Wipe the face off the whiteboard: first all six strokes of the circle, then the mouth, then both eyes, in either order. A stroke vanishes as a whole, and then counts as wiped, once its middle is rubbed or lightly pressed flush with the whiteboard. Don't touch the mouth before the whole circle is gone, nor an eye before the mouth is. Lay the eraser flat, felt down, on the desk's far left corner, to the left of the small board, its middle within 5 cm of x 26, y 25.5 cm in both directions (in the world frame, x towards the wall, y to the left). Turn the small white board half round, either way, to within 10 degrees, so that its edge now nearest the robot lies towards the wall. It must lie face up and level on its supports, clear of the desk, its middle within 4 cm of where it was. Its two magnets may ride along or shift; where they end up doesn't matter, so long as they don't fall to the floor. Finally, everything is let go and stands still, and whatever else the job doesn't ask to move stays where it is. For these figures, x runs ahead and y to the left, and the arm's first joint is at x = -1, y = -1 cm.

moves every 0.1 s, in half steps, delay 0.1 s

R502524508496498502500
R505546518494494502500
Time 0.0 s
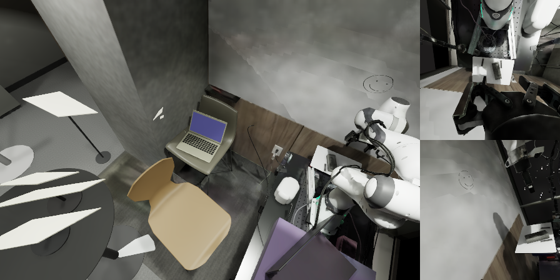C553 R700736413499600496410501544089e648651309

R507572528490492504500
R509590536486488506500
R509590536484488505500
R511592540482486507500
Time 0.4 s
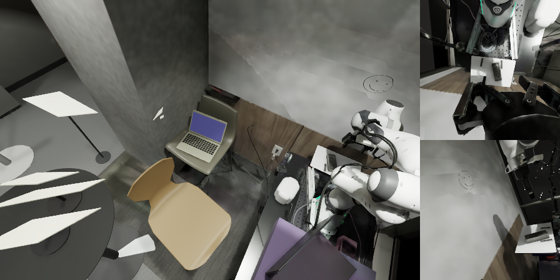C553 R701745416499600494409501542089e651647315

R513594542482486507500
R515594544482486505500
R517594547480484505500
R516594551480484505500
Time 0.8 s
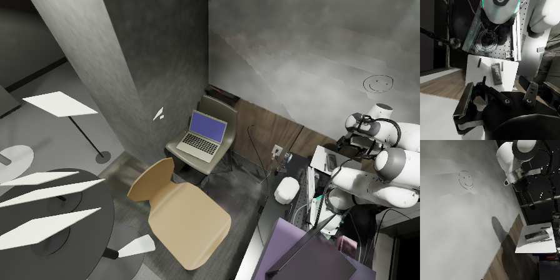C553 R701758420496599487407501537089e659639330

R516594553480484505500
R516592553482486505500
R516586549484486505500
R517576545486488506500
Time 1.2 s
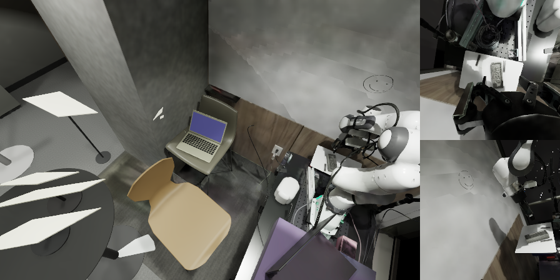C553 R702771424495598479405502532089e668636348

R515564540488488506500
R513546532490490504500
R513536528492492502500
R513530526494492502500
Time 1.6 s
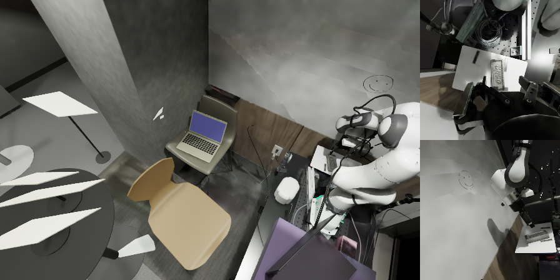C553 R703780428493596474404501528089e675636362

R511526524494494500500
R511526522496494500500
R509524522496494500500
R509524520496494500500
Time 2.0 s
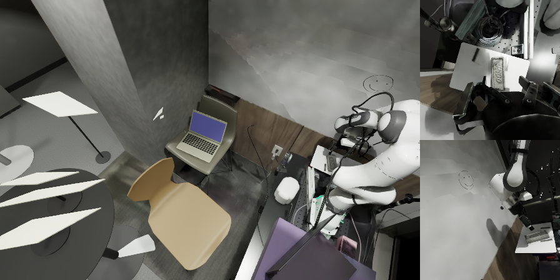C553 R704784430493596472404501526089e678637368

R509524520496494500500
R509520518496496500500
R509516516
R510510514
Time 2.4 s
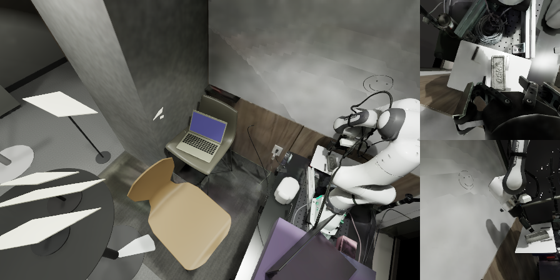C553 R704786430493595470403500525089e679638370

R510506514
R510504512
R508504512
R506504510
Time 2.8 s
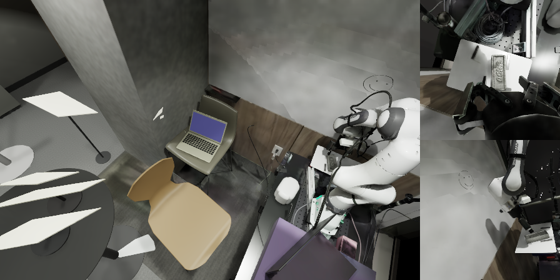C553 R704786431493595470403501525089e680638372

R504504506
R502502502
hold
hold
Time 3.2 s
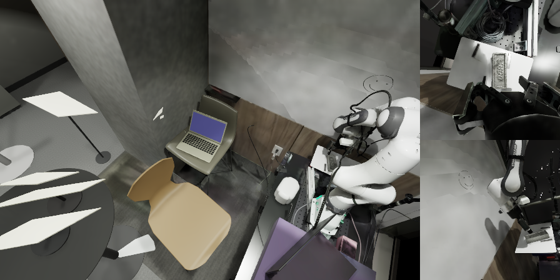C553 R705787432493595470403501524089e681639373

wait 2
R498518492
R496534486
R495546482
R495550480
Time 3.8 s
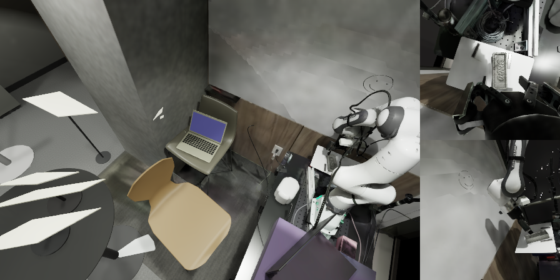C553 R705789432494595469403501524089e682639375

R495546480
R499540482
R500532484
R502522486
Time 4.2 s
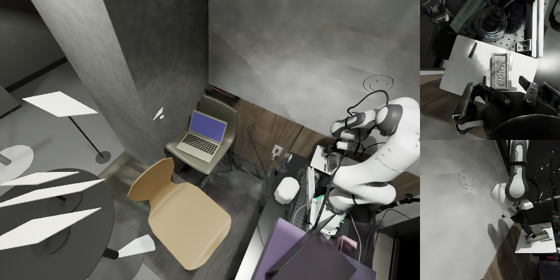C553 R704795430493595469403501523089e684641379

R502520486
R504520486
R504520484
R504518484
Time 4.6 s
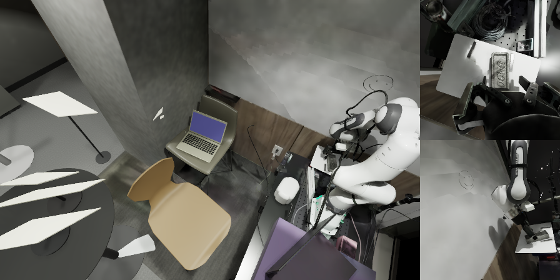C553 R703797430493595469403501523089e685642380

R504516486
R504512486
R504510488
R504506488502502500460
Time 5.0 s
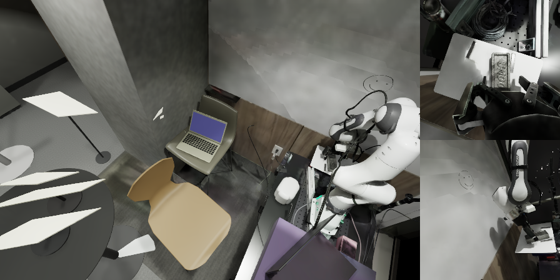C553 R703799429493595469403501523089e685642381

R504506488502502500460
R504504488502502500460
R504504490502502500460
R504504490502502500460
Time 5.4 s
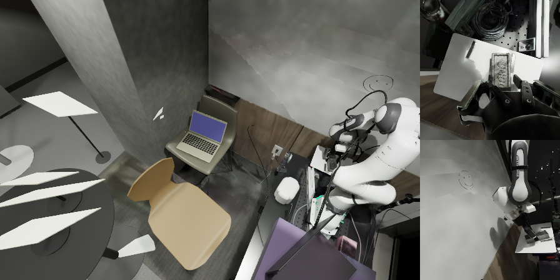C553 R703799429493595469403501524059e685642381

R502502494502500500460
R502500494502500500460
R502500494502500500460
R502500494500500500460
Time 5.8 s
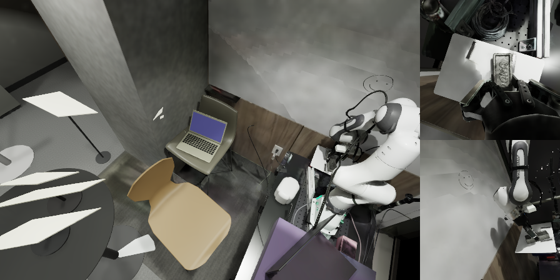C553 R704800429493595469403501524050e685642381

R502500494
R502500494
R500500494
R500500494
R500500494
R500500494
R500500494
R500500496
R500500496
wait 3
R500486496
R500472496
R500448498502498496490
R500422500504494492490
R502394506504490484490
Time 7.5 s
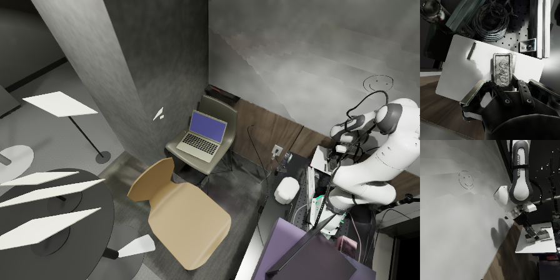C553 R704798428494595470403501525050e684641379

R500374510507486478490
R499370520511482468490
R497372526513480460490
R499382530513478456490
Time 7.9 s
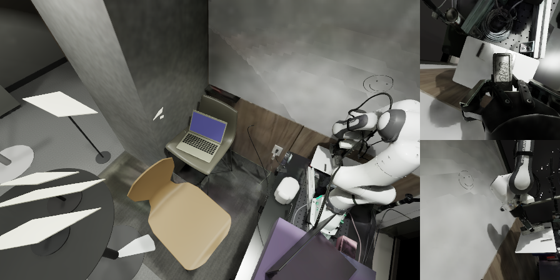C553 R707782432509597476402513517050e676637365

R503390534513478454490
R507396536515478452490
R509398538515478452490
R509400538516478450490
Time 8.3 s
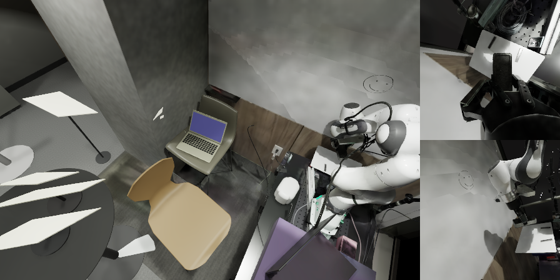C553 R709770437530594485405531507050e669635354

R511400538516480450490
R511398538518480451490
R513398540518480451490
R515398538518480451490
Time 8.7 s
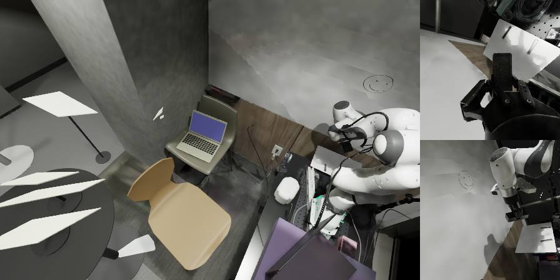C553 R711757444552585498414552500050e663636346

R517398539518480451490
R519396541518480451490
R521396541518480449490
R521396541518480449490
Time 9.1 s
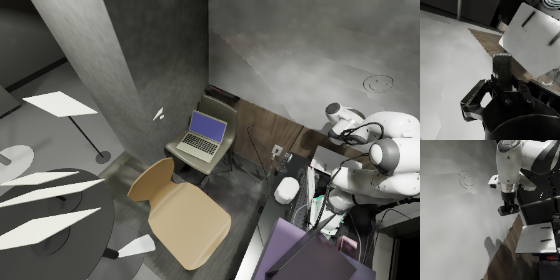C553 R714743451571569515431572495050e657637340

R521396541520480449490
R519396543520480451490
R519394545520480451490
R517394545520480451490
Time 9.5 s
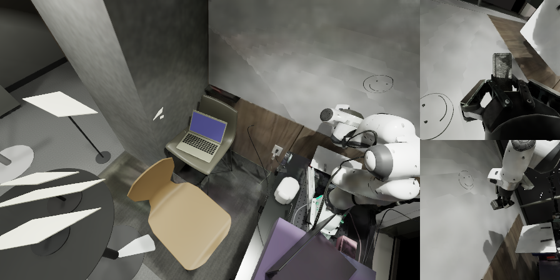C553 R716732457581551528449586494050e652639337

R515394546522480451490
R515394546522480451490
R513394546522480451490
R516394553522480451490
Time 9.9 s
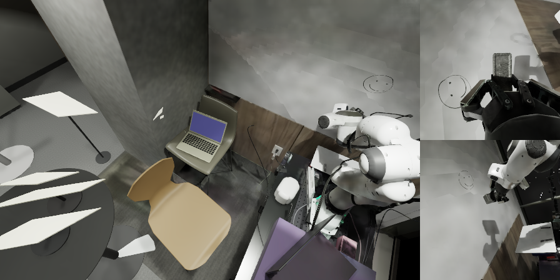C553 R719719464586528542470595497050e648640336

R518394559523480453490
R526396571521480457490
R533400583521482461490
R533414589517486469490
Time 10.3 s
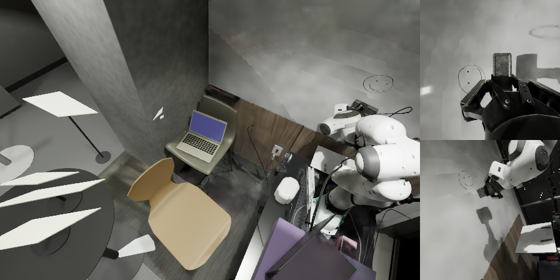C553 R723707469584504553494600503050e647640338

R531432587515488478490
R524450579512492484490
R520462571510494492490
R514472562508498496490
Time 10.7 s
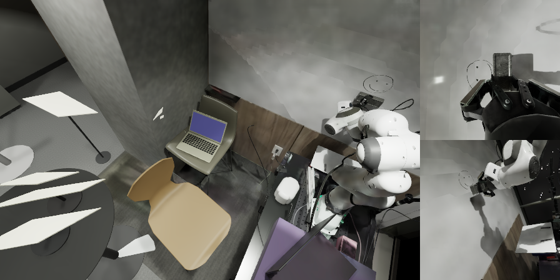C553 R728699477581491558506600507050e650638344

R506476552508498498490
R505476546508498498490
R505476544508498498490
R505476540508500498490
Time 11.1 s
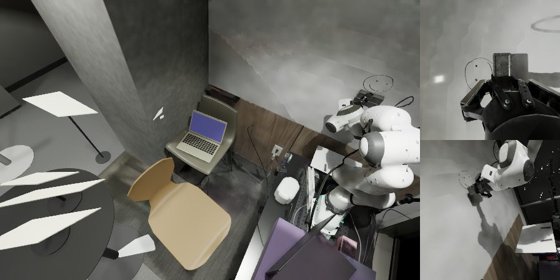C553 R730698481580491559506600507050e653637348

R507476540508500498490
R505476540506500498490
R505476540506500498490
R505476540506500498490
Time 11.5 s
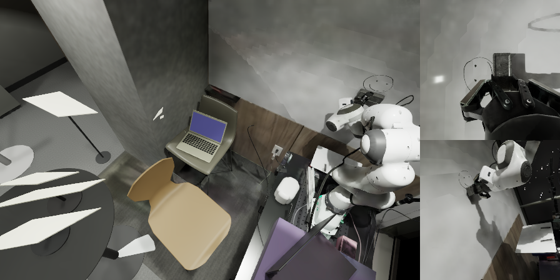C553 R732698483580491559506600508050e655637350

R505476540506500496490
R503476536506500496490
R499478532506500498490
R497478528506500498490
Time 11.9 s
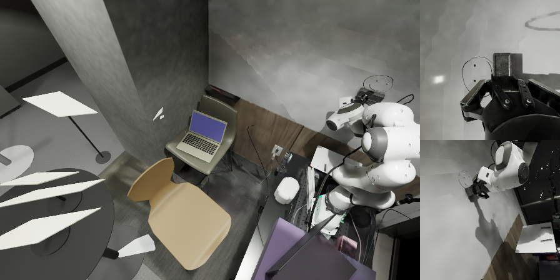C553 R733698485580490559506599508050e657637352

R495476526506500498490
R495474526506500496490
R495474526506500496490
R497478524
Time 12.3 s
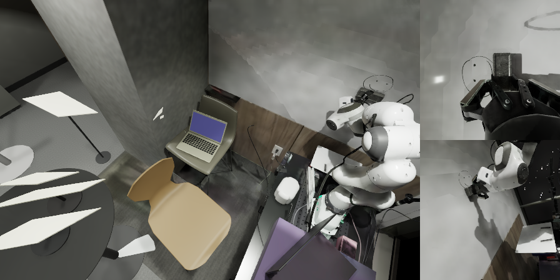C553 R733698486580490559507599508050e657636353

R497478522
R497478522
R497478522
R497484524496498506490
R499490524488498512490
R499494526482498515490
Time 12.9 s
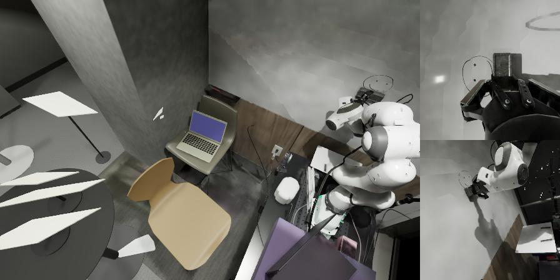C553 R733698486580490559507599508050e657637353

R501498526479498517490
R501498526484498513490
R499498524488498510490
R490502510494498506490
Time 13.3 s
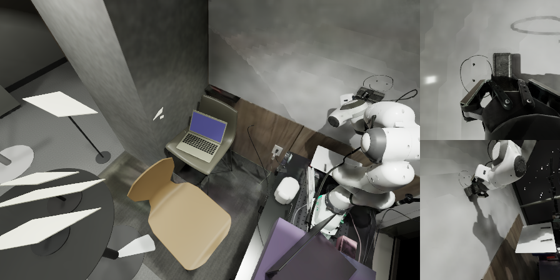C553 R733698486581498559502600501050e655637351

R480504495498498504490
R493488472500498502490
R506472448502500502490
R538444427504500500490
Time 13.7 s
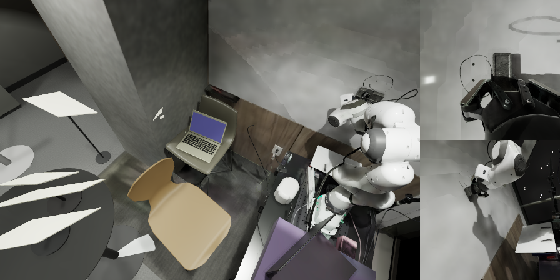C553 R733698485581499559501600501050e654637349

R565420410506500498490
R583408411508498496490
R591408415508498496490
R578426434506498498490
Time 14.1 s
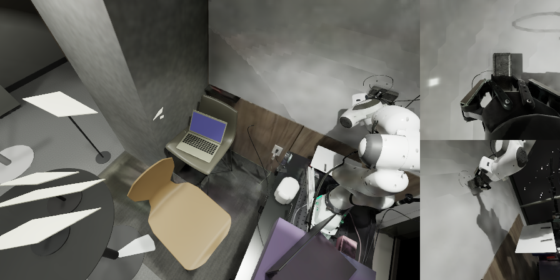C553 R744688476581496559504600502050e651638343

R565442456
R541460483
R526472503504496504490
R516484514504496506490
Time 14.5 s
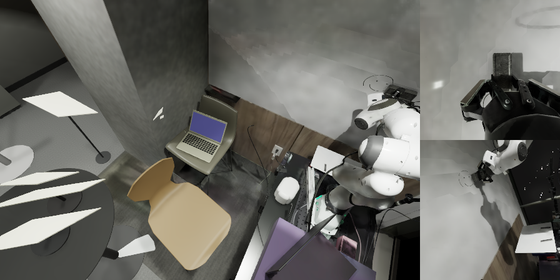C553 R754680468581493558506600504050e650639339

R511492522502496506490
R511496524498496508490
R511498524496496510490
R511496522492496510490
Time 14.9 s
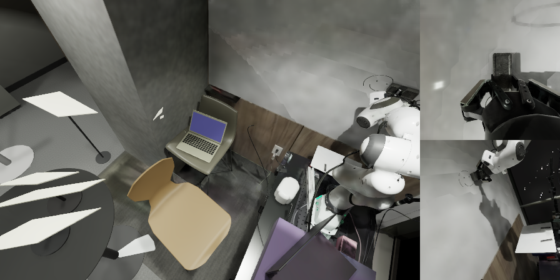C553 R756678470581494558505600504050e651638340

R511496524490498512490
R500496506492498510490
R486498488496500508490
R460488489500500504490
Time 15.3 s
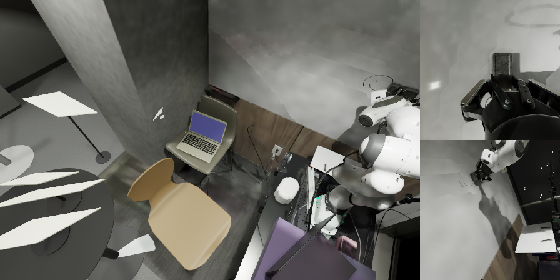C553 R756678470581497559503600501050e651639340

R436478492
R414466507504500500490
R401458521
R407460523
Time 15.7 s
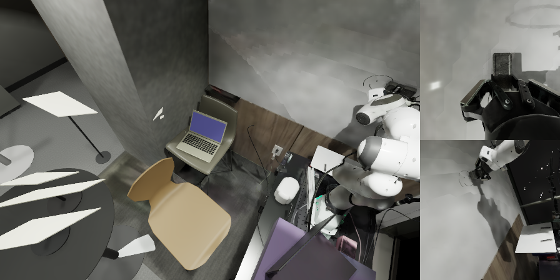C553 R750676471581498559501600502050e648640339

R417460531504500498490
R423456538
R435458540504502496490
R445460544
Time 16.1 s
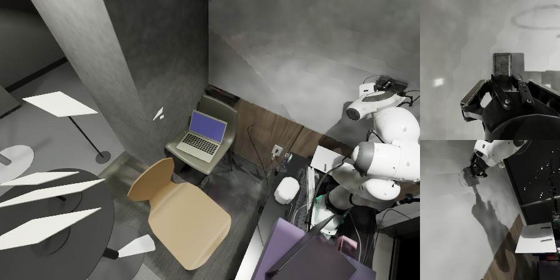C553 R738671476580496560502600504050e644641337

R456464549
R473474545
R487482544
R497490536
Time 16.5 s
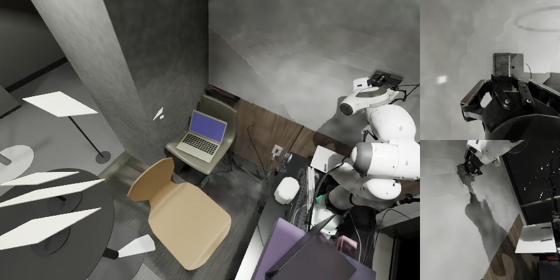C553 R732666482580493559504600505050e644641338

R503494530
R505494526496500504490
R505494526494500506490
R505492522492502508490
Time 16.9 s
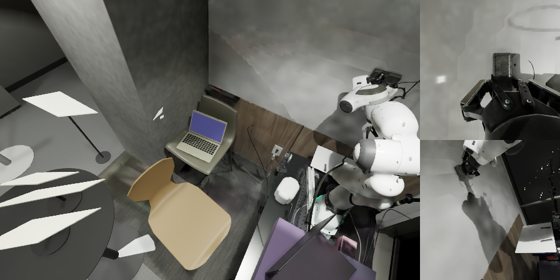C553 R733666485580494559504600504050e646640341

R505492522490500510490
R496492506492500508490
R484494492496498506490
R460510495
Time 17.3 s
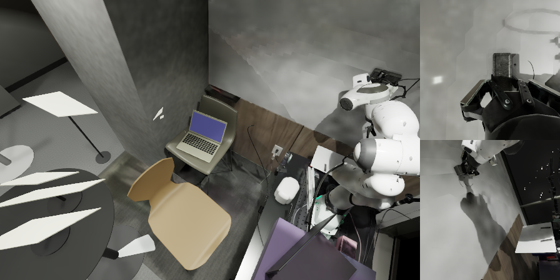C553 R733666485581497559502600502050e647640341

R436526498502498502490
R438524496
R432534504
R434538512
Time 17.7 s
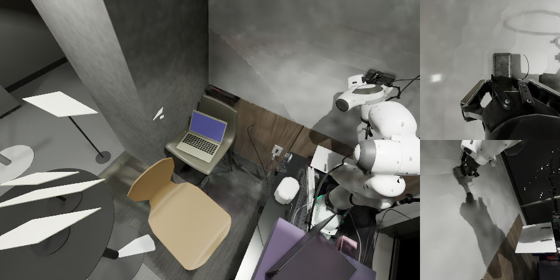C553 R727669487580498560502600501050e646640341

R429546520506502500490
R429554534508502500490
R433560542508502502490
R441558542506502502490
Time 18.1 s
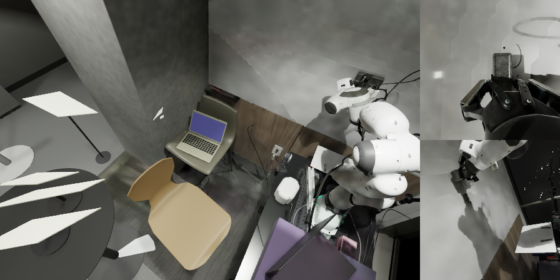C553 R716676492579494560505600503050e647639343

R459544533506502504490
R469532535504502504490
R475522535504502504490
R477518537504502504490
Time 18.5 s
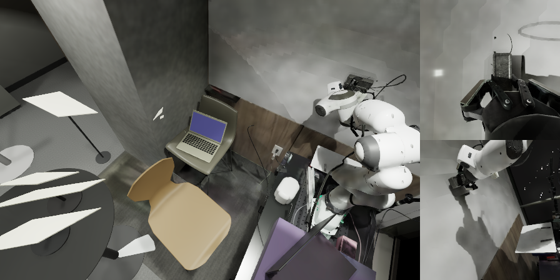C553 R711682495579494560505600503050e649638348

R481514531504502504490
R489510530
R495506528
R497502522
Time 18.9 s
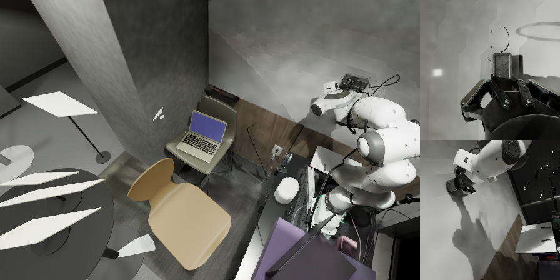C553 R709685499580494560505600504050e653637353

R499500522
R503496522
R503494522500500502490
R505492522496500504490
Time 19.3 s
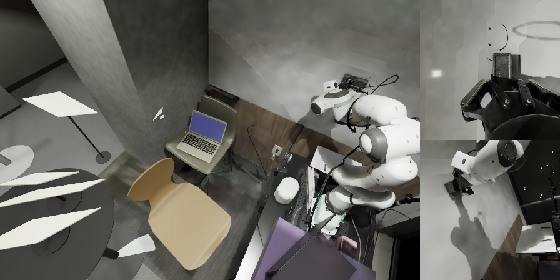C553 R709686501580495560504600504050e655637355

R505492520492500508490
R505492520486500512490
R505492520486498510490
R505492520490498510490
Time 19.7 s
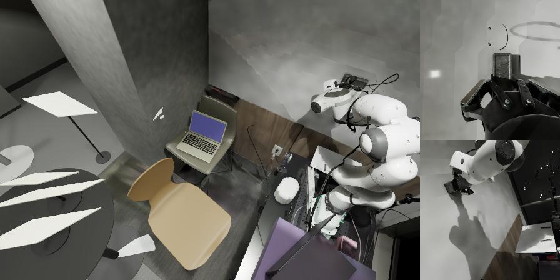C553 R709686502581497559502600502050e656637355

R505492520492498506490
R505494520494498506490
R505494520494498506490
R505494520494498506490
R505494520494498506490
R505494520494498506490
R498496504496498504490
R490500486498500502490
R501506466500500502490
R514510446502498500490
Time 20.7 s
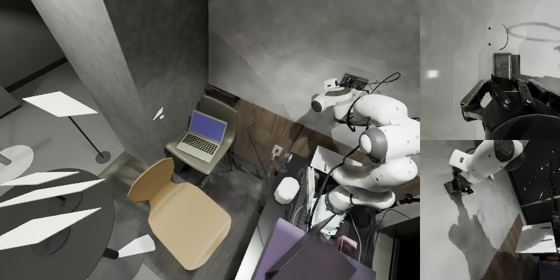C553 R709686501581498559501600501050e655637355

R538514433504498498490
R552514428508496496490
R556512434508496496490
R554510448506496498490
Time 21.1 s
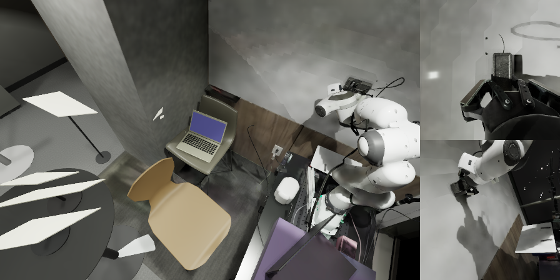C553 R715689495580497560502600502050e653637352

R545506461506496498490
R539504471
R529502479
R520500489
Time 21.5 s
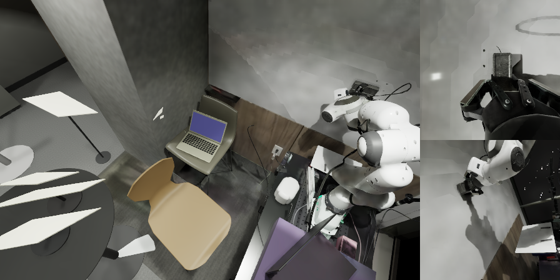C553 R723691491580494560504600504050e652637350

R514498496
R508498498
R508500504
R508500508
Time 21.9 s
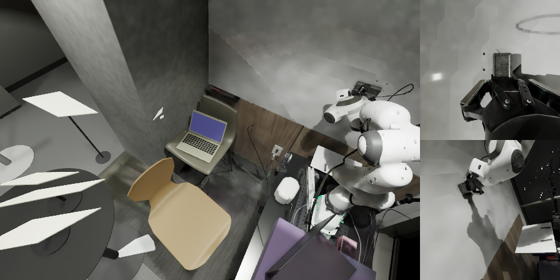C553 R726690490580493560505600505050e652637350

R510500512498498506490
R511500516496498508490
R513500518492498510490
R513500516488498512490
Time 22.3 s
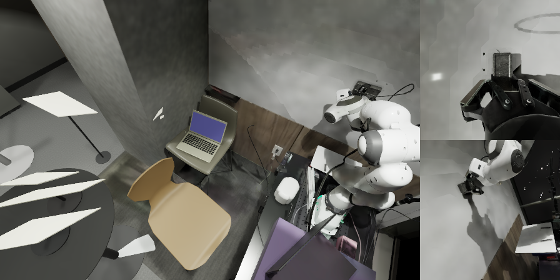C553 R726690490579494560504600505050e652637350

R513500516488498512490
R511500516490500510490
R511500516494500508490
R511500516494502508490
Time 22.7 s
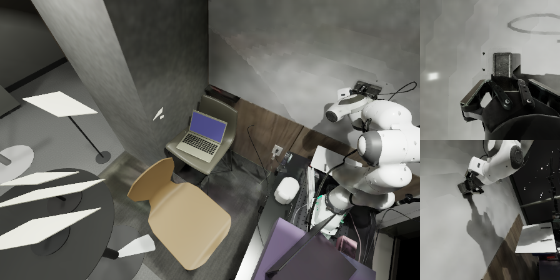C553 R726690491579497561503600502050e652637349

R511500516494502508490
R511500516494502508490
R511500516496500506490
R511500516496500506490
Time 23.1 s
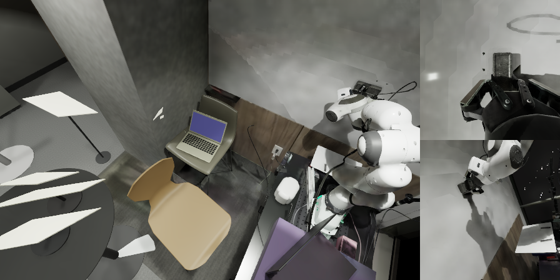C553 R726690491579497561502600501050e652638349

R511500516496500506490
R502500502496502506490
R490500486498506506490
R493488472500506504490
R495474458500504502490
R511450452504502498490
R526434445504500496490
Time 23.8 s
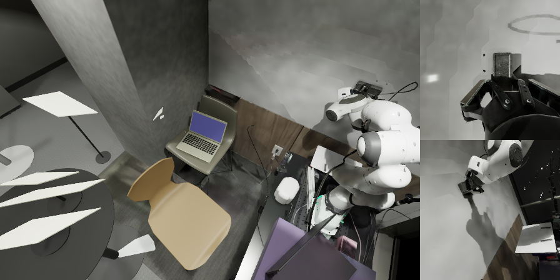C553 R727688489580498560501600502050e651638347

R535432455504500496490
R535438467504498496490
R526458485
R516474498
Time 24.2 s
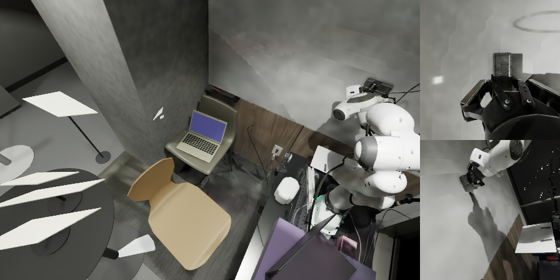C553 R733680484581494559504600505050e648639343

R506486506
R504490512
R505492518
R507494520498496506490
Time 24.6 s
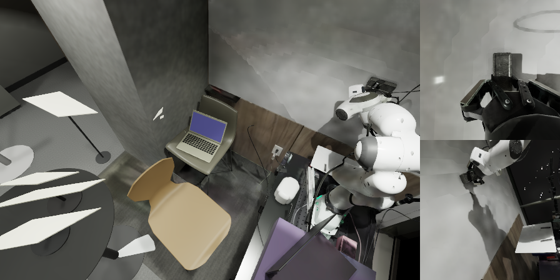C553 R734678484581493559505600505050e648639343

R511494524496496508490
R509494522492496510490
R507494522488498510490
R507494520488498510490
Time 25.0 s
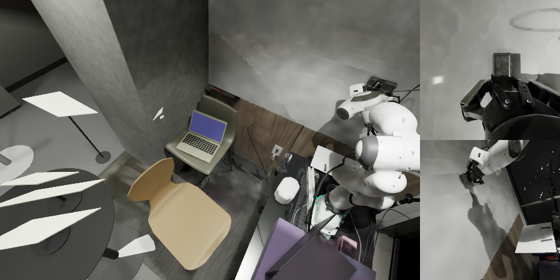C553 R735678484580495559503600504050e649639343

R507494520492498508490
R507494520494498506490
R507494520494498506490
R507494520494498506490
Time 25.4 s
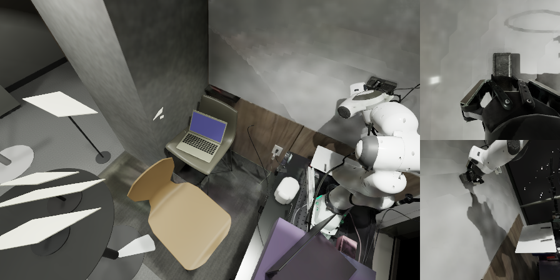C553 R735678484580498559502600502050e649639343

R507494520494498506490
R507494520494498506490
R507494520496498506490
R496498500498500504490
R487500482502500502490
R469508463500502504490
R450514446500504506490
R430526434496506510490
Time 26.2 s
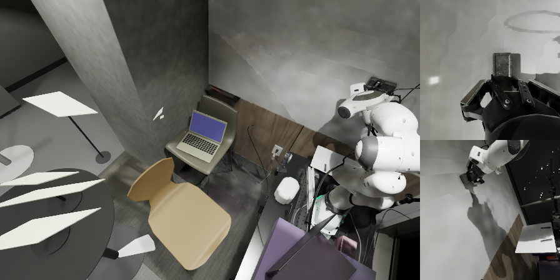C553 R734679483581499559501600501050e648639342

R416532427494506512490
R422532432492506512490
R428542436490508516490
R432554442487510520490
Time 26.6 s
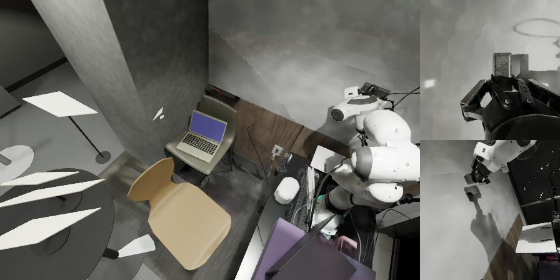C553 R724685475583506556494600498050e642643334

R436560448487512522490
R437570456485512526490
R441574458483514525490
R445576462483514525490
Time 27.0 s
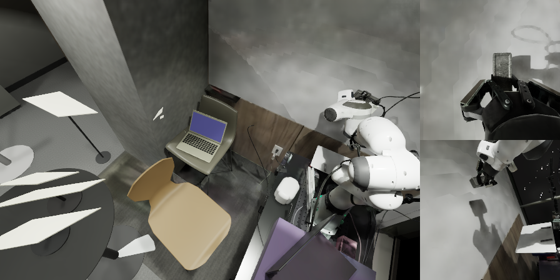C553 R716694471584519551482598493050e640645329

R445578464481516527490
R445582466481516529490
R445584468479516529490
R445588470479516529490
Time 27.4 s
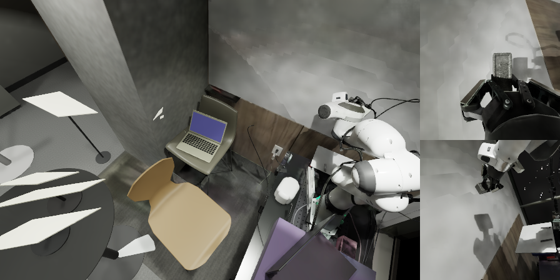C553 R708705466583534543468594487050e642644327

R443590470479516531490
R443588474479516531490
R441584476479514531490
R439582478479514531490
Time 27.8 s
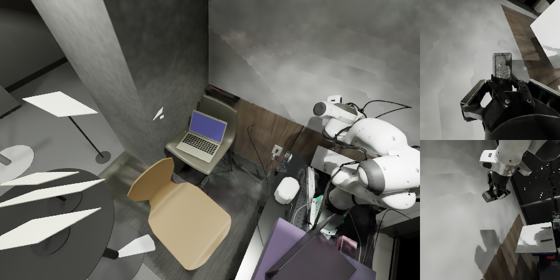C553 R700720462580551533452586482050e647642330

R439580478479516531490
R437580478477516531490
R437582478477516531490
R437580480477516531490
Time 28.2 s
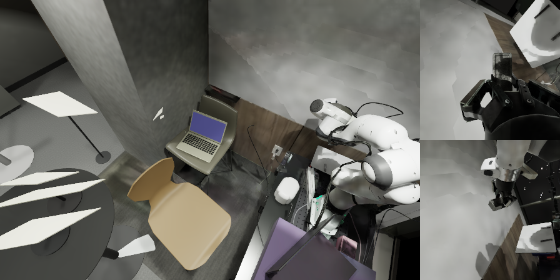C553 R693732458573565522439576479050e651640335

R435582478477516533490
R435582478477516533490
R435580478477514531490
R433580478477514531490
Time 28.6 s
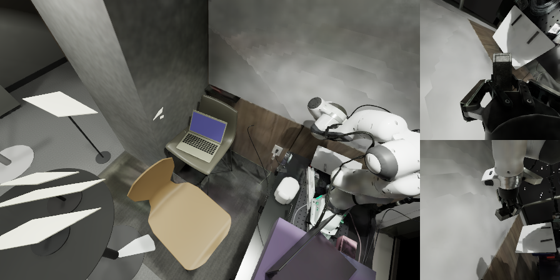C553 R686743456565575512428566478050e654638342

R433580476477516533490
R433578476477516533490
R433578476477516533490
R431578476477516533490
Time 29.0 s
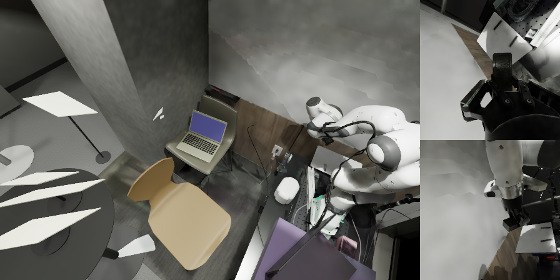C553 R679755452553585501417552479050e658636351

R433576478477514533490
R431578478477514533490
R431580480479514535490
R431580482479514535490
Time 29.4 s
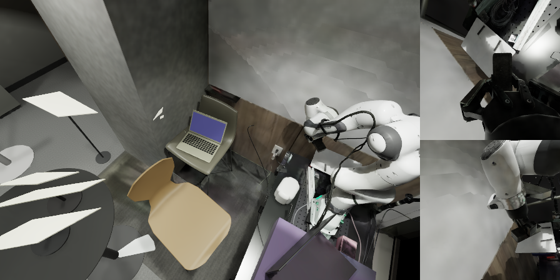C553 R671767448540591489409538481050e663636360

R430580484481514535490
R430582484481514535490
R432580484481514535490
R434582484481514533490
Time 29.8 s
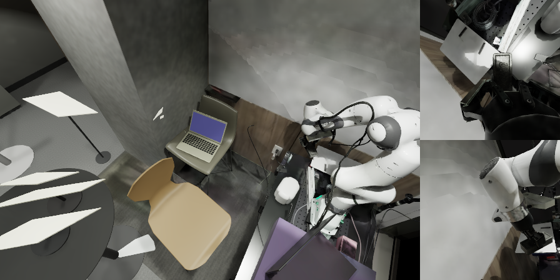C553 R662779445525594479404522485050e668638371

R438584486481514531490
R446576488485512528490
R452582491487510524490
R460582493489508520490
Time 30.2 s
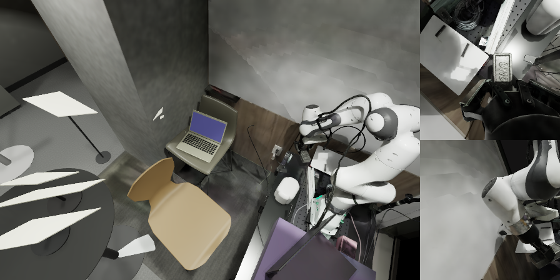C553 R654792441510595470401507491050e674642384

R468568495492506516490
R478562497494504510490
R484556502498502504490
R490550504
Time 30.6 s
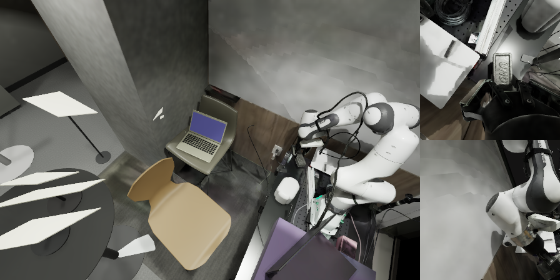C553 R651801440503594466400500493050e678647392

R492542504
R492536502
R494528504
R496524504
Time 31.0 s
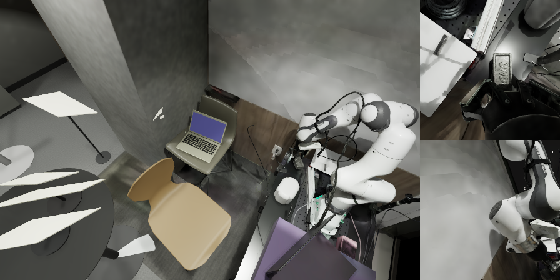C553 R650807439502594466400499492050e679650397

R498522506
R498522506
R498520506
R498516504
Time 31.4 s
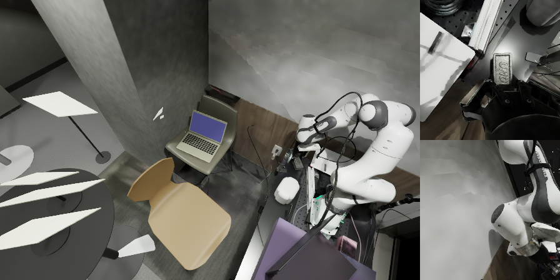C553 R650811439502594466400499492050e680652400

R498512504
R498508506
R498504506
R500502506
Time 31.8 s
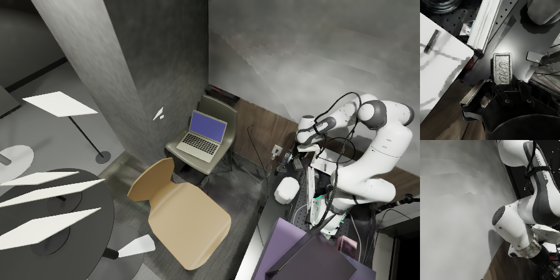C553 R650812439501594466400499493050e680653401

R500502506
R500502506
R498502504
hold
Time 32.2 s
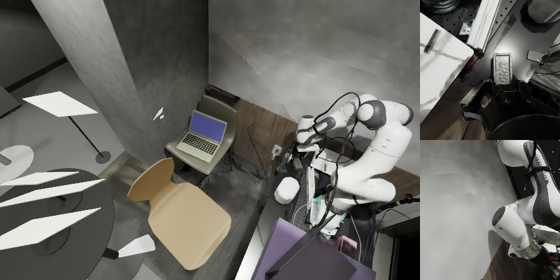C553 R650812439502594466400500493050e679653401

hold
hold
hold
hold
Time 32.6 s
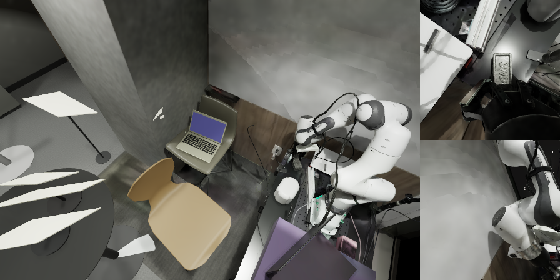C553 R650812440503594466400501493050e678653402

R502500500500500502521
R502500500500500502521
R502500500500500502522
R502500500498500500513
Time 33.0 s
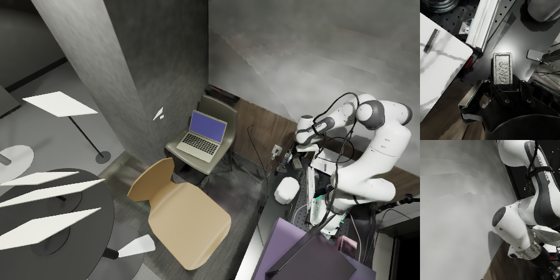C553 R650812440503594466400501493063e678653402

hold
hold
hold
hold
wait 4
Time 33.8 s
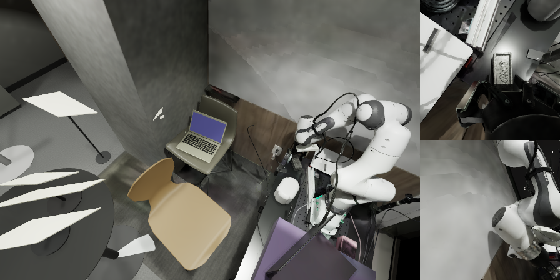C553 R650813440503594466400501493071e679653402

R502472504
R502448510
R507422520502500492500
R511400528504500484500
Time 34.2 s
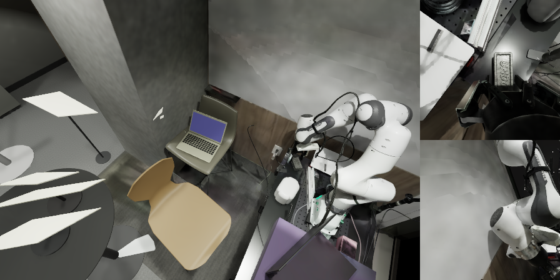C553 R651811441504594465400502493071e678653401

R519398533507500472500
R523404535507502462500
R527418537508502450495
R533430539510502444495
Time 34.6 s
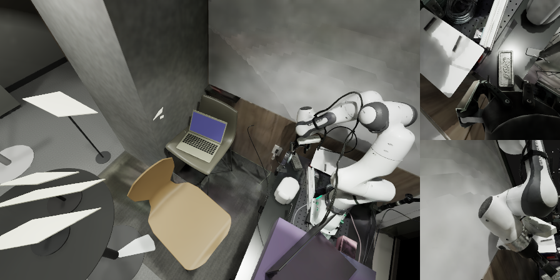C553 R655797447518592466402517492069e674648395

R535440543510502442494
R537446545512502442500
R539454545512502442500
R537466543510502442500
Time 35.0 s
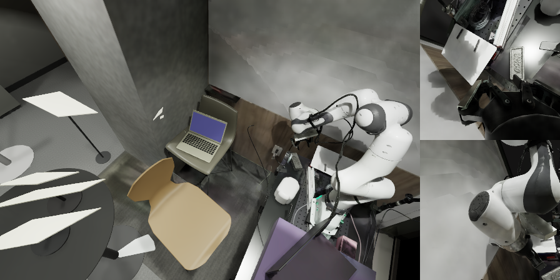C553 R660788452542586470409541492064e670648394

R537484539510502444500
R535498537510504444500
R535508535510504444494
R535514533510502444494
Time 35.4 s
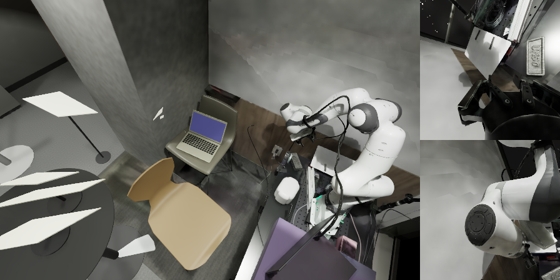C553 R669784457567569473427568495062e664653401

R533516533510502444495
R533516533510500444500
R533518533510500444500
R533520533510500444500
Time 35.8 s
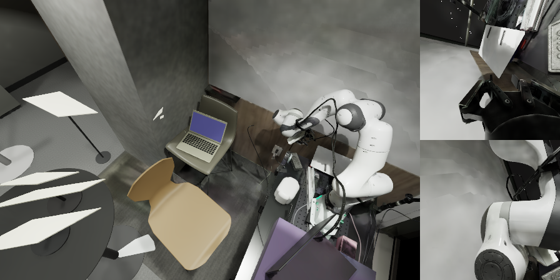C553 R675784460582551475447584497057e659660409

R531530527510500450500
R527540521509500456500
R521542517507500464500
R510532514507500476500
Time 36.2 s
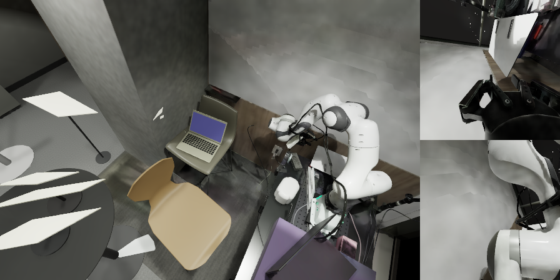C553 R682788463592530476469595499057e653671416

R504526512506500484500
R500520510506500488500
R500516508504500490500
R500518506504498492500
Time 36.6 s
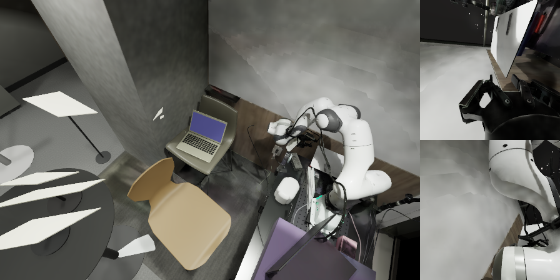C553 R684792463595522476478597500057e651679421

R500520506504498492500
R500520504504498492500
R500518504504498492500
R496514504504498494500
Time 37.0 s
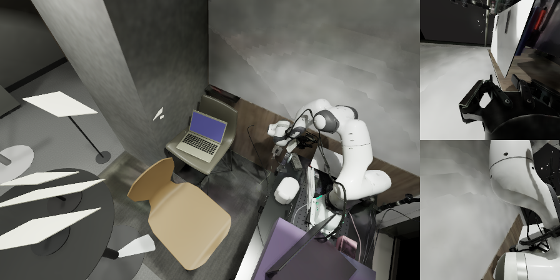C553 R686795463595518476482598501057e650682422

R494510506
R490504506
R490502506
R490500506
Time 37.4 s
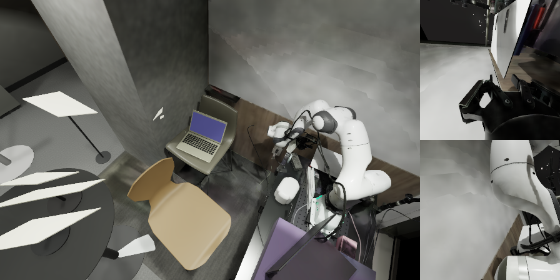C553 R686796463596517476483599501057e649684423

R490502506
R492502504
R494502502
hold
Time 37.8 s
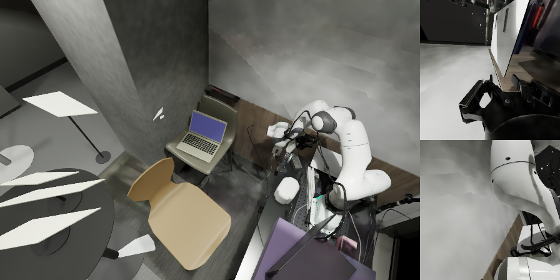C553 R685795464596516477484599502057e648684422

hold
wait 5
R518508493
R534512489
R544514485
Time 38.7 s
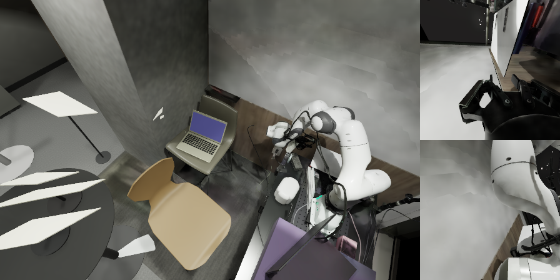C553 R686796464596516477484599502057e648684422

R549514484
R545510483
R538506487
R532504489
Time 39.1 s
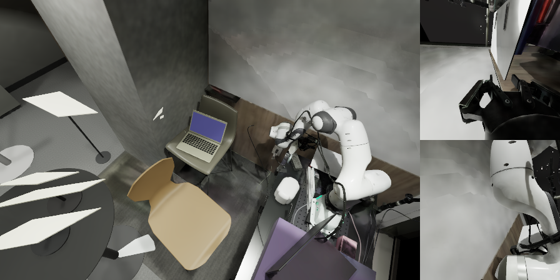C553 R692797463596515475485599502057e650685423

R522500491
R522498491
R522496491
R522496491
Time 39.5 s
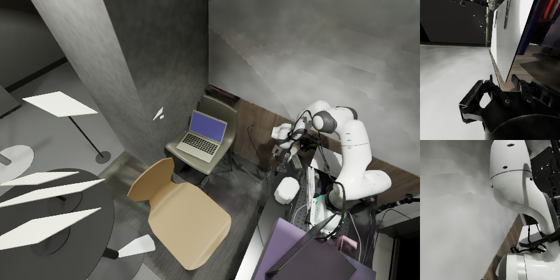C553 R694798462596515475485599502057e651685423

R520494493
R518494493
R516492493
R514492492
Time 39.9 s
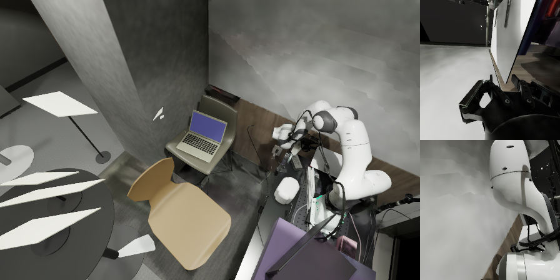C553 R696799462596515475485599502057e652685424

R512492492502496504495
R510492494502496504495
R508492494502496504460
R508492494500496504460
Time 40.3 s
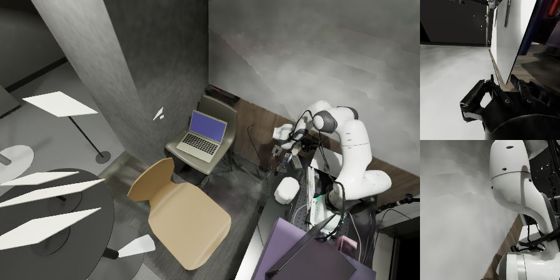C553 R697799461596515475485599502050e652685424

R508492494500496504460
R508492494500498504463
R506492494500498504473
R502492496500500502484
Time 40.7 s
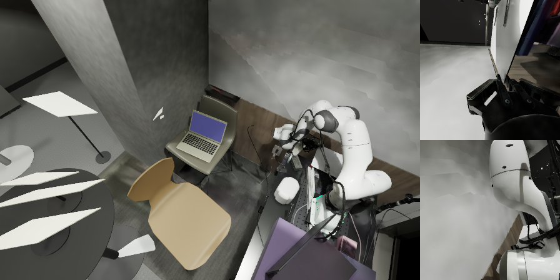C553 R698798461596516476484599502007e653683423

R500496498500500500494
R496502498
R494508500
R494508500
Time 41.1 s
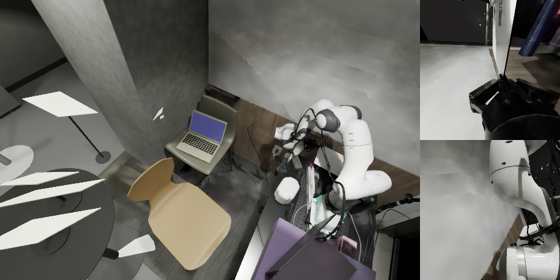C553 R698797461596516477484599502004e653681422

R496508500
R496508502
R496508502
R496508502
R496508502
R496508502
R498506502
R498506502
R498504502
R498504502
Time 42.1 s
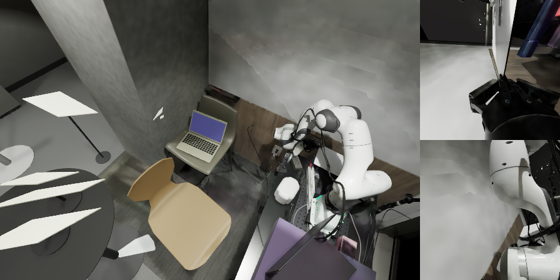C553 R698797460596516477484599502004e653682422

hold
R498488502500500500496
R498472502498500500496
R496444502494500498496
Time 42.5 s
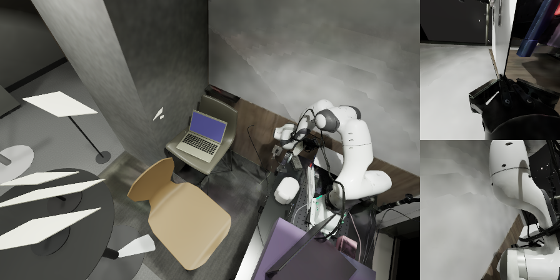C553 R698798461596516477484599502004e653682423

R496416500492498496496
R490384504488498492496
R484360505484498488496
R468346509483498483496
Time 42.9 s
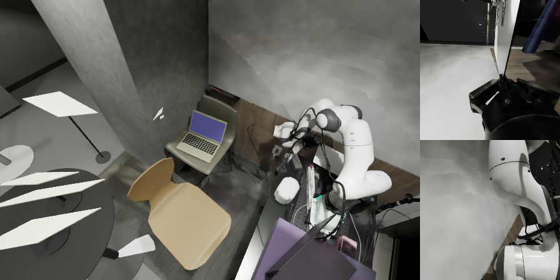C553 R696790463596515477485599502004e653679421

R454344513483496479496
R450348506483512481496
R454356497483530483496
R460364491484544486496
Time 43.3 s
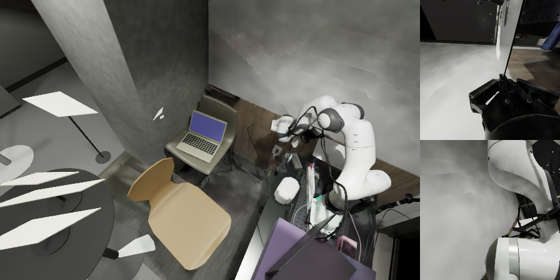C553 R690774466596508475491600500004e651675418

R466372491484552486496
R466380489484554490496
R460390485486556492496
R453402479486556494496
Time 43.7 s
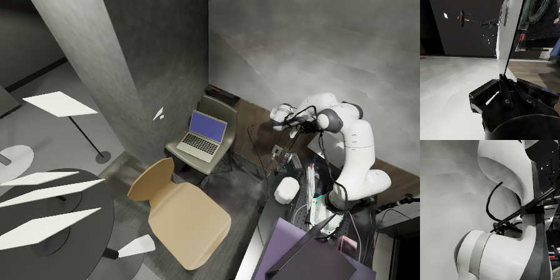C553 R685759464588504452495600499004e650676418

R447408472488554496496
R441418462488554498496
R439424454488554498496
R436430448490554498496
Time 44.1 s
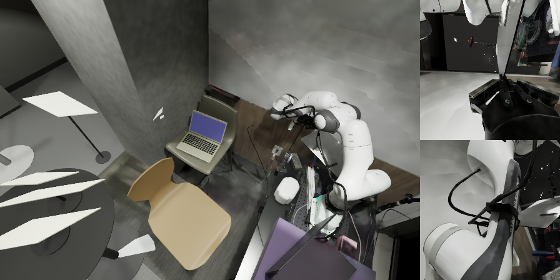C553 R678749460572503430494600499004e650679421

R436436444492556496496
R438442444494556496496
R440446442494556496496
R444448442494554496496
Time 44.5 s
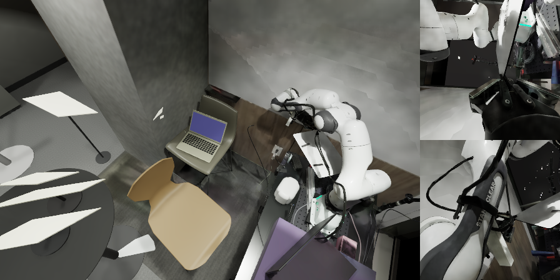C553 R669743451550503413493600499004e652681422

R448448440494554498496
R452448436494554498496
R456444431494554498496
R465438419494554498496
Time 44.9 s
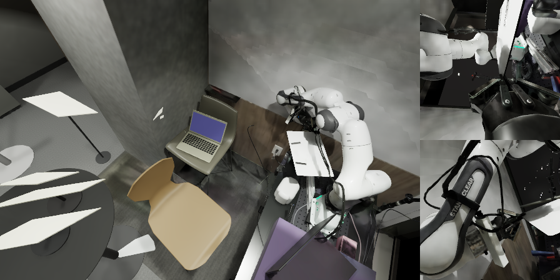C553 R660742444525502403493600501004e655680422

R471432409494554498496
R483430399494554500496
R491430394498554500496
R504434386498556502496
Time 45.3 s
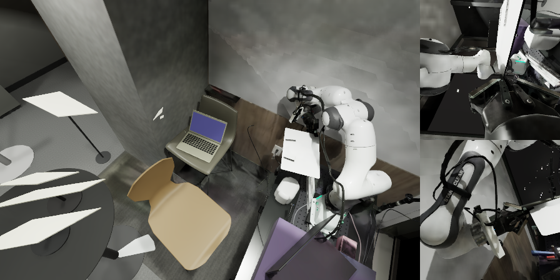C553 R656737435495500400494600500004e661671418

R512436382500558502496
R522442383500558502496
R530448385500558502496
R537460391500558504496
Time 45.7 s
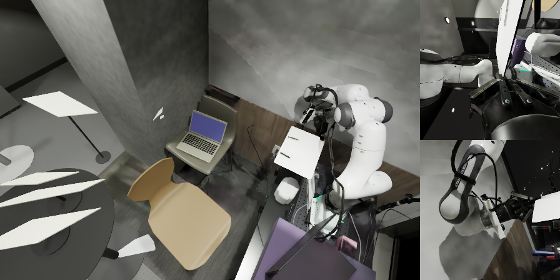C553 R660733425473500404495600501004e667661410

R543468395500558504496
R549480405500560504496
R553490414500560504496
R554500424502558506496
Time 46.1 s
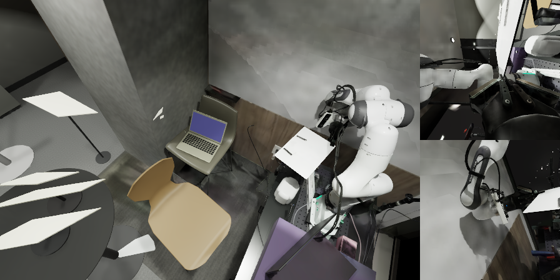C553 R671733414445501417498600502004e677653401

R556506434502556506496
R536502447504542508496
R535506455506540510496
R539512461506538510496
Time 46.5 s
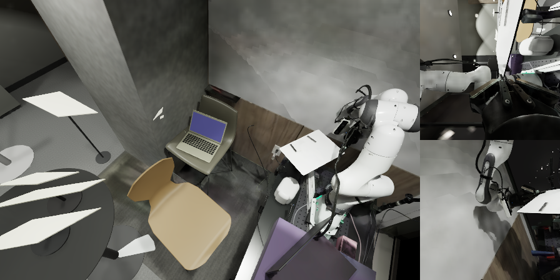C553 R680737408428501431500600502004e684651398

R535512465506534510496
R543522467506536510496
R547530469506540510496
R545530473506536512496
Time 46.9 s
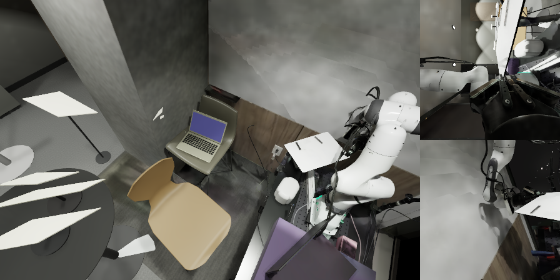C553 R689741404417503444501600503004e690652397

R547536475506538512496
R551540480506540510496
R550538486506538510496
R554542486506538506496
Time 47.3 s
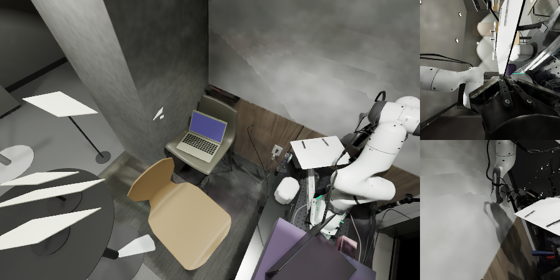C553 R697750401408502460501600503004e698657400

R556546486508538504496
R556546488508536502496
R558548486508536502496
R558548486508536500496
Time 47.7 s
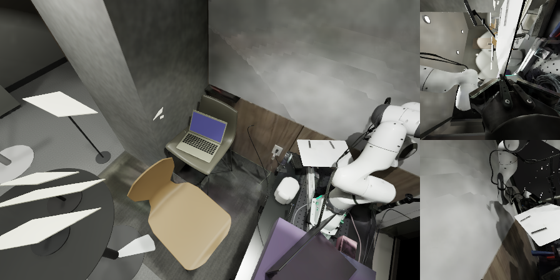C553 R706759399403504478503600503004e707664402

R560552486508536500496
R558548486508534498496
R556546486508530498496
R552542486508528498496
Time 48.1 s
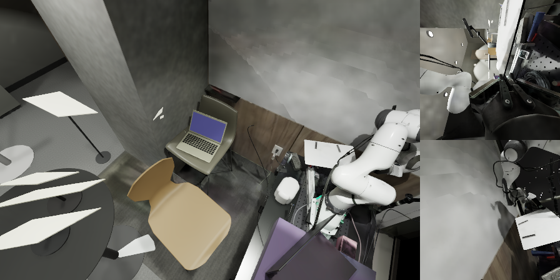C553 R715770398400507495507600503004e716672402

R552540486508526498496
R553542484508526498496
R551540484508526498496
R538524487508520500496
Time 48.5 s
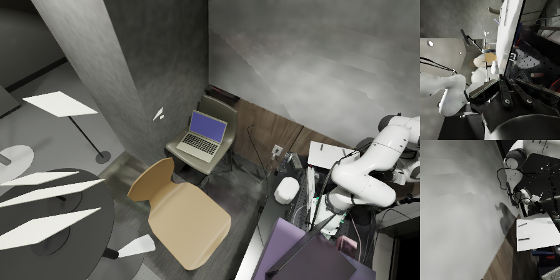C553 R722779396401510509510600502004e724679400

R532518489508516500496
R528512491508514500496
R526508495508512500496
R524504495508512500496
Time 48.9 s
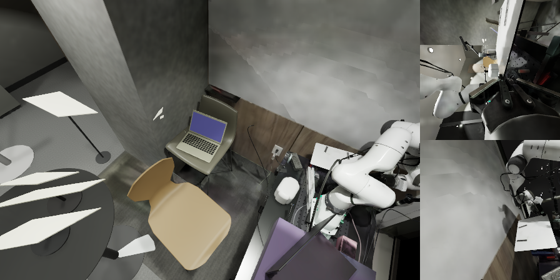C553 R728786394402511518511599501004e729685398

R516496496508508500496
R510494496508506500496
R504494498508504500496
R500496498508502498496
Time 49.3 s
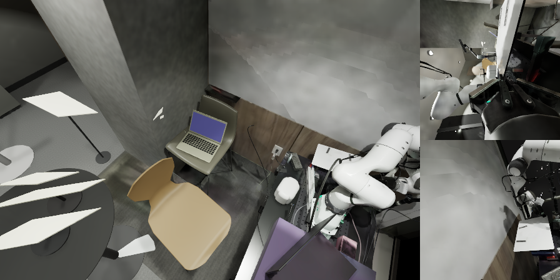C553 R730790393403511521512599500004e732688397

R498496498508502498496
R498498498508500498496
R500494498508502498496
R500488500508502500496
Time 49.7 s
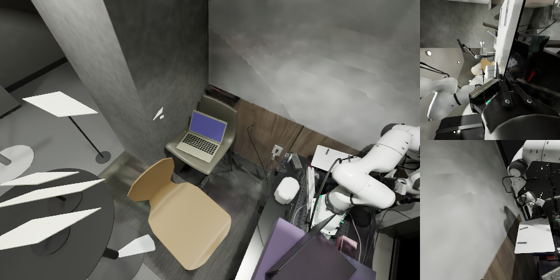C553 R730792393403512521513599500004e732690398

R500484498508502500496
R502482498508502500496
R502482498508502500496
R502482498508502500496
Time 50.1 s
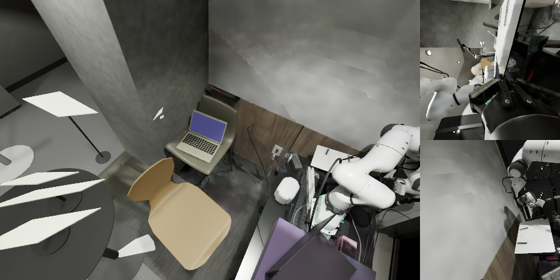C553 R730793393403512521513599501004e732690398

R502482500506502500496
R500482500
R500482500
R498482502
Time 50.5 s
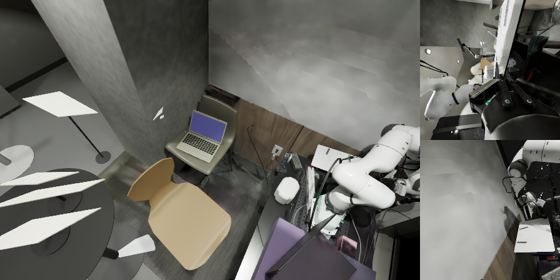C553 R730792392403512522513599503004e733690397

R498484502
R498490502
R496494502
R494498500
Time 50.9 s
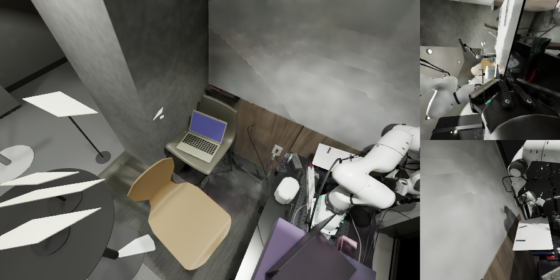C553 R731791393403512523513599504004e733689397

R494500498
R494500498
R494500500
R496500500
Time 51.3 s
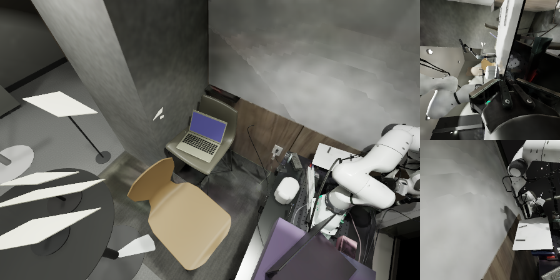C553 R731790393403511523512599504004e733689397

hold
hold
hold
hold
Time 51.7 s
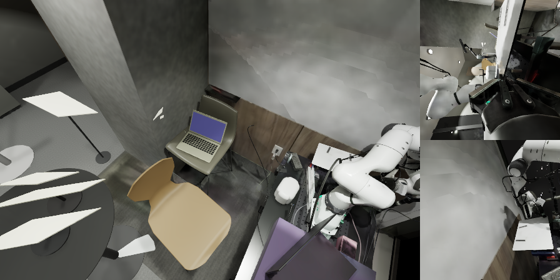C553 R730790393403511523512599504004e732689397

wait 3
R498516494
R496526490
R496532488
R496528490
R498530492
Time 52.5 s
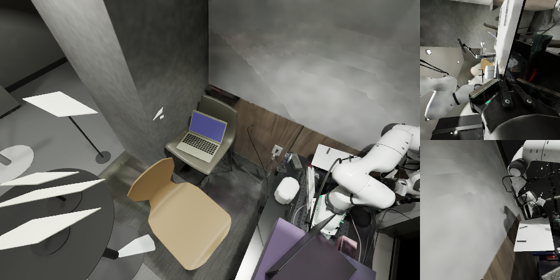C553 R730791392403512523513599503004e732689397

R498532494
R500536496
R502532498
R504534500
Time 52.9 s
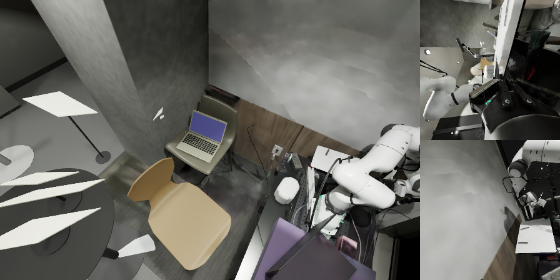C553 R729793391403513522513599502004e732690398

R506536500
R508536500
R510536500
R512534500
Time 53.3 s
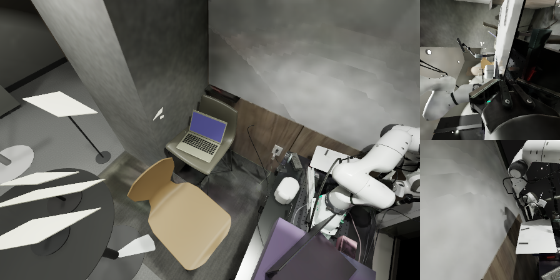C553 R728794391403511522512599502004e733691398

R512534500
R512534500504502498540
R512532500504502498540
R512528500502502500540
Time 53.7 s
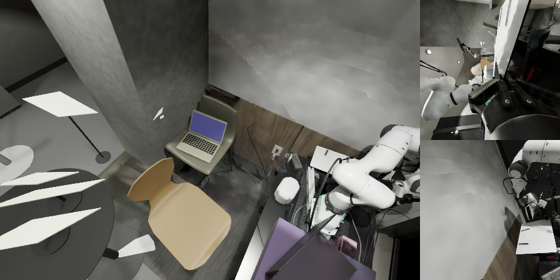C553 R728796391403512523513599503012e733692397

R508518498502500500540
R504510500500500500538
R502502502500500500527
R500496502500500500518
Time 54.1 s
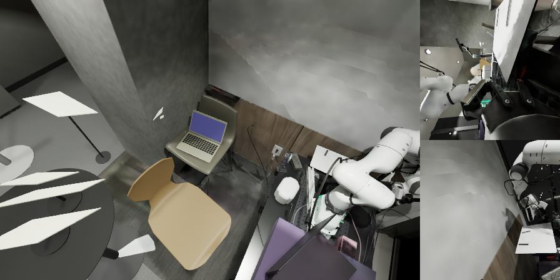C553 R729799391403511523512599503051e735695397

R502502502500498496508
R504510502498498494500
R502510502498498494500
R502510502
R502510502
R502510502
R502510502
R502510502
R502510502
R502510502
R502510502
R502510502
R502510502
R502510502
R502510502
R500510502
R510510498
R520510495
R534508489
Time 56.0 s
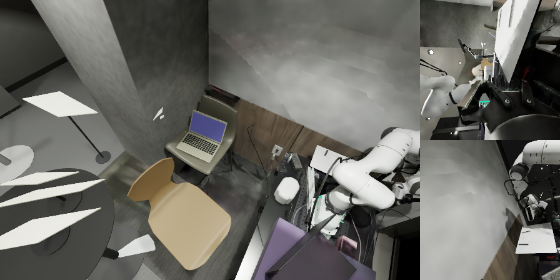C553 R730797391403510524511599504064e735695396

R542504485
R553494478
R561486472
R567456470496498504507
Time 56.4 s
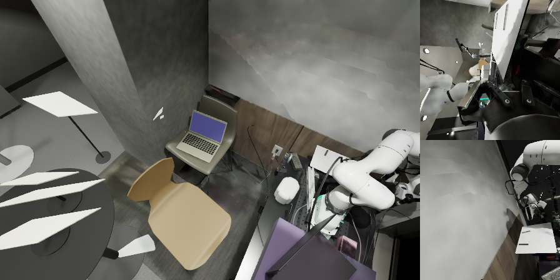C553 R736799390404513524515599505064e737696394

R569432466496496506507
R559394470494496506523
R549364476492496504518
R528386485492496504514
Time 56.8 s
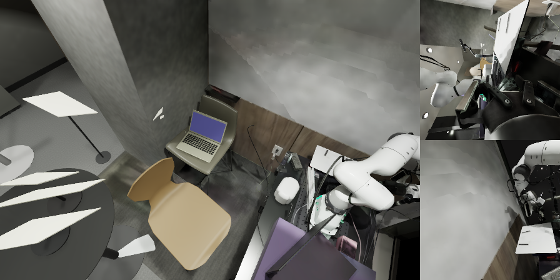C553 R746792386404512525514599507080e740697389

R514416492492496502505
R500448496492496502500
R492468494492498504500
R488476494492498506500
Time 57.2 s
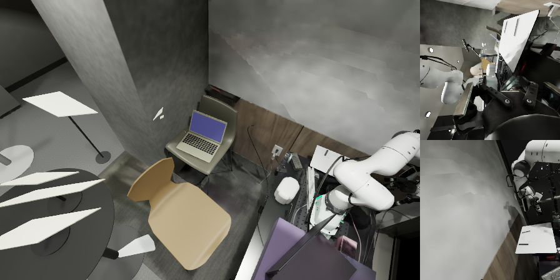C553 R750783385404513524515599506089e740692387

R488478494494498506500
R490480496494498504500
R492484498
R494488500
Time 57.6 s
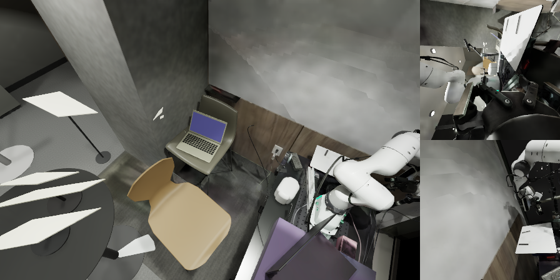C553 R749781384403511523512599504089e740691387

R496492502
R496496502
hold
hold
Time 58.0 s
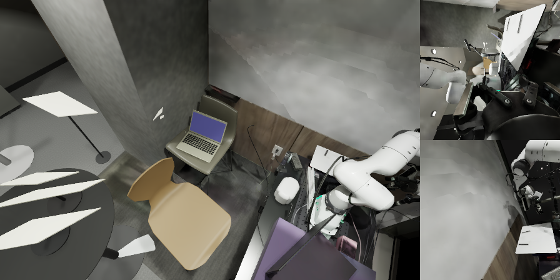C553 R749779384403511523512599503089e739690387

R500504500
R502506498
R502506498
R502506498
R502506498
R502504500
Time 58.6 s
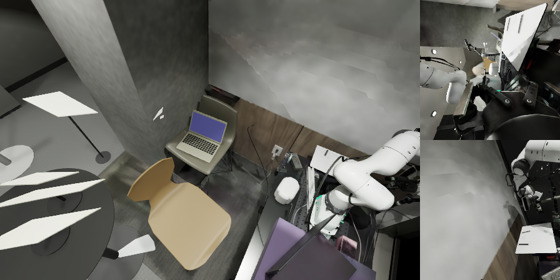C553 R748779384403511523512599503089e739690387

hold
hold
hold
hold
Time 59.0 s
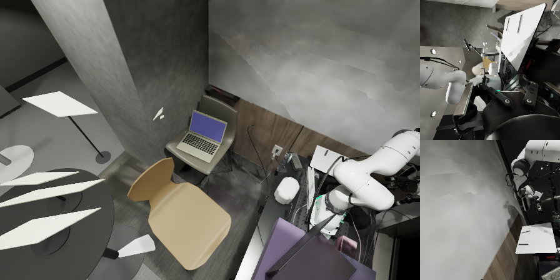C553 R748780384403512523513599503089e739690387

hold
hold
hold
hold
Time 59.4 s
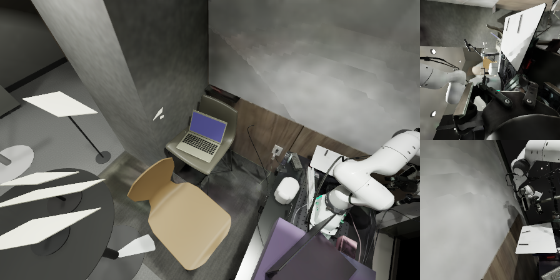C553 R748780384403512523513599503089e739690387

hold
hold
hold
hold
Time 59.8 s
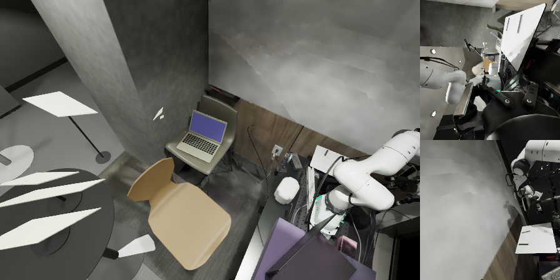C553 R748780384403512523513599503089e739690387

done
